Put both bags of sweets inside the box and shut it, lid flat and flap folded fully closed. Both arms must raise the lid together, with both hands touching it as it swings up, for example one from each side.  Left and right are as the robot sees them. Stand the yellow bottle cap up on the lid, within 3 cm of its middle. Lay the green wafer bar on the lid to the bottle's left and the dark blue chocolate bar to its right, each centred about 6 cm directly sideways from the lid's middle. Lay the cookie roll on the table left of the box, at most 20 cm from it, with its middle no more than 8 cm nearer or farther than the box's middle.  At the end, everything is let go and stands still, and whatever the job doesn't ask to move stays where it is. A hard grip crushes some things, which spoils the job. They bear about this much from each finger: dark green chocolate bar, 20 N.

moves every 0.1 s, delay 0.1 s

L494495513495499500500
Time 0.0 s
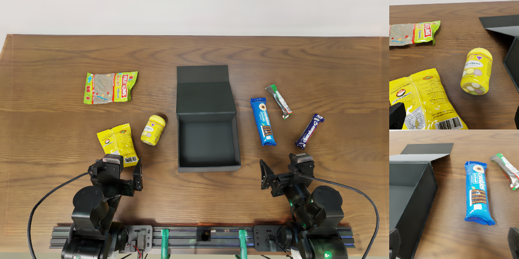C570 R559667287476540589597510521090 L452667286511542590599500488089

L489491526490498500500
L491490522491499500500
L494482524494502501500
L491476530495502501500
L487473539492501501500
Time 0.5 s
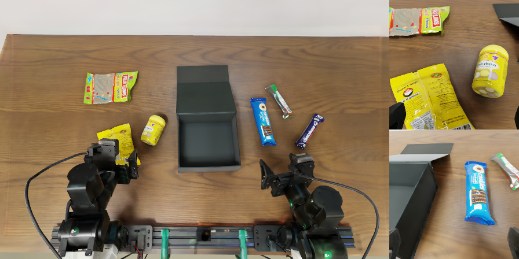C570 R559667287476540589597510521090 L446667295507557582600497494089

L492479529495501501500
L491478530496501502500
L488478534494501502500
L484476541492500502500
L489483529495500502500
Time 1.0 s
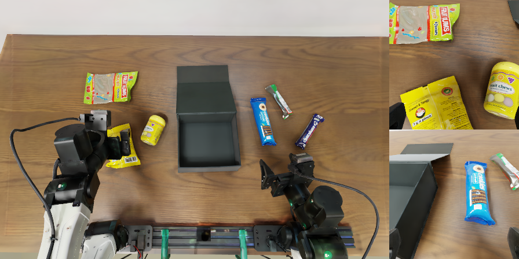C570 R559667287476540589597510521090 L442663307505569572600496497089

L488484530495500502500
L485486534493499502500
L480487543490498502500
L484488531494499503500
L484492531495499503500
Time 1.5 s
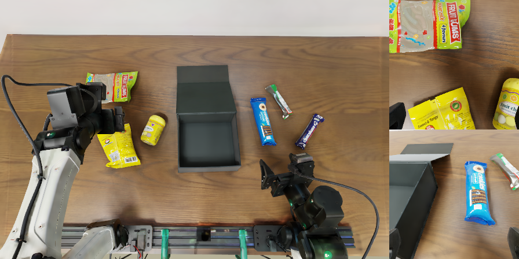C570 R559667287476540589597510521090 L436662321505581559600494500089

L482498533492499503500
L479503541489498503500
L483501529493498503500
L483502529494498503500
L482505530492498503500
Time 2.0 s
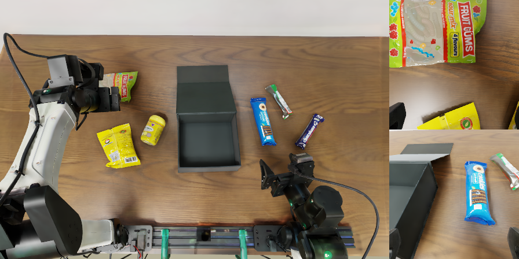C570 R559667287476540589597510521090 L432665331503589546600495503089

L479511539489498503500
L483510527493498503500
L483509527494498503500
L483507526493498503500
L482510530493498503500
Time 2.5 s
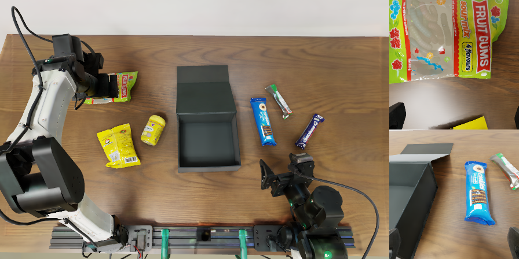C570 R559667287476540589597510521090 L427671343501595531600497506089

L484513524493498502500
L486508519495498502500
L487504517497498502500
L489502515498498502500
L489503513498498502500
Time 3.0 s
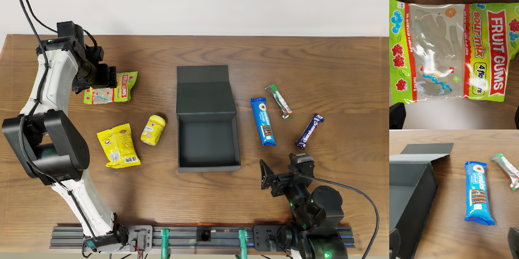C570 R559667287476540589597510521090 L424675349500598522600498508089

L490504511498498502500
L490505511498498501500
L490504510498498501500
L490504510498498501500
L491503508
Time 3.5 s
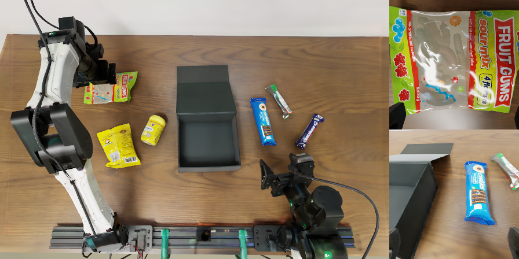C570 R559667287476540589597510521090 L422678352500599517600499509089

L493502507
L494501504
L494500503
L494500503
L494500503
L494500503
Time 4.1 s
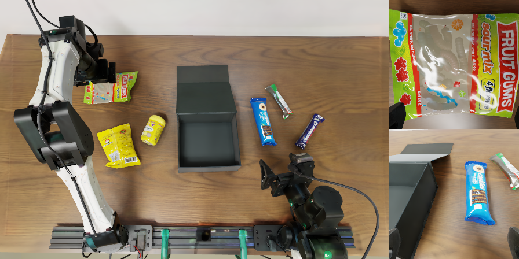C570 R559667287476540589597510521090 L422678354499599517600499509089

L495500502
L496500501
hold
hold
hold
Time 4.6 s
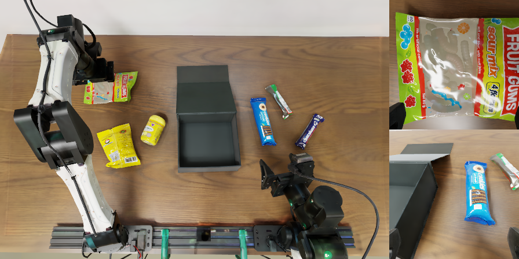C570 R559667287476540589597510521090 L420678354498598517599500510089

hold
L500512502
L499523505
L498535506498501500500
L499545501495501499500
L500545500495501499500
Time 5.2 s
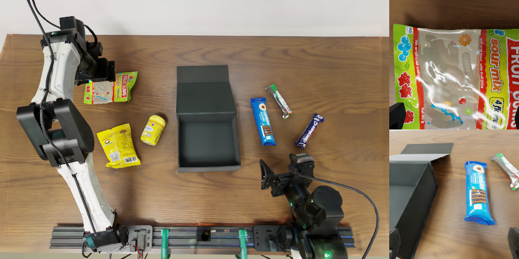C570 R559667287476540589597510521090 L419685358498598519599500510089

L500540498497501499500
L501533497
L502529495
L502522493497501500500
L502517493497501499500
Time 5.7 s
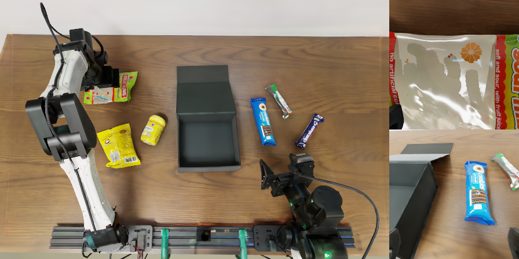C570 R559667287476540589597510521090 L419696359498598518599500510089

L502513493497501499500
L502513493497501499500
L502513493497501499500
L502513493497501499500
L502513493497501499500
L502511493497500499500
L502510493497500500493
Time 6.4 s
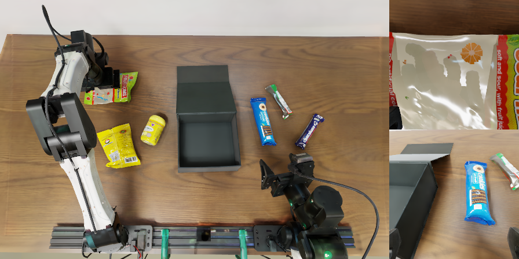C570 R559667287476540589597510521090 L419697359498598518599500510089

L502508493497500500493
L502507493497500500486
L503507494497501499486
L505507494497501499486
L507507494497501498486
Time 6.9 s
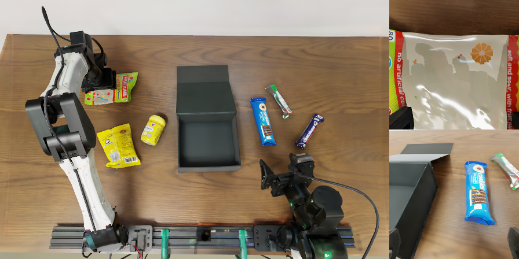C570 R559667287476540589597510521090 L418697359496598519599502511068

L506507494497501498486
L504507494497501498486
L503490494497500499486
L502474493498500499486
L508453492500500498493
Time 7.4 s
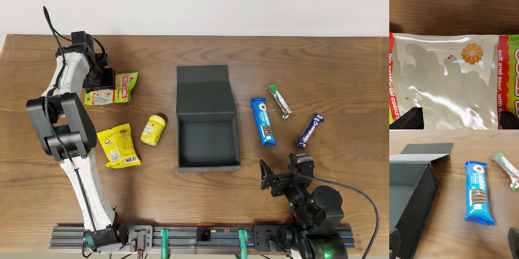C570 R559667287476540589597510521090 L419697356498599514600500510056

L513431497505501498493
L520412501510501497493
L517415512515501498490
L511425521519500499490
L518420515518500498490
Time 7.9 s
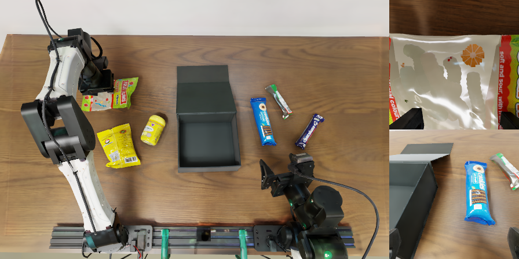C570 R559667287476540589597510521090 L422686350502600507599497510056

L531415503515501496490
L529420505515501496490
L521429513517501498490
L525426506517500497490
L532431496514500496490
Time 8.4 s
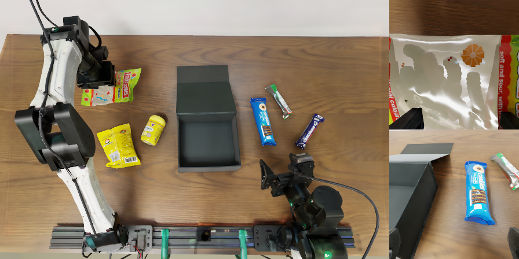C570 R559667287476540589597510521090 L428675348506599510599493510056

L530435497514500496490
L534438493513501495490
L536446487510500495490
L531454489509500495490
L536455487509500495490
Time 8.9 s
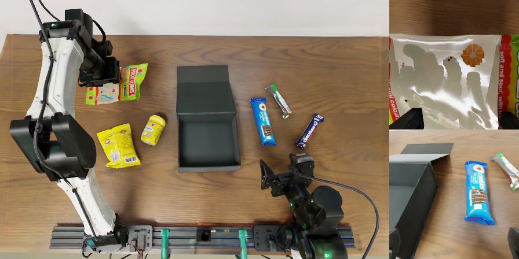C570 R559667287476540589597510521090 L437666344509599514599490508056

L539456484509500494490
L545457480509500494490
L537458487510500495490
L537460487511499494490
L538464485510498494490
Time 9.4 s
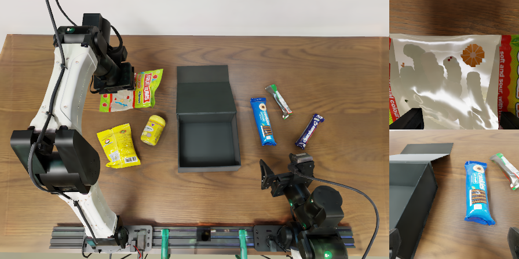C570 R559667287476540589597510521090 L450662337514598513599485508056

L544466480509499494490
L537465486510499494490
L536465486510499493490
L537467484509499493490
L543468480508499493490
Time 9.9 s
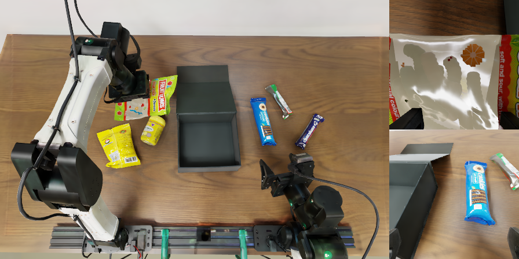C570 R559667287476540589597510521090 L463662329517598512598482508056

L536467485509499493490
L535468485509498492490
L537470483509498492490
L544471479508499492490
L536470484508499492490
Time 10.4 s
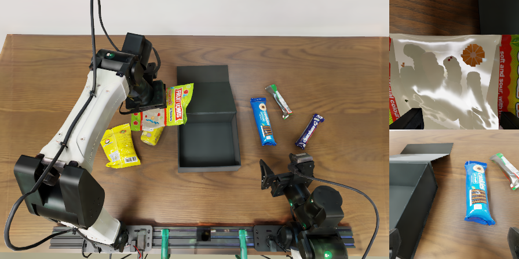C570 R559667287476540589597510521090 L476662321520597512597479507056

L535472484507498492490
L536475483507498491490
L542478478507499491490
L533476483507499491490
L532478484507498491490
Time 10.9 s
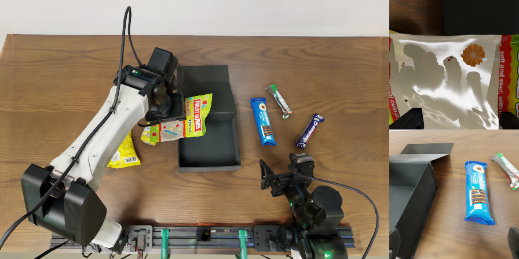C570 R559667287476540589597510521090 L489664313524596511597475506056

L532480486507498491490
L533482484507499492490
L529481486507499492490
L522477490507498492490
L518476493507498492490
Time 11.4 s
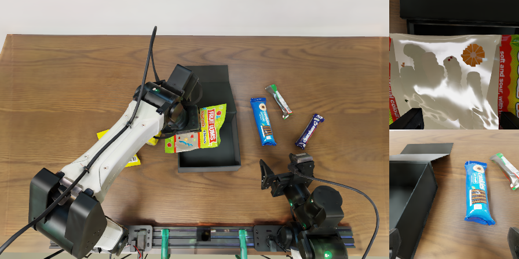C570 R559667287476540589597510521090 L498668308528595512596472506056

L517476495507498493490
L517476495507499493490
L516476496507500493490
L515475498508500493490
L515475498508500493490
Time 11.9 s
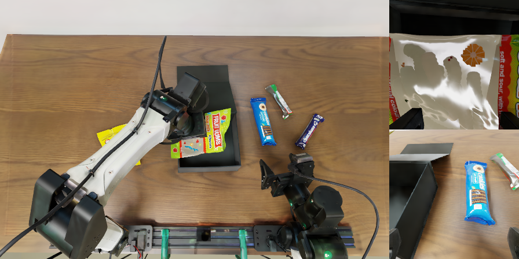C570 R559667287476540589597510521090 L502671305529595512595470507056

L515475497507500493490
L514474498507500493490
L512472500508500494490
L510471501508500494490
L509470501508500494490
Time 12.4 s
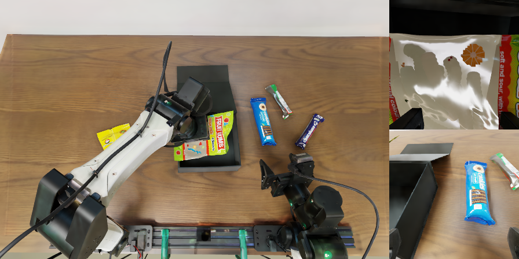C570 R559667287476540589597510521090 L504672304530595511595469507056

L509470502508500494490
L509470502508500494490
L508473503507500494490
L505481503505500496490
L504488504503500497490
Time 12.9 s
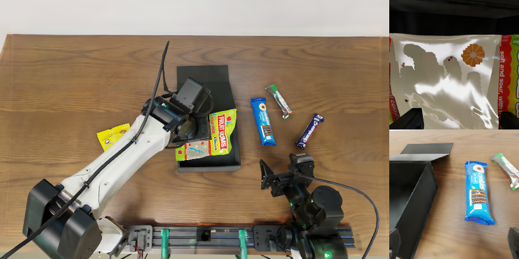C570 R559667287476540589597510521090 L505666304533593516594465506056

L503493504
L503494503
L502495502
L501497501
L501498501
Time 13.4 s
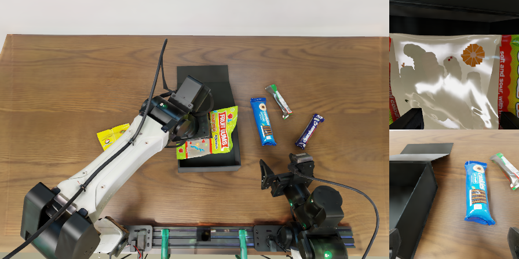C570 R559667287476540589597510521090 L506665305534592518593464505056

hold
hold
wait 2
L503507504499500500505
L506514509
L504525508
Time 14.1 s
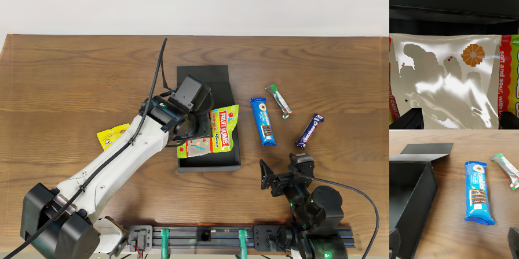C570 R559667287476540589597510521090 L507664306536591520593462504056

L500537504497500502500
L495548497494500503500
L490556491492500505500
L489558489491500506500
L488557489492501505500
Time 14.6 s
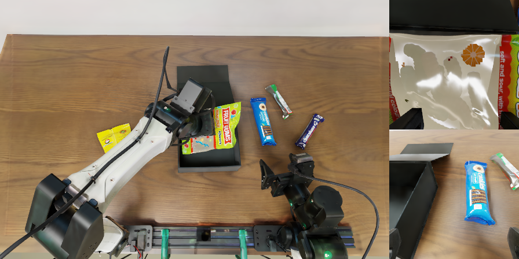C570 R559667287476540589597510521090 L509672309539589524591460503056

L488554490492500508500
L488552489492500512500
L488547490493500519500
L487544491494500524500
L489538493495500527500
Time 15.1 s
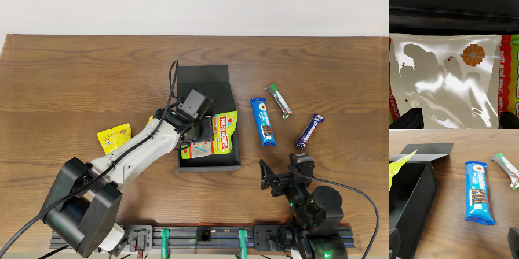C570 R559667287476540589597510521090 L508685307528594517596471504056

L491531501498499527500
L491526503500498524500
L491525502500498521500
L490522499499499515500
L490521499499499510500
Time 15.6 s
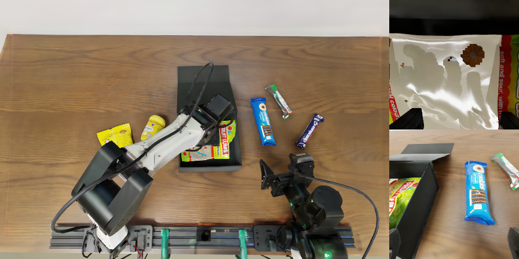C570 R559667287476540589597510521090 L508690307506598517600493504056

L490518498498499508500
L491517497498499507500
L491517497497499506519
L492517496497500506519
L492502496497500506512
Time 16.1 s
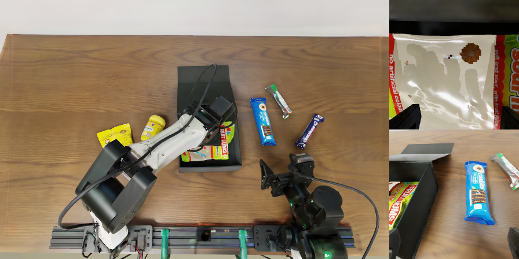C570 R559667287476540589597510521090 L507691308503598518600496505074

L491487497498500506500
L493465498499500504500
L496449500
L486450500503497500495
L474459500505495498495
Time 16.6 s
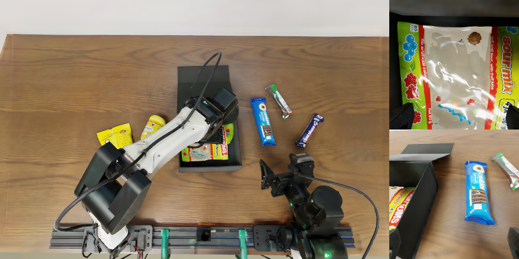C570 R559667287476540589597510521090 L506678307500599515600499505073

L468475496503494500490
L457491493500493503493
L449504489498493505500
L444508487497493505500
L443506487498494504500
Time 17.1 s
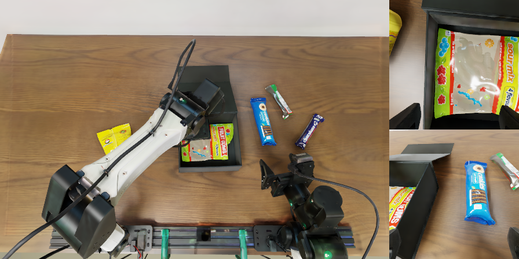C570 R559667287476540589597510521090 L493671305501598519599497514064

L446505488499496504500
L448505488499497503500
L449507488498497503500
L449507488498497503500
L450508487498497503500
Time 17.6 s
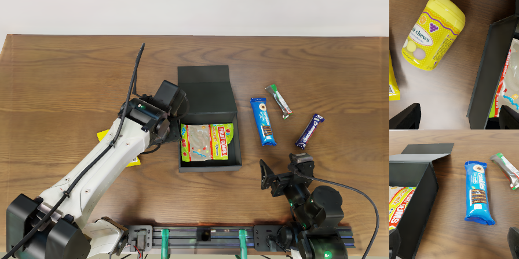C570 R559667287476540589597510521090 L473669303498598520597497524064

L451509485497498503500
L452509485497498502500
L453510484497499502500
L457512484497499501500
L462513485496500501500
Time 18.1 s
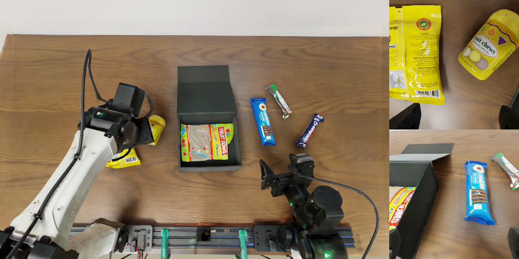C570 R559667287476540589597510521090 L454669300494597522594498533064

L468514486496500501500
L474514486496501500500
L479513486496501500500
L485515487496501500500
L490517489496501500500
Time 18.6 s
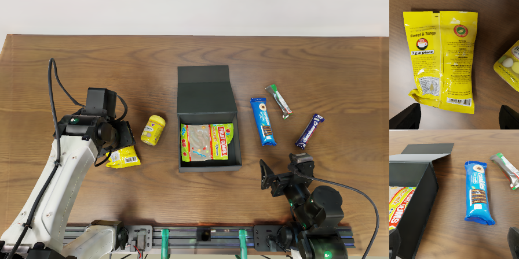C570 R559667287476540589597510521090 L443671299492597521593499537064

L492518488496501500500
L493518488496500500500
L493518488496500499500
L493517488496500499500
L493516488495500500500
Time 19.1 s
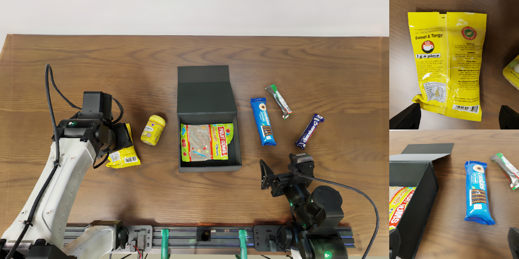C570 R559667287476540589597510521090 L441674298492597522592499538064

L495514488495501500500
L497513489495501500500
L497512489495501499500
L497512489495501499500
L498512489495501500500
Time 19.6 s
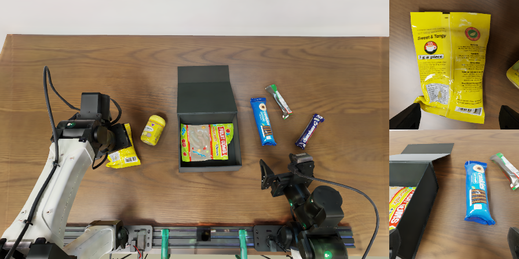C570 R559667287476540589597510521090 L440675298492597521592499539064

L498512489495501500500
L499510491496501500500
L499507494
L500504497
L500502499
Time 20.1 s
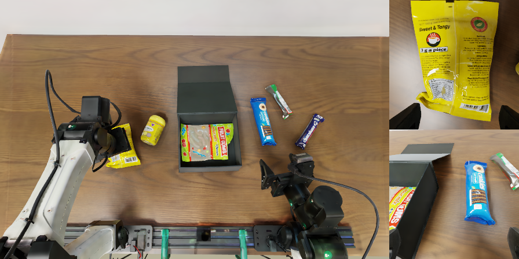C570 R559667287476540589597510521090 L440677295492598518593500538064

hold
hold
L499515502
L498529505500501500500
L498539504
L498541503497501500500
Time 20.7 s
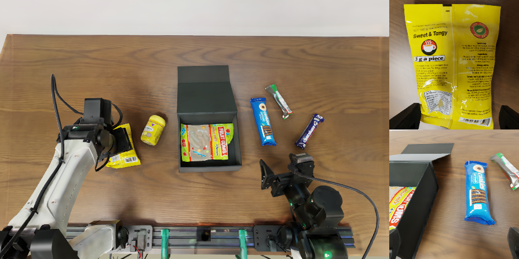C570 R559667287476540589597510521090 L440685298492598520593500537064

L498533502
L498527500
L499515500
L500508500
L500503500
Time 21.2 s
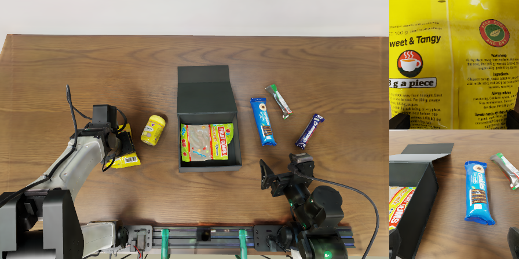C570 R559667287476540589597510521090 L439696299493598518593500537064

hold
L500501499500500500495
L500501499500500500495
L500501500500500500490
L500500500500500500490
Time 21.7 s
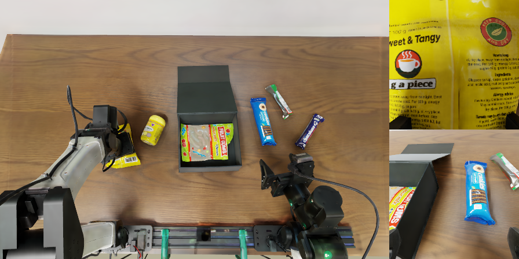C570 R559667287476540589597510521090 L439696299493598518593500537056

L500500500500500500490
L500500500500500500490
L500500500500500500490
L500500500500500500490
L500500500500500500490
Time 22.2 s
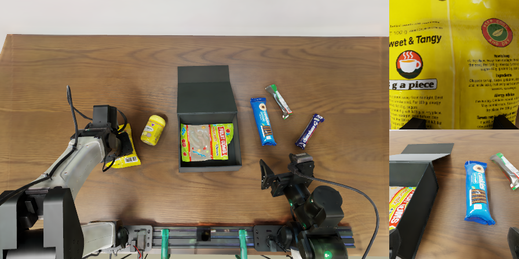C570 R559667287476540589597510521090 L439696299493598518593500537039

L500500500500500500490
L499484500500502500490
L497469500501503500495
L490453504502511500495
L483440514507518500495
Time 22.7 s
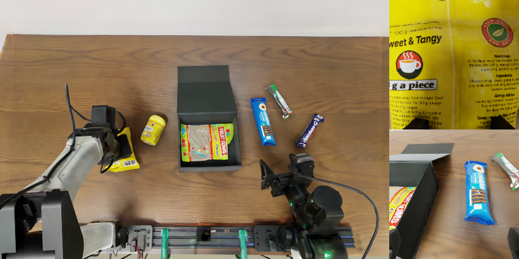C570 R559667287476540589597510521090 L438692294494599510594502535038

L481438520510525500505
L483442517510529500500
L493451513508531500500
L501456512508531501500
L512461512508531501500
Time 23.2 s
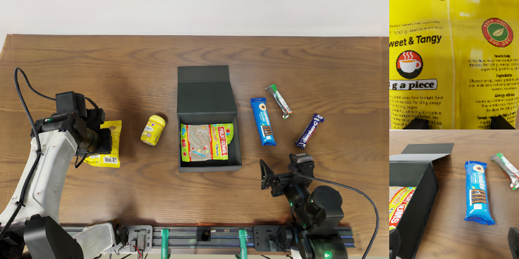C570 R559667287476540589597510521090 L432677296499599513600499510038

L518465512508530500500
L526469512508530500500
L534472511507530500500
L541476510507530500500
L544478510507528499500
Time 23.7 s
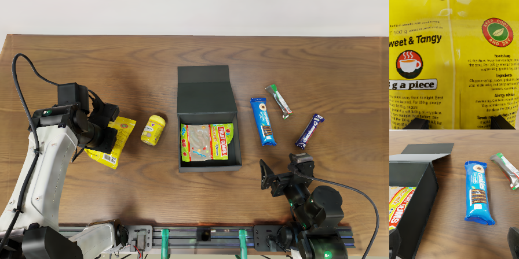C570 R559667287476540589597510521090 L441670298506599513595498470038

L547481510506527499500
L548482509506526499500
L535485508505518499500
L535488507503518498500
L539489507503519499500
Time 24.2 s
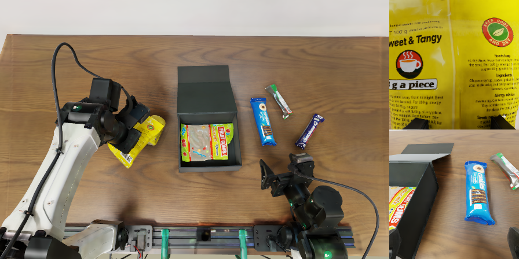C570 R559667287476540589597510521090 L456668300510599514582499443038

L534489507503517498500
L536489507503518498500
L540489508503520498500
L535489506503517498500
L537489505503517498500
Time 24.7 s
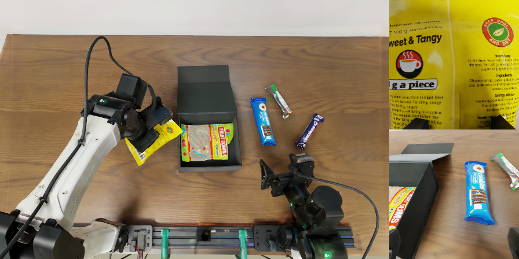C570 R559667287476540589597510521090 L470668301514599510566499425038

L541488506503519498500
L536489506503517498500
L536490505502518498500
L540490505502520498500
L536490505502517498500
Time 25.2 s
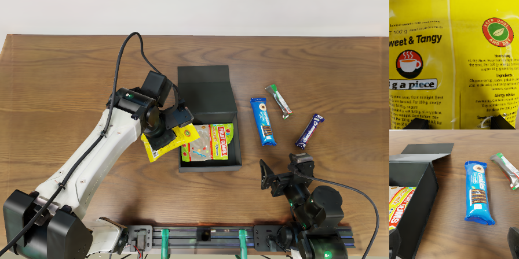C570 R559667287476540588597510521090 L483668303515599507548499412038

L538491503502518497500
L540491503502519497500
L536491502502517497500
L534492501501516497500
L531492502502515498500
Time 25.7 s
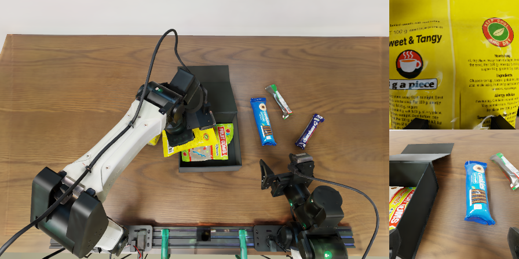C570 R559667287476540588597510521090 L494669304516599503528498404038

L531492502502515497500
L528492501501513497500
L522491501501510497500
L520491500501509497500
L519491499501508497500
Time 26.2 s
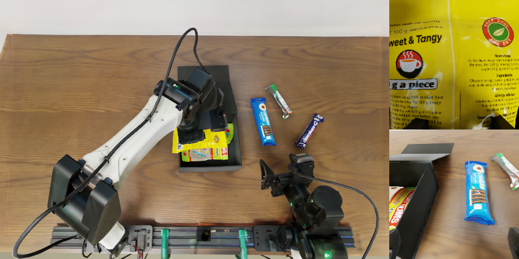C570 R559667287476540588597510521090 L502670305517599501516498401038

L519492500501507497500
L518492500501507497500
L518492500501507498500
L518492499501507498500
L515491499501505497500
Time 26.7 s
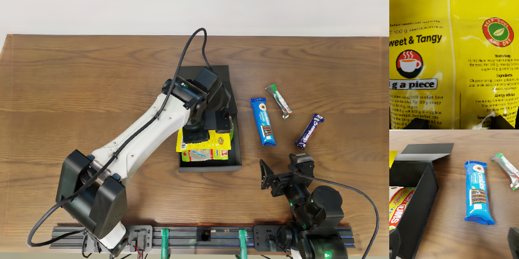C570 R559667287476540588597510521090 L506670305517599500508498400038

L512491499501504497500
L510490500501503497500
L510490500501502497500
L510490500501502497500
L509490500501502497500
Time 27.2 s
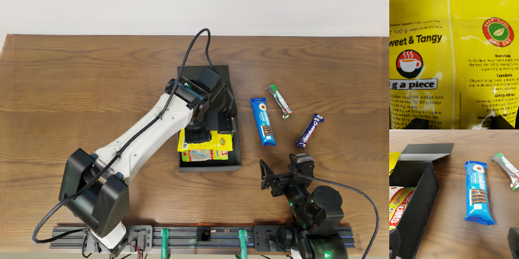C570 R559667287476540588597510521090 L507670305517599499507498400038

L508492500501502498500
L505495499
L503498499
hold
hold
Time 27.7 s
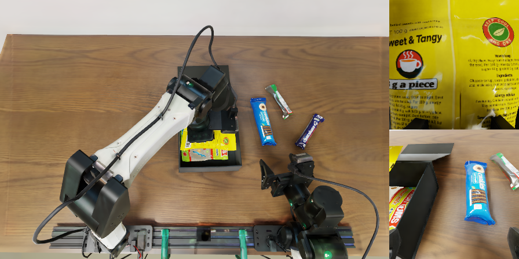C570 R559667287476540588597510521090 L509668305519598500505499400038

hold
L501508500
L502516500
L501530499
L498542496
L494549493497499503500
L494549492497499503500
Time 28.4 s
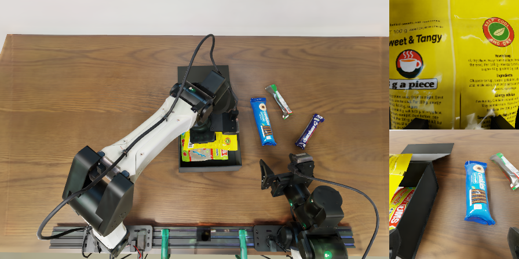C570 R559667287476540588597510521090 L511677306521598502504501400038

L494543493497499503500
L493539493497499503500
L493528494498498503500
L493520493498498503500
L494512495
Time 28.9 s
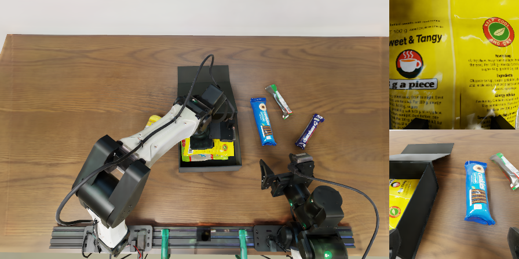C570 R559667287476540588597510521090 L510689305520598500504500400038

L494510496
L494509496499498502516
L494510496499498502516
L494495495499498502509
L494478495
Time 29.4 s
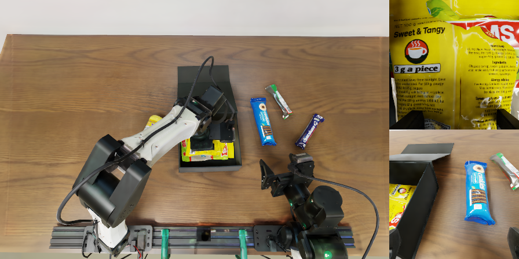C570 R559667287476540588597510521090 L510690305520598500504500400053

L496474499
L501460508502496497500
L501449512502494495500
L500444514502493494500
L498450518500487491495
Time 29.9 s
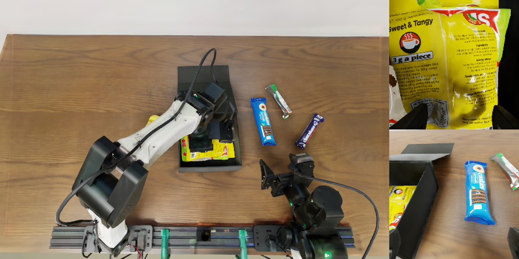C570 R559667287476540588597510521090 L508681303515599493506492400053

L492459521496481489495
L488468522493478489490
L489473521491477489490
L491478519489477489490
L491484518487477489495
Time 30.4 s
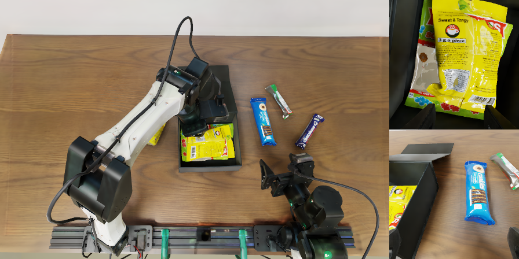C570 R559667287476540588597510521090 L503670310528596490529482406037

R498502507496500503495 L490489518486476490500
R496504514491499506495 L489489518485476490500
R493509522485498510490 L489489519485476490500
R490506526482497514490 L489489520486477489500
R488499529483497516490 L489490520486477490500
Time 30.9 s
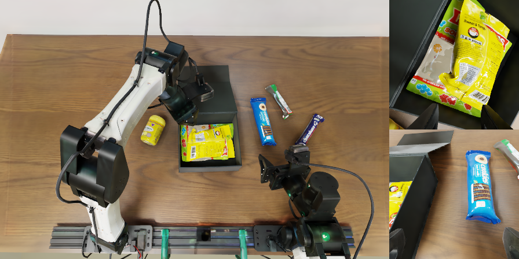C570 R559672293474550583596517520079 L498668316540590483549464421035

R486496531483497517490 L489491519486477490500
R486495532484497517490 L489493520486477490500
R486494534485498517490 L488495519485476490500
R487496535485498518490 L488498519485476490500
R487493536485498518490 L489500518485476490500
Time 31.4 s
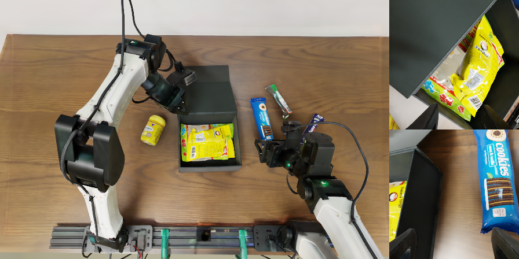C570 R554677305461568562590541512059 L492668323555581481565444449035

R487494536484498518490 L490502518485477490500
R486495535484498518490 L490503518485477490500
R486496535484498518490 L489506518485476490500
R486497535484498518490 L489507517484476490500
R486497535484498518492 L489510513482476490500
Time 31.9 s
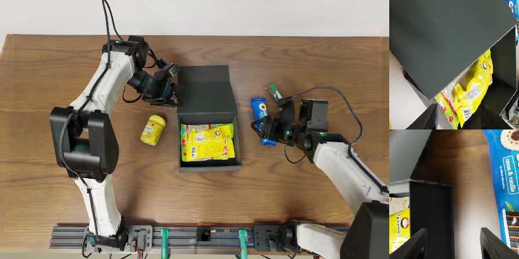C570 R550680319447574541581559498040 L488670330568572487569431478035

R487497536484498518495 L489514512481476490500
R487497536484498518500 L488515511480476490500
R487497536484499518500 L488515510480476490500
R487497536484499518500 L488515510480476490500
R488496534485499517500 L488514509480477491500
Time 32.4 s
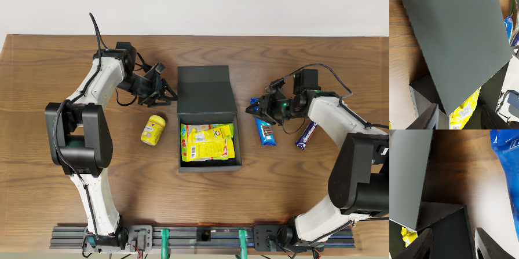C570 R546683332433571519569570480036 L484676335578563496563423510035

R491495527491499514500 L491510505483482492500
R493495523493500512500 L492509504485485493500
R494495520493500511500 L493509504487486494500
R494497520493500511500 L492509504488487494500
R495498518493500510500 L491509502488488494500
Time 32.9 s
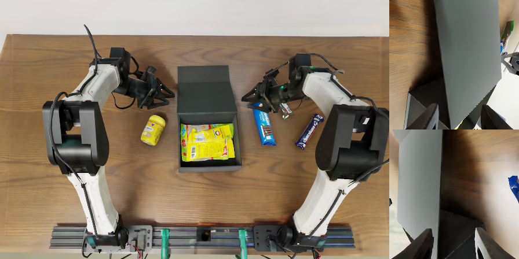C570 R543684340424565508560574470036 L482680338582557503554421531035

R496497514495500508500 L492507502490490495500
R497496513497500507500 L493507501491492496500
R497496512498500507500 L493507501491492496500
R497498513497500507500 L493507502492492496500
R497499512497500507500 L492508502492492496500
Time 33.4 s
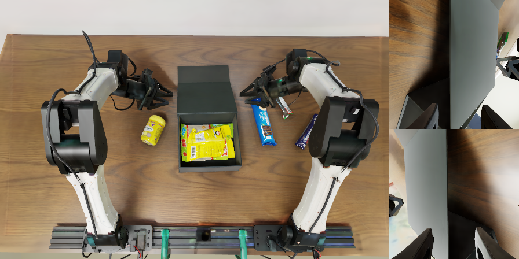C570 R542684344421561502556574464036 L481681339584554506548422541035

R497499511498500507500 L493507501493493497500
R498497508500500506500 L494506499494495497500
R499496506501500505500 L494505498495496498500
R499496505501500504500 L494504499496497498500
R500497504501500503500 L494503499497498498500
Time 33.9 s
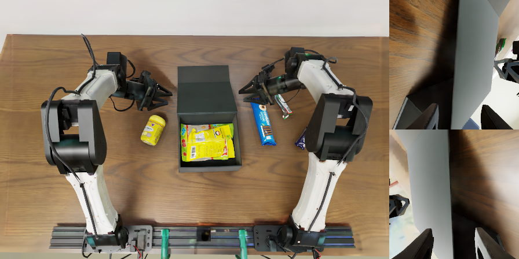C570 R541684346419559501554575461036 L480682340584554508545423546035

R500498504501500503500 L495503499498498498500
R500499503 L496503499
R500499502 L498502499
hold
hold
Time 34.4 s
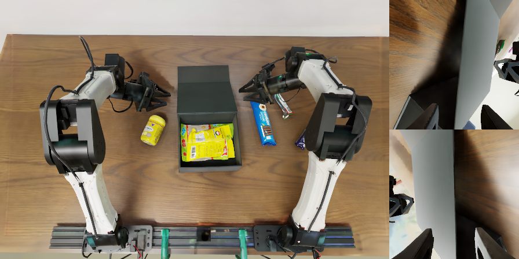C570 R541684347417556501552577462036 L479683340585552508543423548035

hold
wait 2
R490506501 L511505501
R479512502 L521511502
R473517500 L528515500
R467522492493500500500 L533516497495501500500
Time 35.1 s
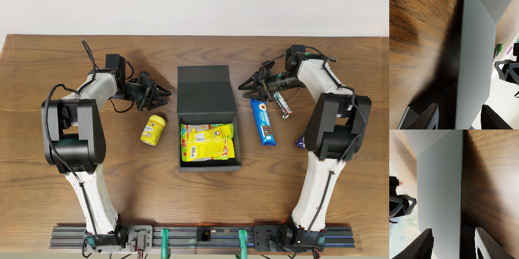C570 R539685350418556505552579467036 L482685342585551511542421545035

R474518489492500500495 L525512495495501501495
R485514489492501500495 L514508496496500501495
R494511490493501500495 L506503498498499502495
R496510491494501500495 L504502499499500502495
R496510491495501500495 L504501499499500502495
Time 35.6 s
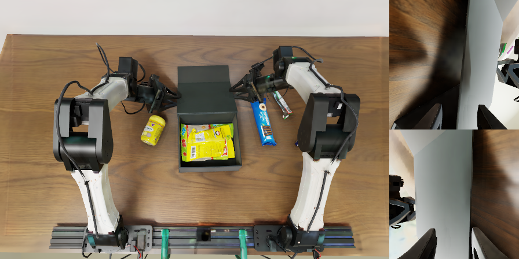C570 R533687350417556503552578465029 L487688341586551509541422548028

R496509491495501500495 L504501499500501502495
R496506493496500500495 L504500499500501502495
R496502496498500500495 L503500499500501501495
R497501498499499500495 L501499500500500501495
R499501498500500500495 L500498501500500500495
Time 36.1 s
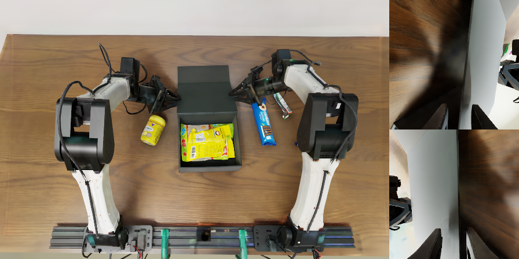C570 R532690348417556501551576461020 L488689341585552509542424549018

R500497501504499500495 L500496502504501500495
R500494502508499501495 L500493503508501499495
R501488505515498501495 L500489505516503499495
R502481505521497500495 L500485504521504499495
R502476505525496499495 L499480502525505500495
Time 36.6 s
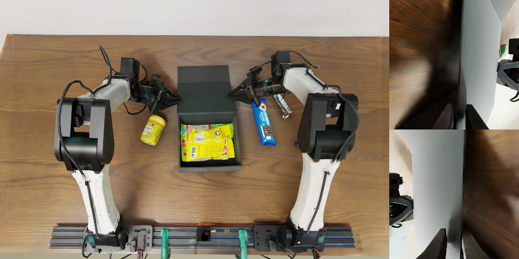C570 R532690348415552506548582468013 L488689342586550513542418540009

R502470506529495498495 L499476502527506501495
R502468504531494498495 L499474501529507501495
R502467502532494498509 L499474499530508501495
R502467500532493497500 L499474497531508502509
R502467498532493497500 L499475496532509502500
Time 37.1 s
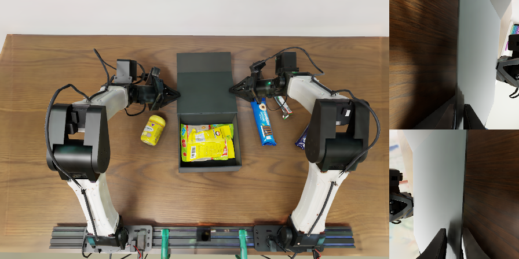C570 R532682350414547520548588497014 L488683344586545523543411513008

R502467497532493497500 L499475495532509503500
R502468495531494498500 L499475494531509503500
R501469493531494498500 L500476492531509503500
R501469491530494497500 L500477490531508504500
R501470489529494497500 L500478489530508504500
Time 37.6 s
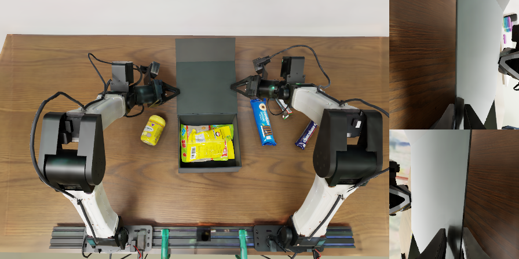C570 R532674349413539531548582530014 L488676344587538532546414478008

R501471488530494497500 L500479488530508505500
R501473486530494496500 L500480487530508505500
R501474484529494496500 L501481485530508506500
R500476483529494496500 L501483484529507506500
R500477482529495496500 L501484484529507507500
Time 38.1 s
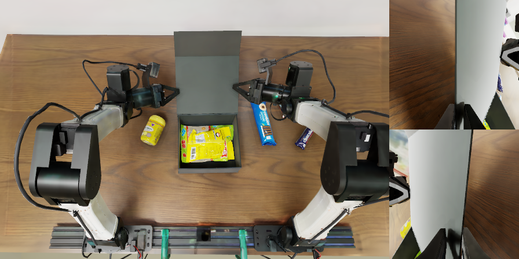C570 R532666345412528539548565559014 L488670341587531537547429447008

R500479481528495496500 L501486483529506507500
R500481480528496495500 L501488482529506507500
R500484479527496495500 L501490482528505508500
R500486478527496495500 L501491481528504508500
R500488478525497495500 L501493482526503508500
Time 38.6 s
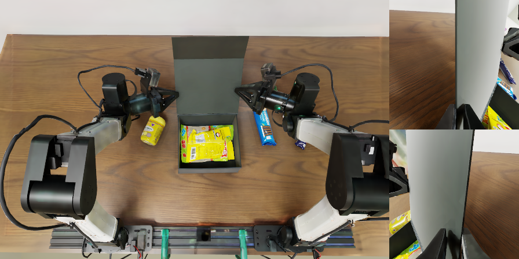C570 R533661339412517544547538580013 L488665336588523542548455424007

R500490480522497495500 L501495483523503508500
R500493483518498496500 L501497486520502508500
R500494485516498496500 L501498488517501507500
R500495486514498497500 L501499489516501506500
R499496487513498497500 L502500489515501506500
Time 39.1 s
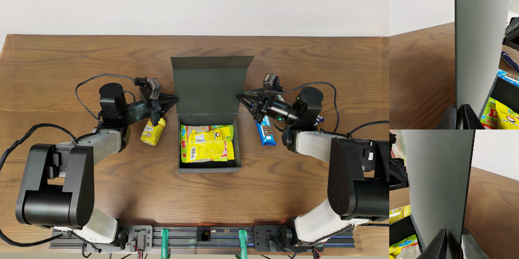C570 R533658333412509546547516587013 L488663331588519544548478415007

R499496490510499497500 L502500492511500505500
R499497490509499498500 L502501492509500504500
R499497490509499498500 L502501492509500504500
R499498492507498498500 L502501493507500503500
R499498495504498498500 L502501495505499503500
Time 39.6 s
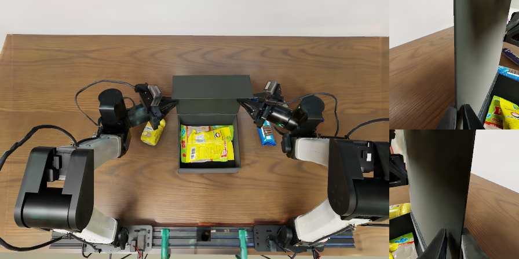C570 R533658331412506547548506588013 L488662329588517545547489413007

R499498496503498499500 L502502496503499503500
R499498496503498499500 L502501496503499502500
R499498496503499499500 L502501496503500502500
R499498497503499499500 L502502496502500502500
R499498497 L502501497
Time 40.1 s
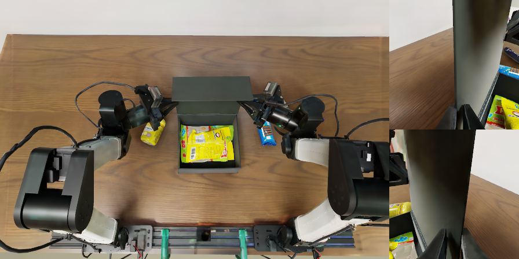C570 R533658330412505547547504588013 L488662329587517546548491413007

R499498498 L502501497
R499498498 L502501498
R499498499 L502501498
R499498499 L502501499
R499498499 L501501499
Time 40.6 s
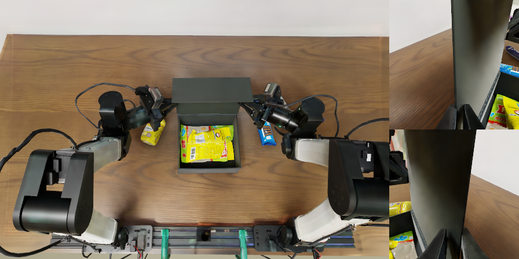C570 R533658330412505547547503588013 L488662329586517547549493413007

R499498499 L501501499
R499498499 L501501499
R499498499
R499498499
R499498500
R499498500
R499498500
R499498500
R499498500500499500522 L501501500499500500514
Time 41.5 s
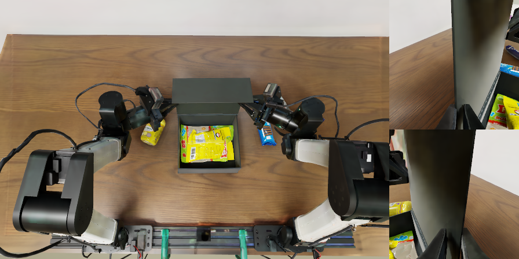C570 R533658330412505547547503588013 L488662328586517547549494413007

R499498500500499500522 L501501500499500500514
R502499503500501500511 L498498502501499499507
R506500506500503500500 L493496505502498499500
R506500506500504500500 L493497505
R506500506500504500500 L496498504
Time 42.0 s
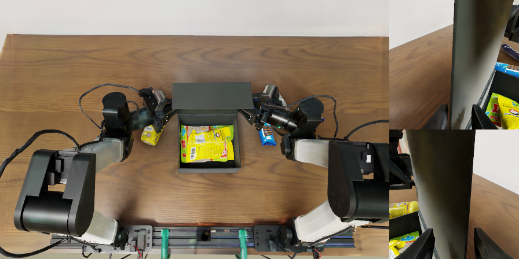C570 R531657328410505543543503590034 L491663327587518545547493412020

R518500499500503500500 L496498503
R530499491 L497499503
R528499489 L497499503
R528502484496503499500 L498498500503501501500
R530505482492507498500 L500496497507502502500
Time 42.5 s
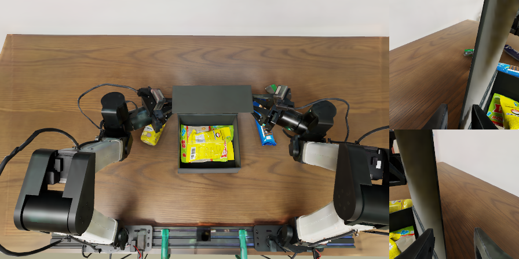C570 R540657327412506548548506588034 L489663328587518546548492413020

R527503484495507498500 L501496496508502502500
R524502490495509496516 L502494490514505504500
R521508492490512496516 L502494484518507506500
R524509495489515495508 L503493479523508508500
R526509499489518493500 L504490476527509510500
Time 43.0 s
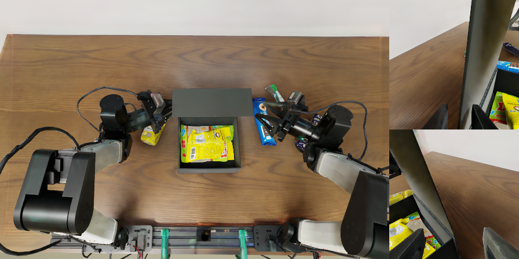C570 R550659322419516556558519579049 L489663326588515545545504411020

R527512501487519493500 L504487474529509511500
R528511502487520492500 L504486474531509511500
R530511503487520492500 L504488473531508512500
R531509504487521492500 L503491472531508512500
R532507506487521492500 L503494471532507513500
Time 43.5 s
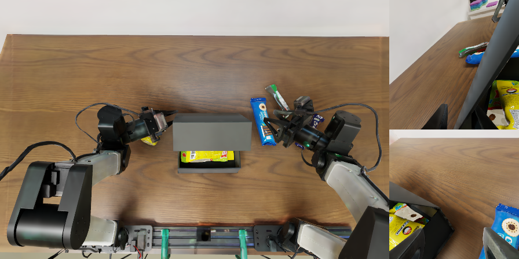C570 R559666318436539566577532555049 L490662316590514542534537414021

R533503507487521492500 L504497470531507513500
R535501508487521493500 L504501469531506514500
R535501508487522493500 L504503470531506515500
R534502508486522493500 L504508472531504515500
R534502507486522493500 L504513473531503516500
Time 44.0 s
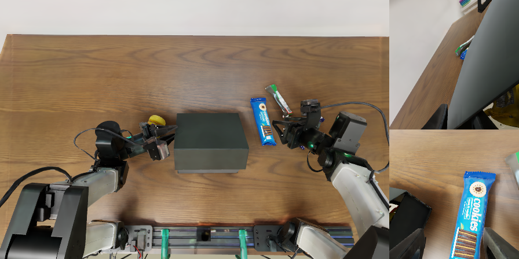C570 R568671317456559567589535528049 L490665305589517542521567429021

R534501507486522493500 L504516476528502515500
R534501506486522493500 L503515480526502514500
R534502506485522493500 L503511485521502511500
R534505505485522494500 L504512488514501509500
R534508504484523494500 L491509494506499507500
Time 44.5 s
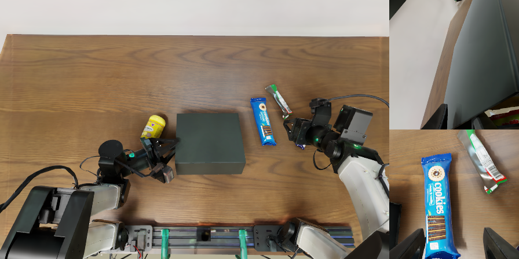C570 R578673316477577560595530498049 L490671297587518546509586449021

R533509503483523494500 L478505498500497505500
R533507504483523494500 L476499503495493504500
R532506504484522494500 L483491507495491504500
R531507504484522493500 L489489512493490504540
R530508503484521493500 L489488519492487505540
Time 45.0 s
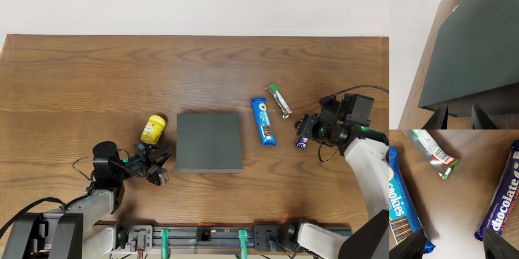C570 R588676314494590544593521470049 L483676296581531549509577437031

R530508503484521493500 L490489521490484506540
R530507503485521493500 L491490521488483506523
R527506504487519493500 L492490522487482505512
R524505503489517494500 L493490522486482505500
R518503504494512495500 L493490521486482505500
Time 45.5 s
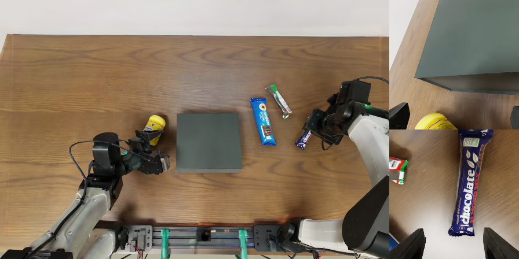C570 R597680313507598520583505445049 L478677301566551554519559421083

R513501505498508496500 L493489521486482505500
R509500505499505497500 L493489520487482505500
R508500505499503498500 L493491520486482505500
R507500505499503498500 L493494518484482504500
R506501505499502498500 L494495518484482504500
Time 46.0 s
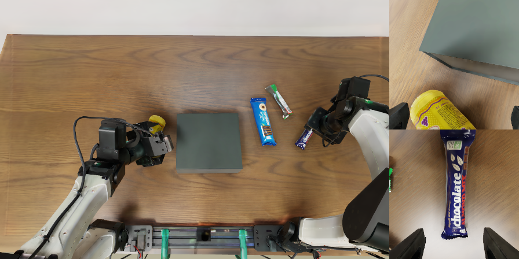C570 R599680313511598518581502441049 L475677306550569552534539414083

R505501504 L495494518484482504500
R503500502 L495493518484482505500
R502499501 L495493517484483505500
L495493518485483505500
L496493517485483504500
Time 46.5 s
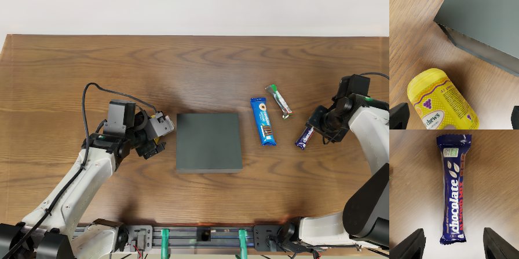C570 R600680314512598518580501440049 L471678311534585539551518416083

L496493517485483504500
L497494516485483504500
L498494517485483505500
L498494516485483505500
L498494516485483505500
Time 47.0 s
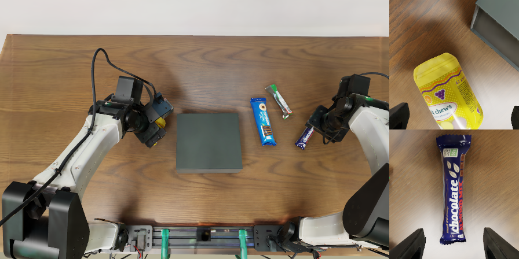C570 R600680314512598517580501440049 L468679315521596520568500427083

L498495516485483504500
L497495516485483504500
L497496516485483505500
L497496516486485505500
L498496513492488504500
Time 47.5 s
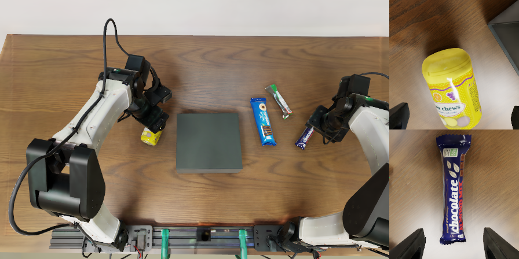C570 R600680314512598517580501440049 L467679319514599500581488442083

L497496512493489503500
L496495509491489503500
L496496511491489503500
L496498511491490503500
L496497510491490503500
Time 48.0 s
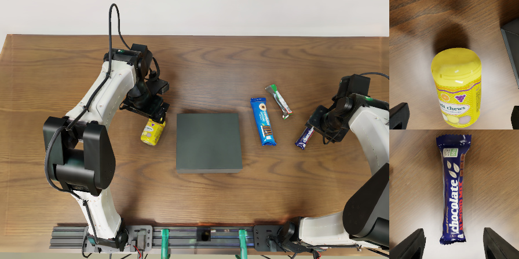C570 R600680314512598517580501440049 L466679322511598485589483458083

L498497508495493502500
L499497506499496502500
L500496503
L500496502
L500496501
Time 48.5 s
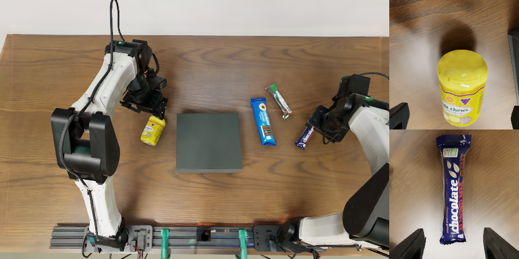C570 R600680314512598517580501440049 L465680324511598481592483465083

L500496501
L501497501
L501498501
hold
hold
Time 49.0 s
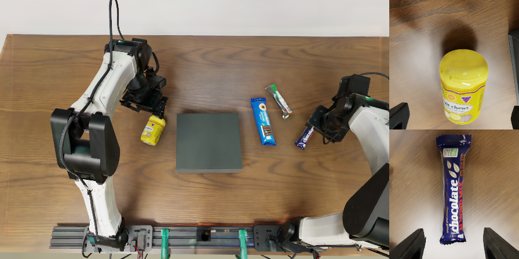C570 R600680314512598517580501440049 L465678324510598481592484465083

hold
hold
R501513504 L502514495496499499500
R503526508 L504527489493498499500
R504538508 L505538485492498499500
R503544501 L506544481492498499500
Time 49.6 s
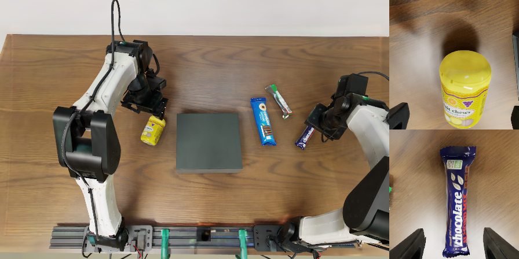C570 R602685319514597521580502440049 L465684323509597478593484467083

R500542494496500501500 L507538483494499498500
R499536491496500502500 L508530484495500498500
R499524490496500501500 L507519488496500498500
R498517489497500501500 L506512490497500498500
R498512489497500501495 L506508492
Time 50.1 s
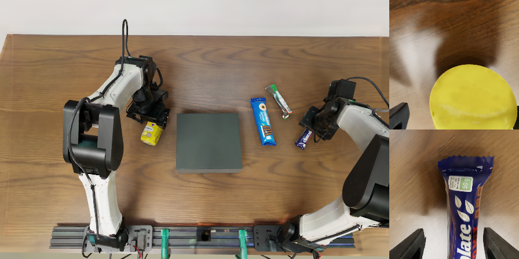C570 R602695321513597520580501440049 L465694320509596474593483468083

R498511489497500501495 L506506492
R498510489497500501490 L506506492498500498495
R498510489497500501490 L505506492498500498495
R498510489497500501490 L505505492498500498490
R499508491498500501490 L504503494499500498490
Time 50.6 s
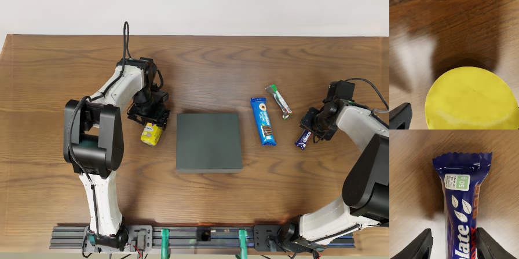C570 R602696319513597519580501440034 L466695319510596473593481468075

R499505495499500501490 L503501498500500499490
R500502498499500500490 L502499499500500499490
R499501499500500500490 L501498500500500500490
R499501500500500500490 L500498500500500500490
R499501499500500500490 L499499501501500500490
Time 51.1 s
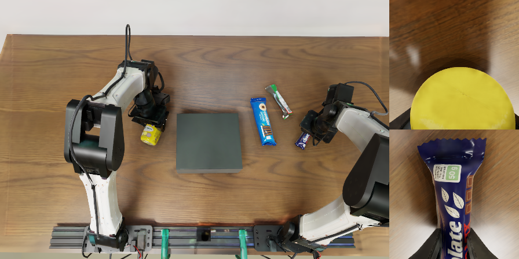C570 R602697318513598518580501440019 L467696318511595472593480469059

R499501499500500500491 L499499502501500500490
R498488499500499500495 L497482500502500500495
R496475499500499500495 L495466499504500499495
R482462498501495500495 L483453496512500497495
R471450502505491499505 L473441497522500494505
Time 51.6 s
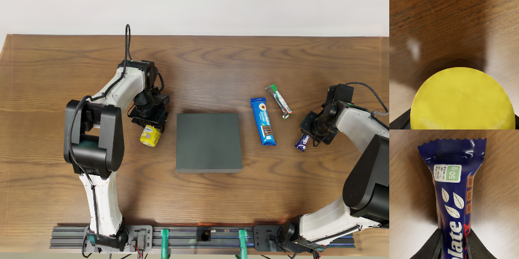C570 R601697315511599513580499440019 L466694316511595471593480469058

R461443510509487498500 L464440494527500492500
R455443510510486498500 L459447492527501491500
R461453508508488498500 L466460490522503493500
R469459508508491499500 L474469490518504494500
R484468510507496499500 L487479495512505496500
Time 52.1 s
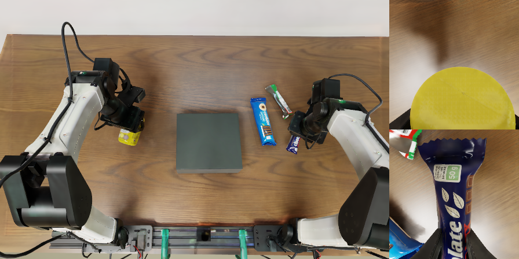C570 R584683311508599514590499456019 L452674312520598503593482467058

R493473513508499499500 L494486499508504497500
R498476514508501499500 L499491502505504498500
R498477513508501499500 L499492501504503498500
R498477513508501499500 L498492502504502499500
R499477513508501499500 L497492502504501499500
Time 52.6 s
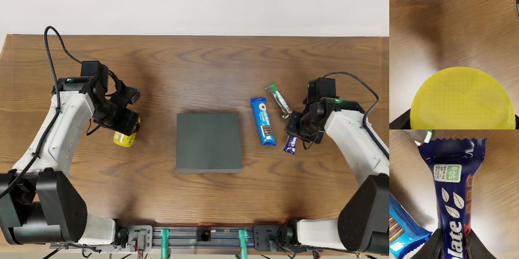C570 R582681312508598515590499457019 L451673311522597506591482463058

R500481511506501499500 L498493501504501499500
R500489506503501499500 L499494501503501500500
R500497502 L500497501
hold
hold
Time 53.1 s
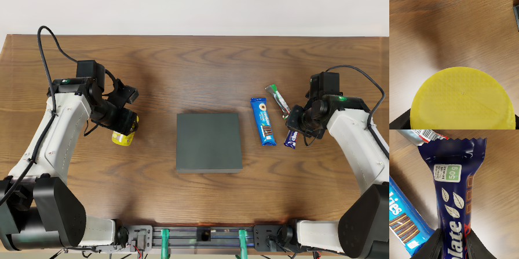C570 R581676314508598521590501457019 L451671312523597509591482462058

hold
hold
hold
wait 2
R487493497500496500500
R474486495500493500500
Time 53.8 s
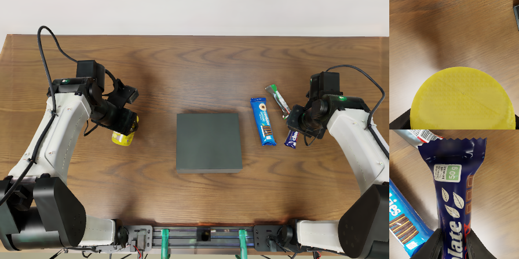C570 R581676314509598520590500457019 L451671312523597509591482461058

R464480495502490501500
R463478497503491501500
R464480496502491501500
R462484495501492500500
R461486494501492500500
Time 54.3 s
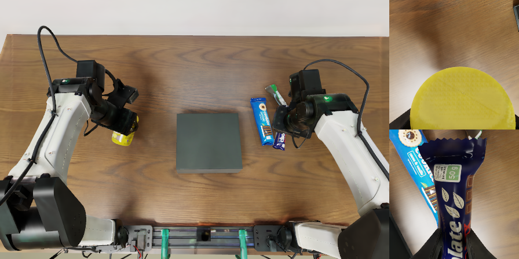C570 R565668311506598521596501472019 L451671312523597509591482461058

R461488494501492500500
R461492494501492500500
R461497494501492500500
R461501493501493500500
R461505493500493500500
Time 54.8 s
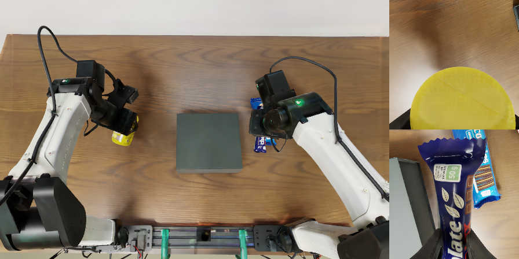C570 R547665308502597523599501487019 L451671312523597509591482461058

R461507494499493500500
R460510495498493500500
R462518495498493499500
R464523495498494499500
R476528497498496499500
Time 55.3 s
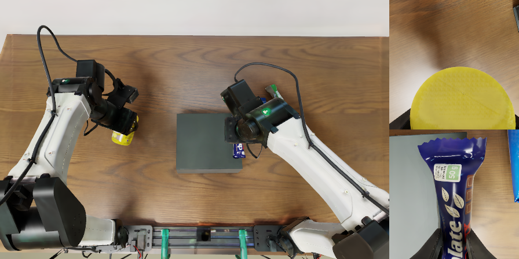C570 R530667304498597524600502501019 L450670312523597510591483461058

R488533498498499498500
R500531497497500497500
R506530491494501496500
R507525492494500496500
R505521493495500497500
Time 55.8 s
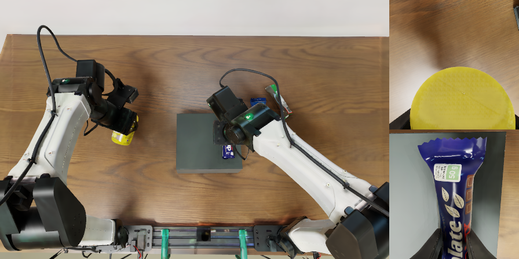C570 R525671306497597525600503502019 L450670312522597510591483461058

R505520493496500497500
R506520493495500497500
R506519492495500496500
R506519492495500496500
R505516494496500497523
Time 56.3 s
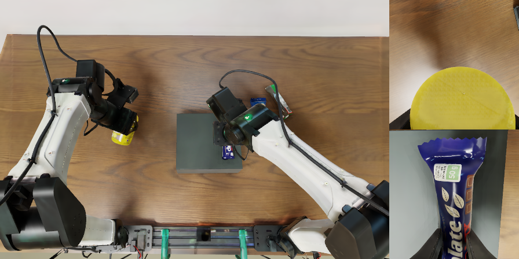C570 R526674305498597523600502502019 L450670312522597510591483461058

R503509497498500498523
R501487497500500500514
R501470496
R507455504502498501500
R510441518506496504500
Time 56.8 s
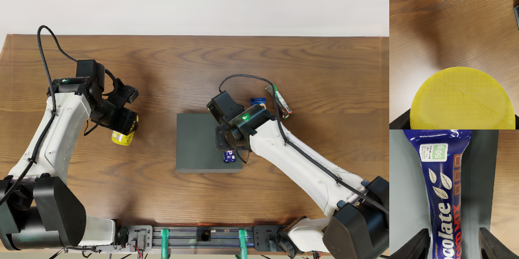C570 R529673301503599516600496502041 L450671312522597509591483461058

R519455527507494505500
R526476531506492505500
R529494527503489503500
R517496520502489503500
R518501518500488502500
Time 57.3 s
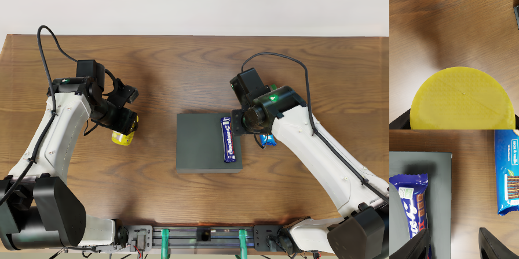C570 R540665312501598522600498506041 L450671312522597509591483461058

R521506520499488503500
R527509525499488503500
R519505519500489502500
R517505519500488502500
R520504523501488503500
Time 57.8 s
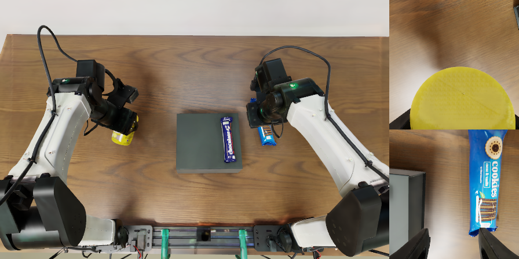C570 R550670318499598520599498515041 L450671312522597509591483461058

R526506529501488503500
R518500525502490503500
R516498526503489503500
R519499529503489504500
R527502534503489504500
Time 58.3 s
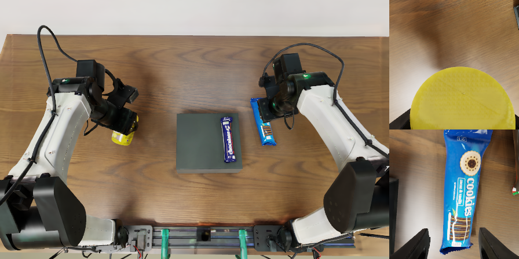C570 R561675326498599517597498524041 L450671312522597509591483461058

R520500526503490503500
R518499526504489503500
R517498528504489503500
R519499529504490503500
R519500525503491503500
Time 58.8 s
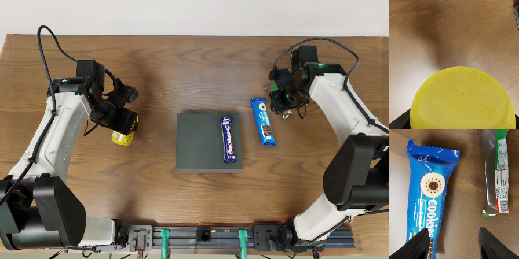C570 R570679334496599516595499531041 L450671312522597509591483461058

R512497520503492503500
R509495518504493504500
R507495516503494504500
R507495515503495504500
R506495514503496503500
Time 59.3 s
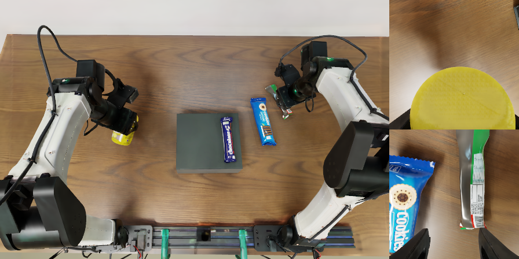C570 R576681339495598516593499537041 L450671312522597509591483461058

R505495512502496503500
R505495512502496503500
R506495512502496503500
R505495511502497503500
R502494509503498504500
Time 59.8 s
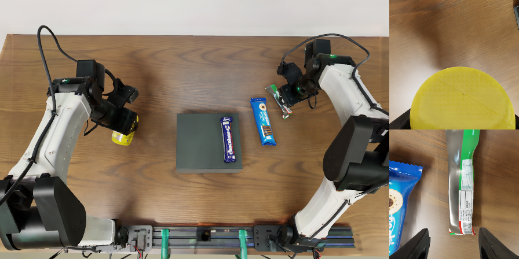C570 R579683341494599516592499540041 L450671312522597509591483461058

R500493508503498504500
R499492507503498504500
R499493507503498503500
R500492507503499503500
R500494506502499503500
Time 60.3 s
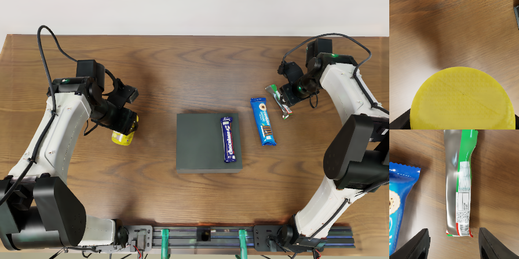C570 R579682342493598517591499541041 L450671312522597509591483461058

R499495505
R499499501
hold
hold
hold
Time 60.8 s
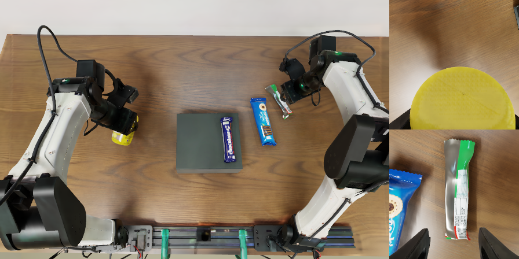C570 R579681344490598519591501542041 L450671312522597509591483461058

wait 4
R500513503500501500500
R500526507500503500500
R499538508499503500495
R497546502496503500495
R496541498495502500495
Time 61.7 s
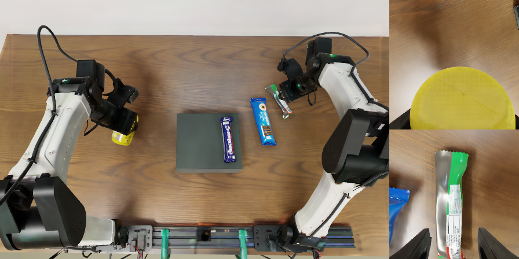C570 R580687348491597521591500541039 L450671312522597509591483461058

R496534496496502500495
R497521496498502499495
R497515495498502499495
R497511493497502499495
R497509493497501499495
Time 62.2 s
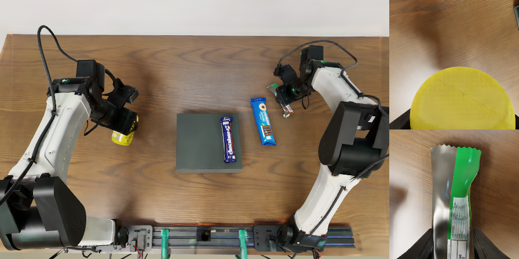C570 R580696349490598519592501540029 L450671312522597509591483461058

R497509494498501499495
R497508494498501499495
R497507494498501499495
R497506494498500499495
R498504495498500500495
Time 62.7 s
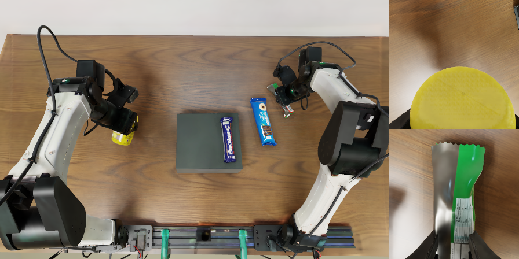C570 R580697348492598519592500539021 L450671312522597509591483461058

R498503496498500500495
R498502496498500500495
R498502497499500501495
R498502498499500501495
R498502498499499501495
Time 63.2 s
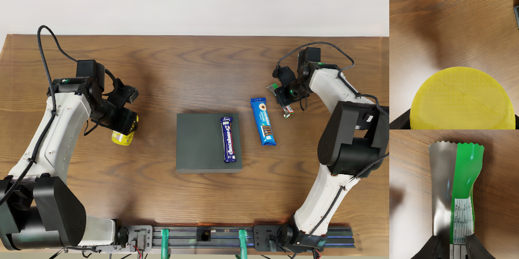C570 R580697348492598519592500538018 L450671312522597509591483461058

R498490498500499501508
R498479498
R492462496501501501500
R488446500504502500500
R488439509509503500500
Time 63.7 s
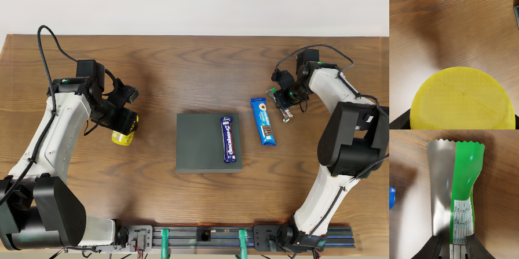C570 R577696341491599508592506538018 L450671312522597509591483461058

R491434518513504499500
R498443523515504498500
R502454522514503498500
R505463520512502498500
R506466519511502498500
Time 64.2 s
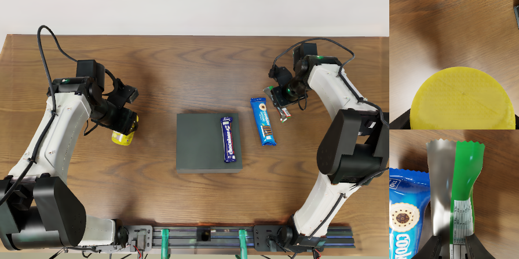C570 R573688340491599510593505536018 L450671312522597509591483461058

R506466519511501498500
R506466519511501498500
R506470516510501499500
R505479511507501499500
R504491505503501500500
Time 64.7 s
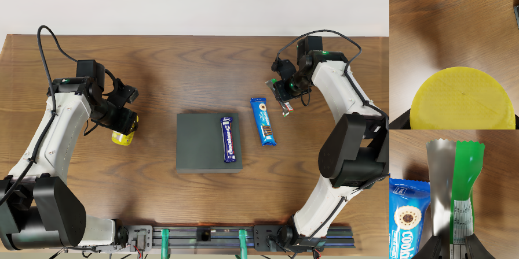C570 R573681344492598517593502536018 L450671312522597509591483461058

R502500502
R501502500
R501502500
R501502500
R501502500
R501502500
R501502500
R501502500
R501502500
R501502500
R500502500
hold
R500502500
R488494494500501500500 L500500499500500499508
R477486489500503500500
R480486488
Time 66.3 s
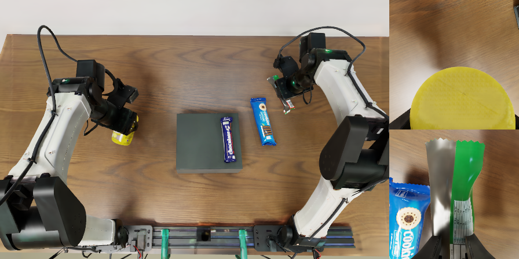C570 R573679345492598519594501534018 L450671312522597509591483461058

R473479483500503500500
R470477478499504500500
R465476475499504500500
R473484480499503500500
R474486478499504500500
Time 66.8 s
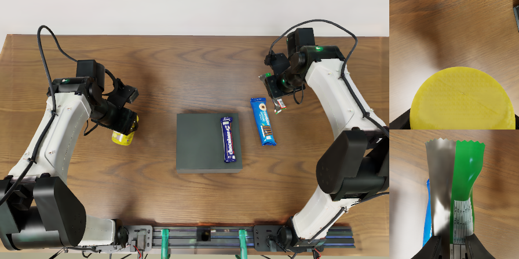C570 R561669341492597521595501531018 L451671312523597509591482461059

R474488475498505499500
R466484472498506499500
R474487478499504500500
R475489478499505500500
R473490476498506499500
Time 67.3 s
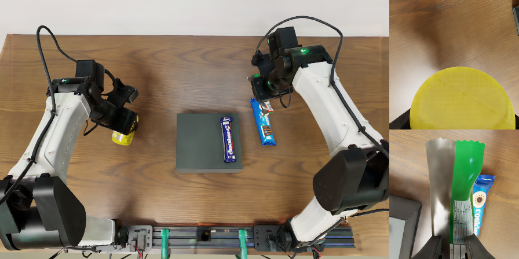C570 R551664335493597521596501527018 L451670312523597510591482462059

R466488472498506499500
R474490478499505499500
R475492480501506500500
R473494478501506499500
R465495473500506499500
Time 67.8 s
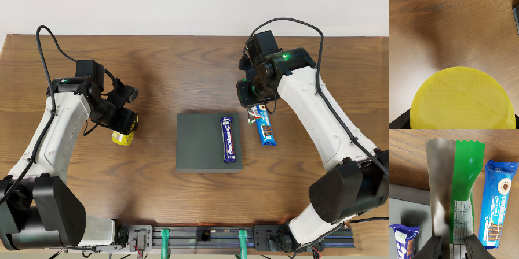C570 R538660328495598521598501521018 L451670312523597510591482462059

R475498477499505499500
R478503477498506499500
R475505476499506498500
R468507471498506498500
R477507475498505498500
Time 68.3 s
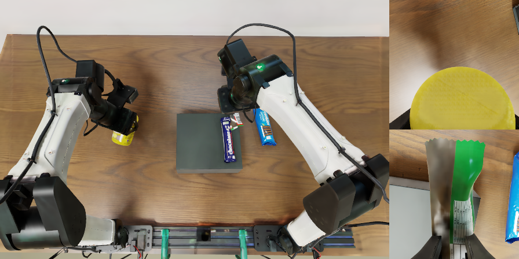C570 R524659321495598521598501517018 L451671312523597509591482462059

R480510477498506498500
R478514476498507497500
R470517472498506497500
R479516478497505497500
R480521480497506497500
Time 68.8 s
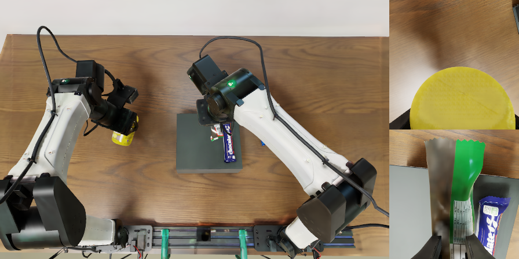C570 R512659313494597522599503513018 L451671312523597509591482462059

R477525480497507496500
R469527476497506496500
R478523481497505496500
R480524485498506496500
R478525486500506497500
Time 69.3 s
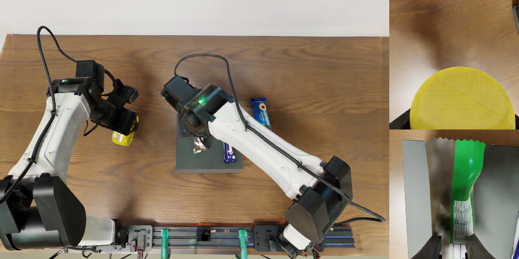C570 R502665306498598519600501506018 L451671312523597509591482462059

R480531488500504497500
R488534490500503497500
R500530493499502496500
R507527492498501494500
R507521492498500494500
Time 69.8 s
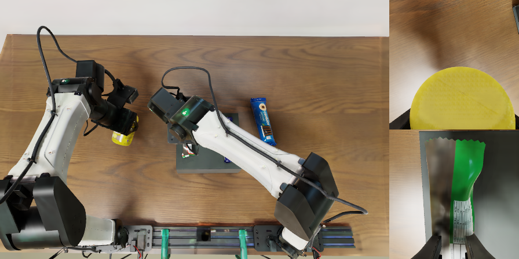C570 R495672305496598521600503502018 L451671312523597509591482462059

R506518492498500495500
R506517492498499495500
R506516492498499495500
R506516492498499495500 L500485501504500499500
R506516492498499495500 L500470501507500498500
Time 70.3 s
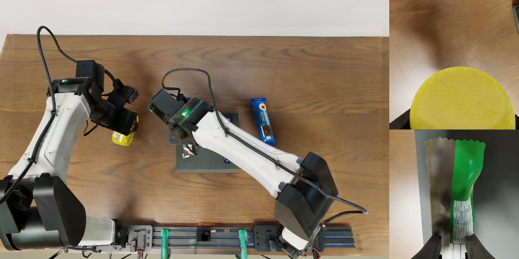C570 R496673305497598521600503502018 L450671312523597509591482462059

R504512493498499495524 L500456503511500497500
R502508496499499497524 L501447508515500496500
R501504498499500498513 L502444511516500496500
R502487497 L505438509518500495500
R501471496500500500500 L508432508520500494500
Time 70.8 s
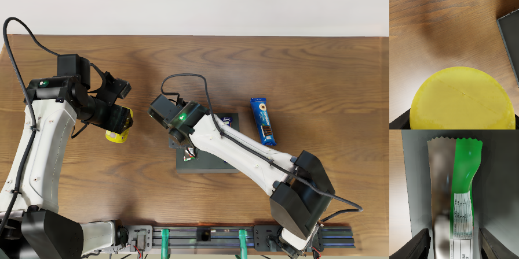C570 R497676303501598519600498503041 L450656310526594520590483461059

R504452501502499502500 L519430507523500492500
R506437508505499505500 L529431505524500491500
R519447514506499507527 L538447502521500491500
R528460518507498508527 L545460502519499491500
R539475519505497506513 L546473499515498491500
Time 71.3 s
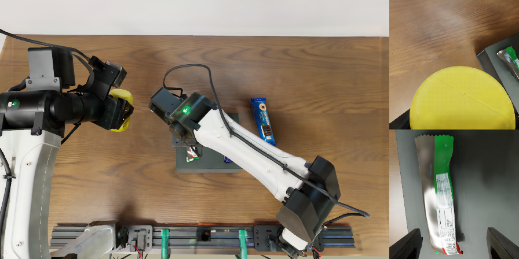C570 R504664303503598518600497502067 L460630312534580550588492454059

R529486511502496503500 L530489496506497493500
R528492508501495502500 L527497497503495495500
R531492509501495503500 L531500500505495496500
R538491510501495504500 L540499497508495495500
R527488509502495505500 L525498498505494496500
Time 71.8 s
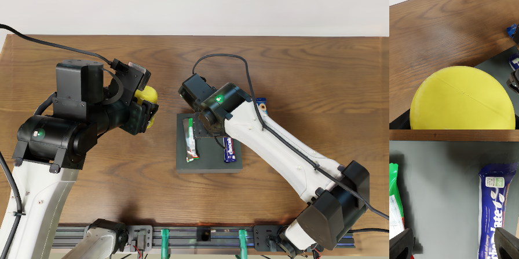C570 R517665308504598519600495503067 L475628310540571557586491450059

R526489508502494505500 L524498498505493496500
R529491508502494504500 L529498501507493496500
R536492510501494504500 L538499498509494496500
R526490507502495504500 L523499500506493497500
R525490507502494504500 L521501501507492497500
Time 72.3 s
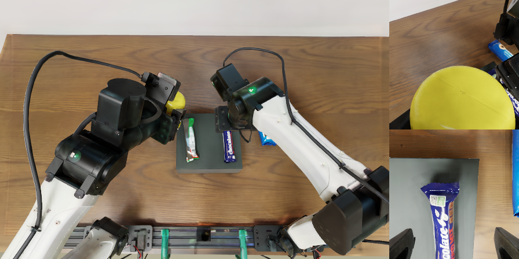C570 R531665312503598518600496504067 L490628308545563564585492448059

R528491508502494505500 L526502502510492496500
R536492511502494505500 L535504499511494495500
R525491508503495504500 L521504500507493497500
R523493507503493504500 L516510502508492497500
R526495508503493504500 L520515503511492495500
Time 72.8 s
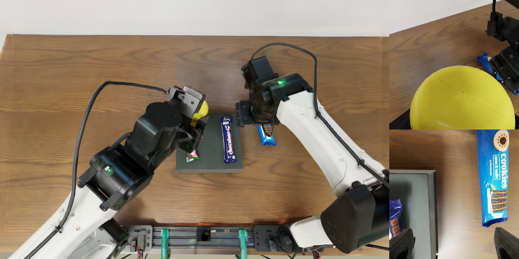C570 R544667317503598518600496506067 L503630307546551573586495449059

R535498511502494504500 L526524500513494495500
R524495507503495504500 L514519500508494498500
R518502506503493504500 L506525503506493499500
R515508505502493504500 L504527505507493498500
R516510505502494504500 L506533503507495498500
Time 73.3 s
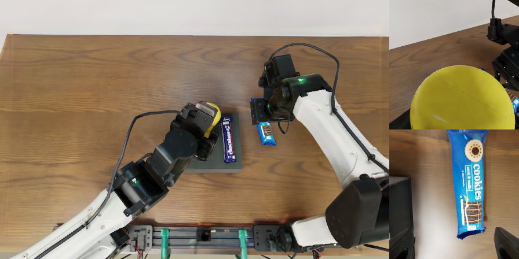C570 R556671320501598519600497509067 L511637306548534580586496450059

R515509505501495503500 L505534502505496500500
R510507503500495503500 L503525502504496501500
R504509502500495504500 L502519502503497502500
R501511501500496504500 L501515502503497501500
R499511500499497504500 L502514502503497501500
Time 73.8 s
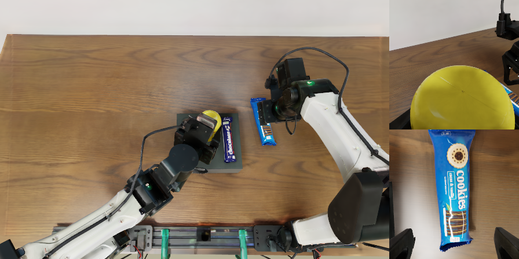C570 R561675322500598520599497512067 L511646306548528583587497451059

R498509500499497503500 L502514501503498502500
R499508501500498503500 L502513501503498502500
R499508500500498503500 L502513501502498501500
R499508500500498503500 L502513501502498501500
R499506500500498503500 L502511501
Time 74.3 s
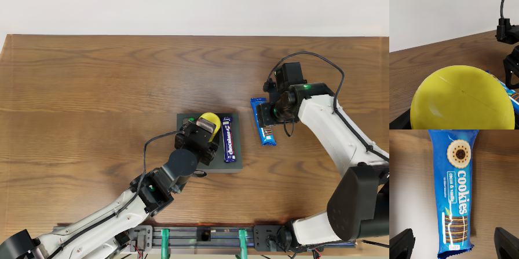C570 R561679322500598520599497513067 L511650306547525584587498452059

R499503500500498503500 L502508500
R499500501500499504500 L502504500
R499499501500499504500 L502502501
R499500501500499504500 L502502501
R499499502500499503500 L502502501
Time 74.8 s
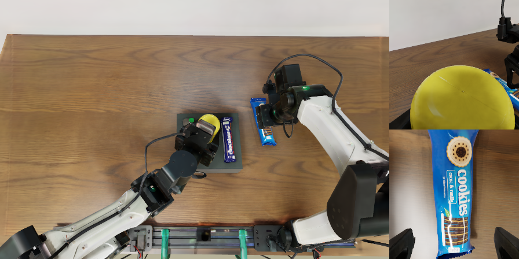C570 R562680321500598519599498513067 L511652306547525585588499452059

R498499501500499503500 L502502501
R498499501
R499498502
R499498502
R500498502
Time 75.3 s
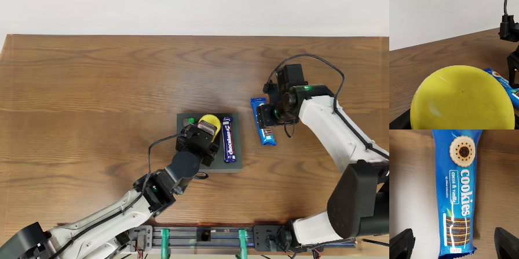C570 R561680321497598519599501514067 L512653306545526585588500453059

R500498502
R500498502
R500498502
R500498502
R500498502
R500498502
R501511505 L501510500500500500505
R501524509 L501521500
R501536508 L498535499
R502543501497501499500 L495544497497500504500
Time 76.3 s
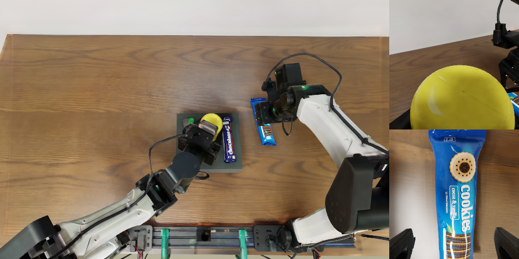C570 R561683326496597523599501514067 L513654307546522586588498453059

R502540494495501499500 L494535497497500504500
R502534492495501499500 L495523497498500503500
R502523492497500499500 L496512498
R502515491 L496509498
R502511489497501499495 L495509498
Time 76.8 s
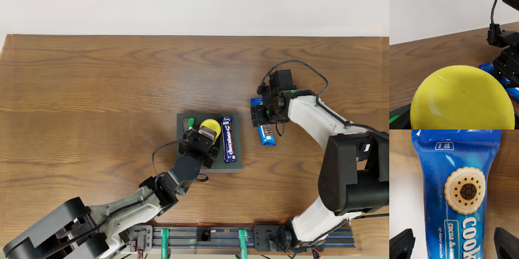C570 R560694328496597522599501514067 L513662307546523586588499453059

R502509490497501499495 L495508498
R502509490497501499490 L495508498
R502509490497500499490 L495508498
R502509490497500499490 L496506499499500502521
R502507492497500499490 L498503500499500501521
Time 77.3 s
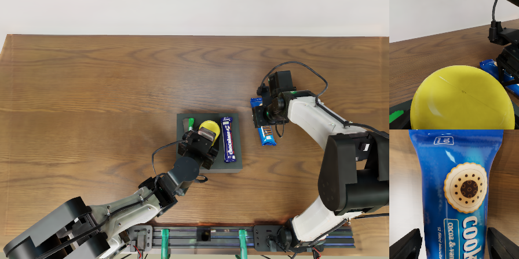C570 R561696327496598521599501514052 L512664306546524585588500453067

R501504495499500500490 L499503500499500501512
R501502497499500500490 L499503499
R501502498499500500490 L495491490
R501501498499500500490 L490480482
R501501498499500500490 L492474486502500497500
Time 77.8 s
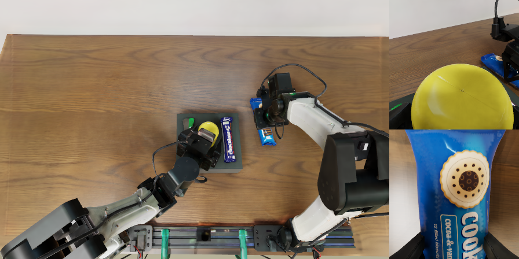C570 R561696326497598520599501514040 L511664305545528585588502452079

R501489498500501500490 L489461481504499495500
R501477498500501500495 L482461473
R500459500502501500495 L469448476502497496500
R499441508505501500495 L460439486504496492500
R498437520510501501505 L459448496503493492500
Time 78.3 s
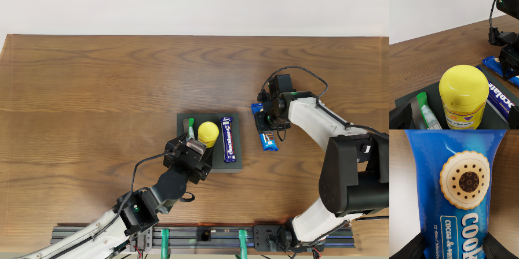C570 R561695320497599510599501513039 L503652294546530584587504451079

R498440528514501501500 L461455500502493492500
R498450522512501501500 L463464501501493494500
R499463516509501501500 L462471500500492495500
R499469516509501501500 L462473499500491495500
R499471516509501501500 L461476498500491495500
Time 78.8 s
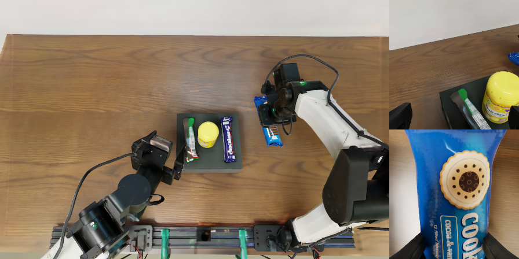C570 R561684322497599512599501513039 L484642293535530589593503462079

R498471516509501501500 L475479499501494495500
R498471517509501501500 L474481498500493495500
R498476514508501501500 L469484498499492496500
R499486507505500500500 L459484498499489496500
R500496501 L474482498501493495500
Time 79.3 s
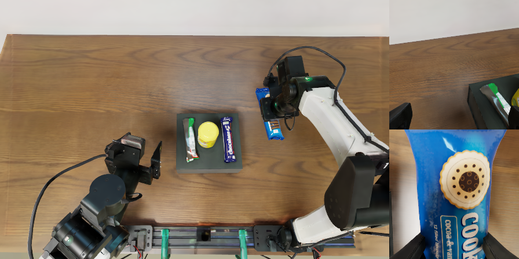C570 R561677326497598520599501513039 L466640293520533592598501479079

L476483496501494496500
L471486496500493498500
L461485496500490498500
L477484496502496498500
L480486495501498499500
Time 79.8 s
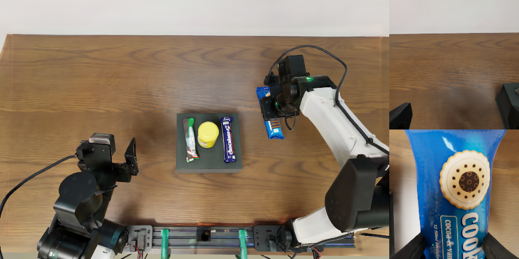C570 R561677326497598520599501513039 L453640292506536593600499494079

L475488495500497500500
L466488495500494500500
L482487496
L486491497501502500500
L480495498500501500500
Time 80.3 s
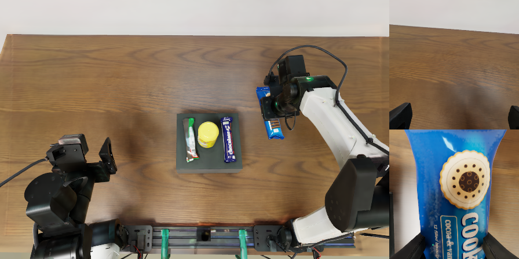C570 R561677326497598520599501513039 L438639290493539592600498508079

L469498498499497501500
L485496499
L487499500501504501500
L484501501501504501500
L480505501500502501500
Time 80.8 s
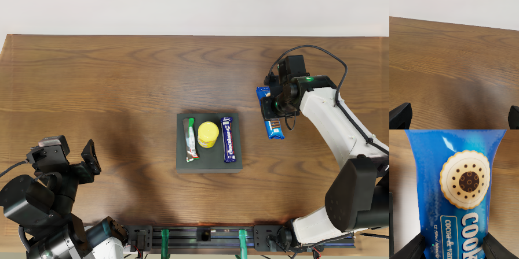C570 R561677326497598521599500513039 L424642289484541590598499518079

L486507501500503500500
L491506501501504500500
L493507501500504500500
L495508501500503500500
L495508501
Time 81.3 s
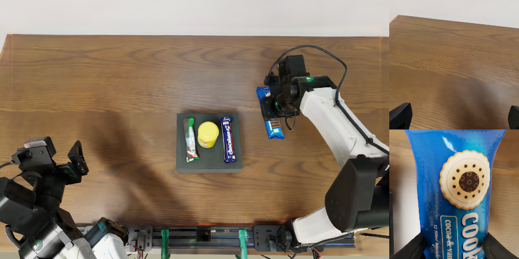C570 R561677326497598521599500513039 L418644289484542589598500518079

L495507501
L495506500
L495507500
L496506500
L498505501
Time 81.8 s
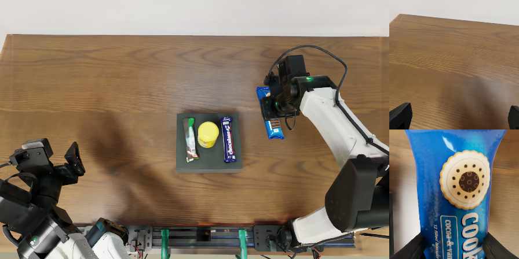C570 R561677326497598521599500513039 L415647288484542589598500518079

L500503501
L501502501
hold
hold
hold
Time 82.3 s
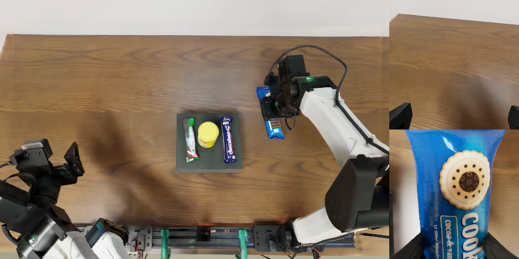C570 R561677326497598521599500513039 L415647289485542590599500517079

hold
hold
hold
R493486498
R487472497501501501500
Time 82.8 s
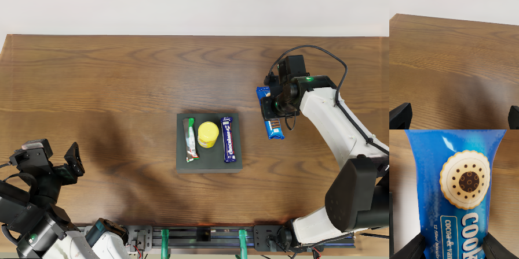C570 R561677325497598520599500513039 L415647289486542590599499516079

R480450499503501501500
R472432505508502502500
R467426505509503502500
R465430503508504503500
R458440500507504503500
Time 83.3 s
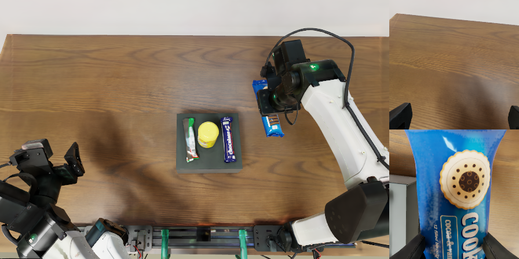C570 R552657322496598520599501514039 L415647289486542590599499516079

R452447497507505504500
R451463495505505504500
R455476496504506504500
R459487496502506503500
R472495499500506502500
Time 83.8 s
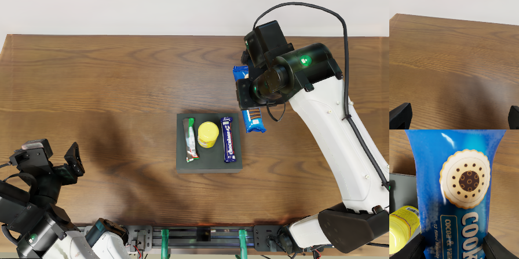C570 R532638318491595529599505514039 L415647289486542590599499516079

R470500499500505502500
R466503499500505502500
R456503496500504502500
R466503499500504502500
R467503500501505502500
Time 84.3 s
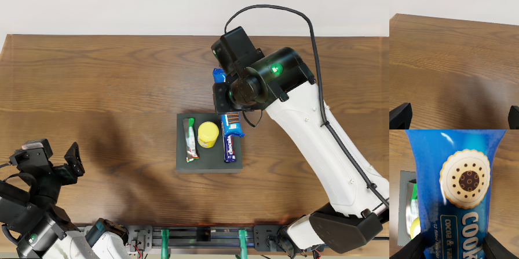C570 R518637314489595529599508514039 L415647289486542590599499516079

R464502500501505503500
R455502498502504503500
R465503499501504503500
R466504499501505502500
R463504500502505502500
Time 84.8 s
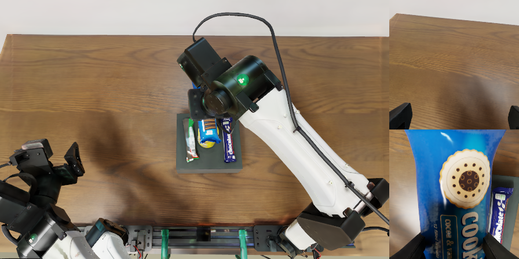C570 R506637311486594531599511512039 L415647289486542590599499516079

R455506497502504503500
R465507498501504502500
R467512499500504501500
R465515500500505500500
R458520498500504500500
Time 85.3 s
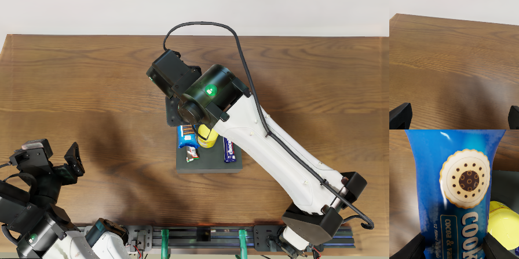C570 R493639309484593532598513511039 L415647289486542590599499516079

R467518499500503500500
R472523499500504499500
R473526500500504499500
R469534499499504497500
R476531499498503497500
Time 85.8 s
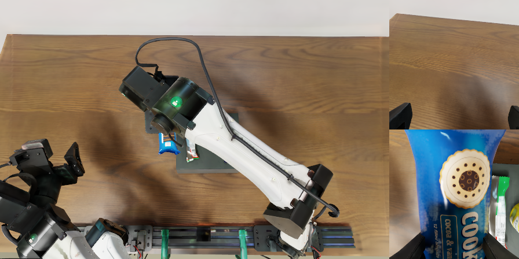C570 R480648306485594531599513510039 L415647289486542590599499516079

R480534500498503496500
R481535501498503497500
R480543499497503495500
R484539498497502495500
R486542497497502494500
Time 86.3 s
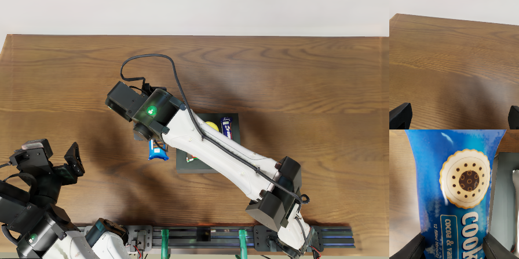C570 R473660305489596527599509508039 L415647289486542590599499516079

R486542498497503494500
R485551497496503493500
R487544498497502494500
R486540498497502495500
R485539498498502496500
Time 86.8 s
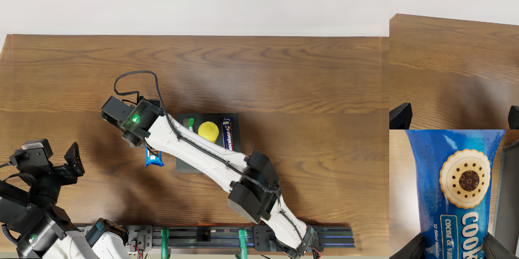C570 R470674303495597523600503507039 L415647289486542590599499516079

R483544498497502496500
R486547497497502495500
R488544498498501496500
R491540499
R494538498
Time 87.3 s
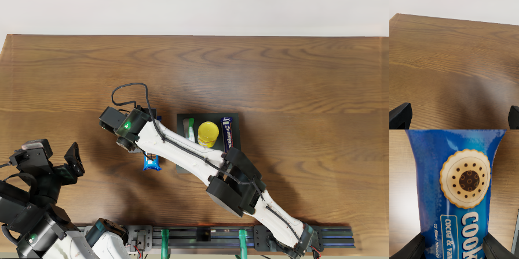C570 R465688304498598521600501506039 L415647289486542590599499516079

R500534495499501497500
R505532493497501495500
R504525494498501495500
R504522494498501496500
R504522494498501496523
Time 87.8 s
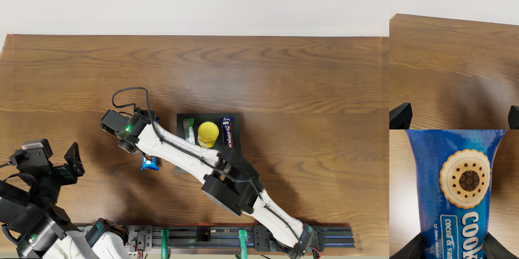C570 R464691304496598522600502506039 L415647289486542590599499516079

R504521494498501495523
R503506493498501496513
R503494492498501496500
R501473493
R495454496502501501500
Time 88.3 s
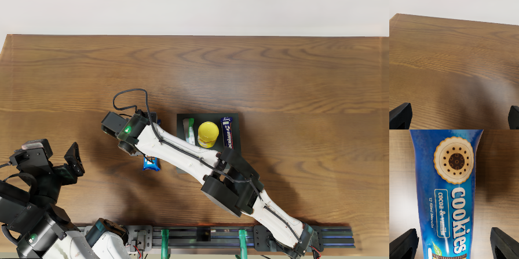C570 R467689301501598519600498506061 L415647289486542590599499516079

R492445498504501505500
R492441497505501507500
R494444498506501508500
R493445500507501510500
R495459500506501508500
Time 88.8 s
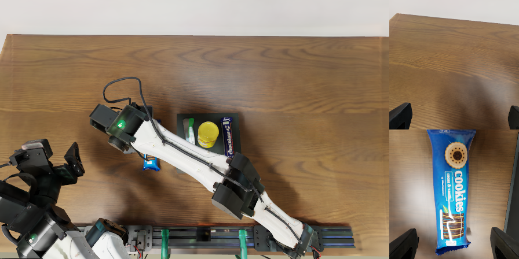C570 R465674300498598521600501505061 L415647289486542590599499516079

R497473501504501505500
R498484500502500503500
R499487500
R499488500
R499488500
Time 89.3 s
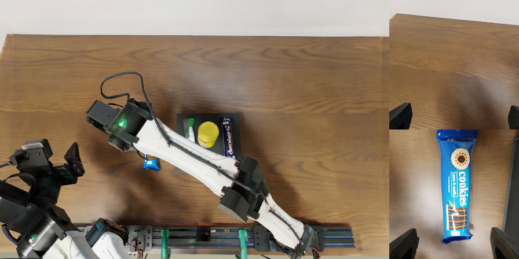C570 R465669300495597523600504505061 L415647289486542590599499516079

R499488500
R498489500
R498491500
R499496500
hold
R500502500
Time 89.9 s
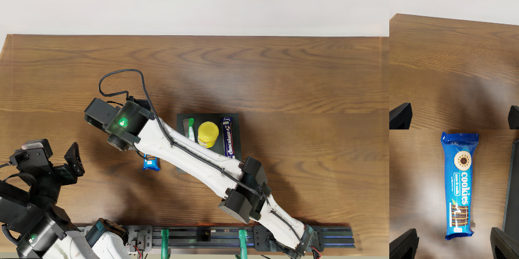C570 R464665300493597524600506505061 L415647289486542590599499516079

hold
hold
hold
hold
hold
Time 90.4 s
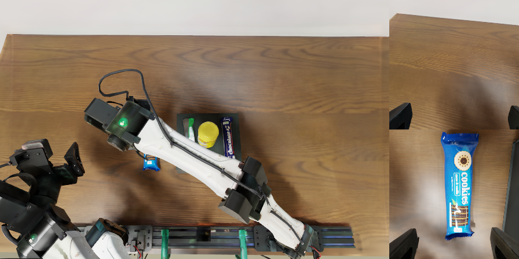C570 R465665300493597524600506505061 L415647289486542590599499516079

hold
hold
hold
hold
hold
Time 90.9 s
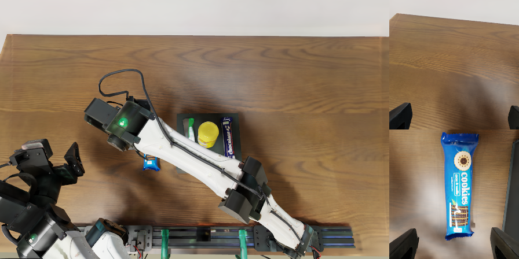C570 R465665300493597524600506505061 L415647289486542590599499516079

hold
hold
hold
hold
hold
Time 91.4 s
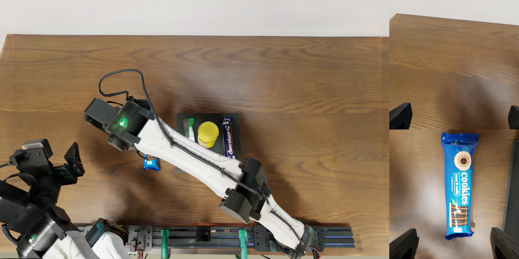C570 R465665300493597524600506505061 L415647289486542590599499516079

done
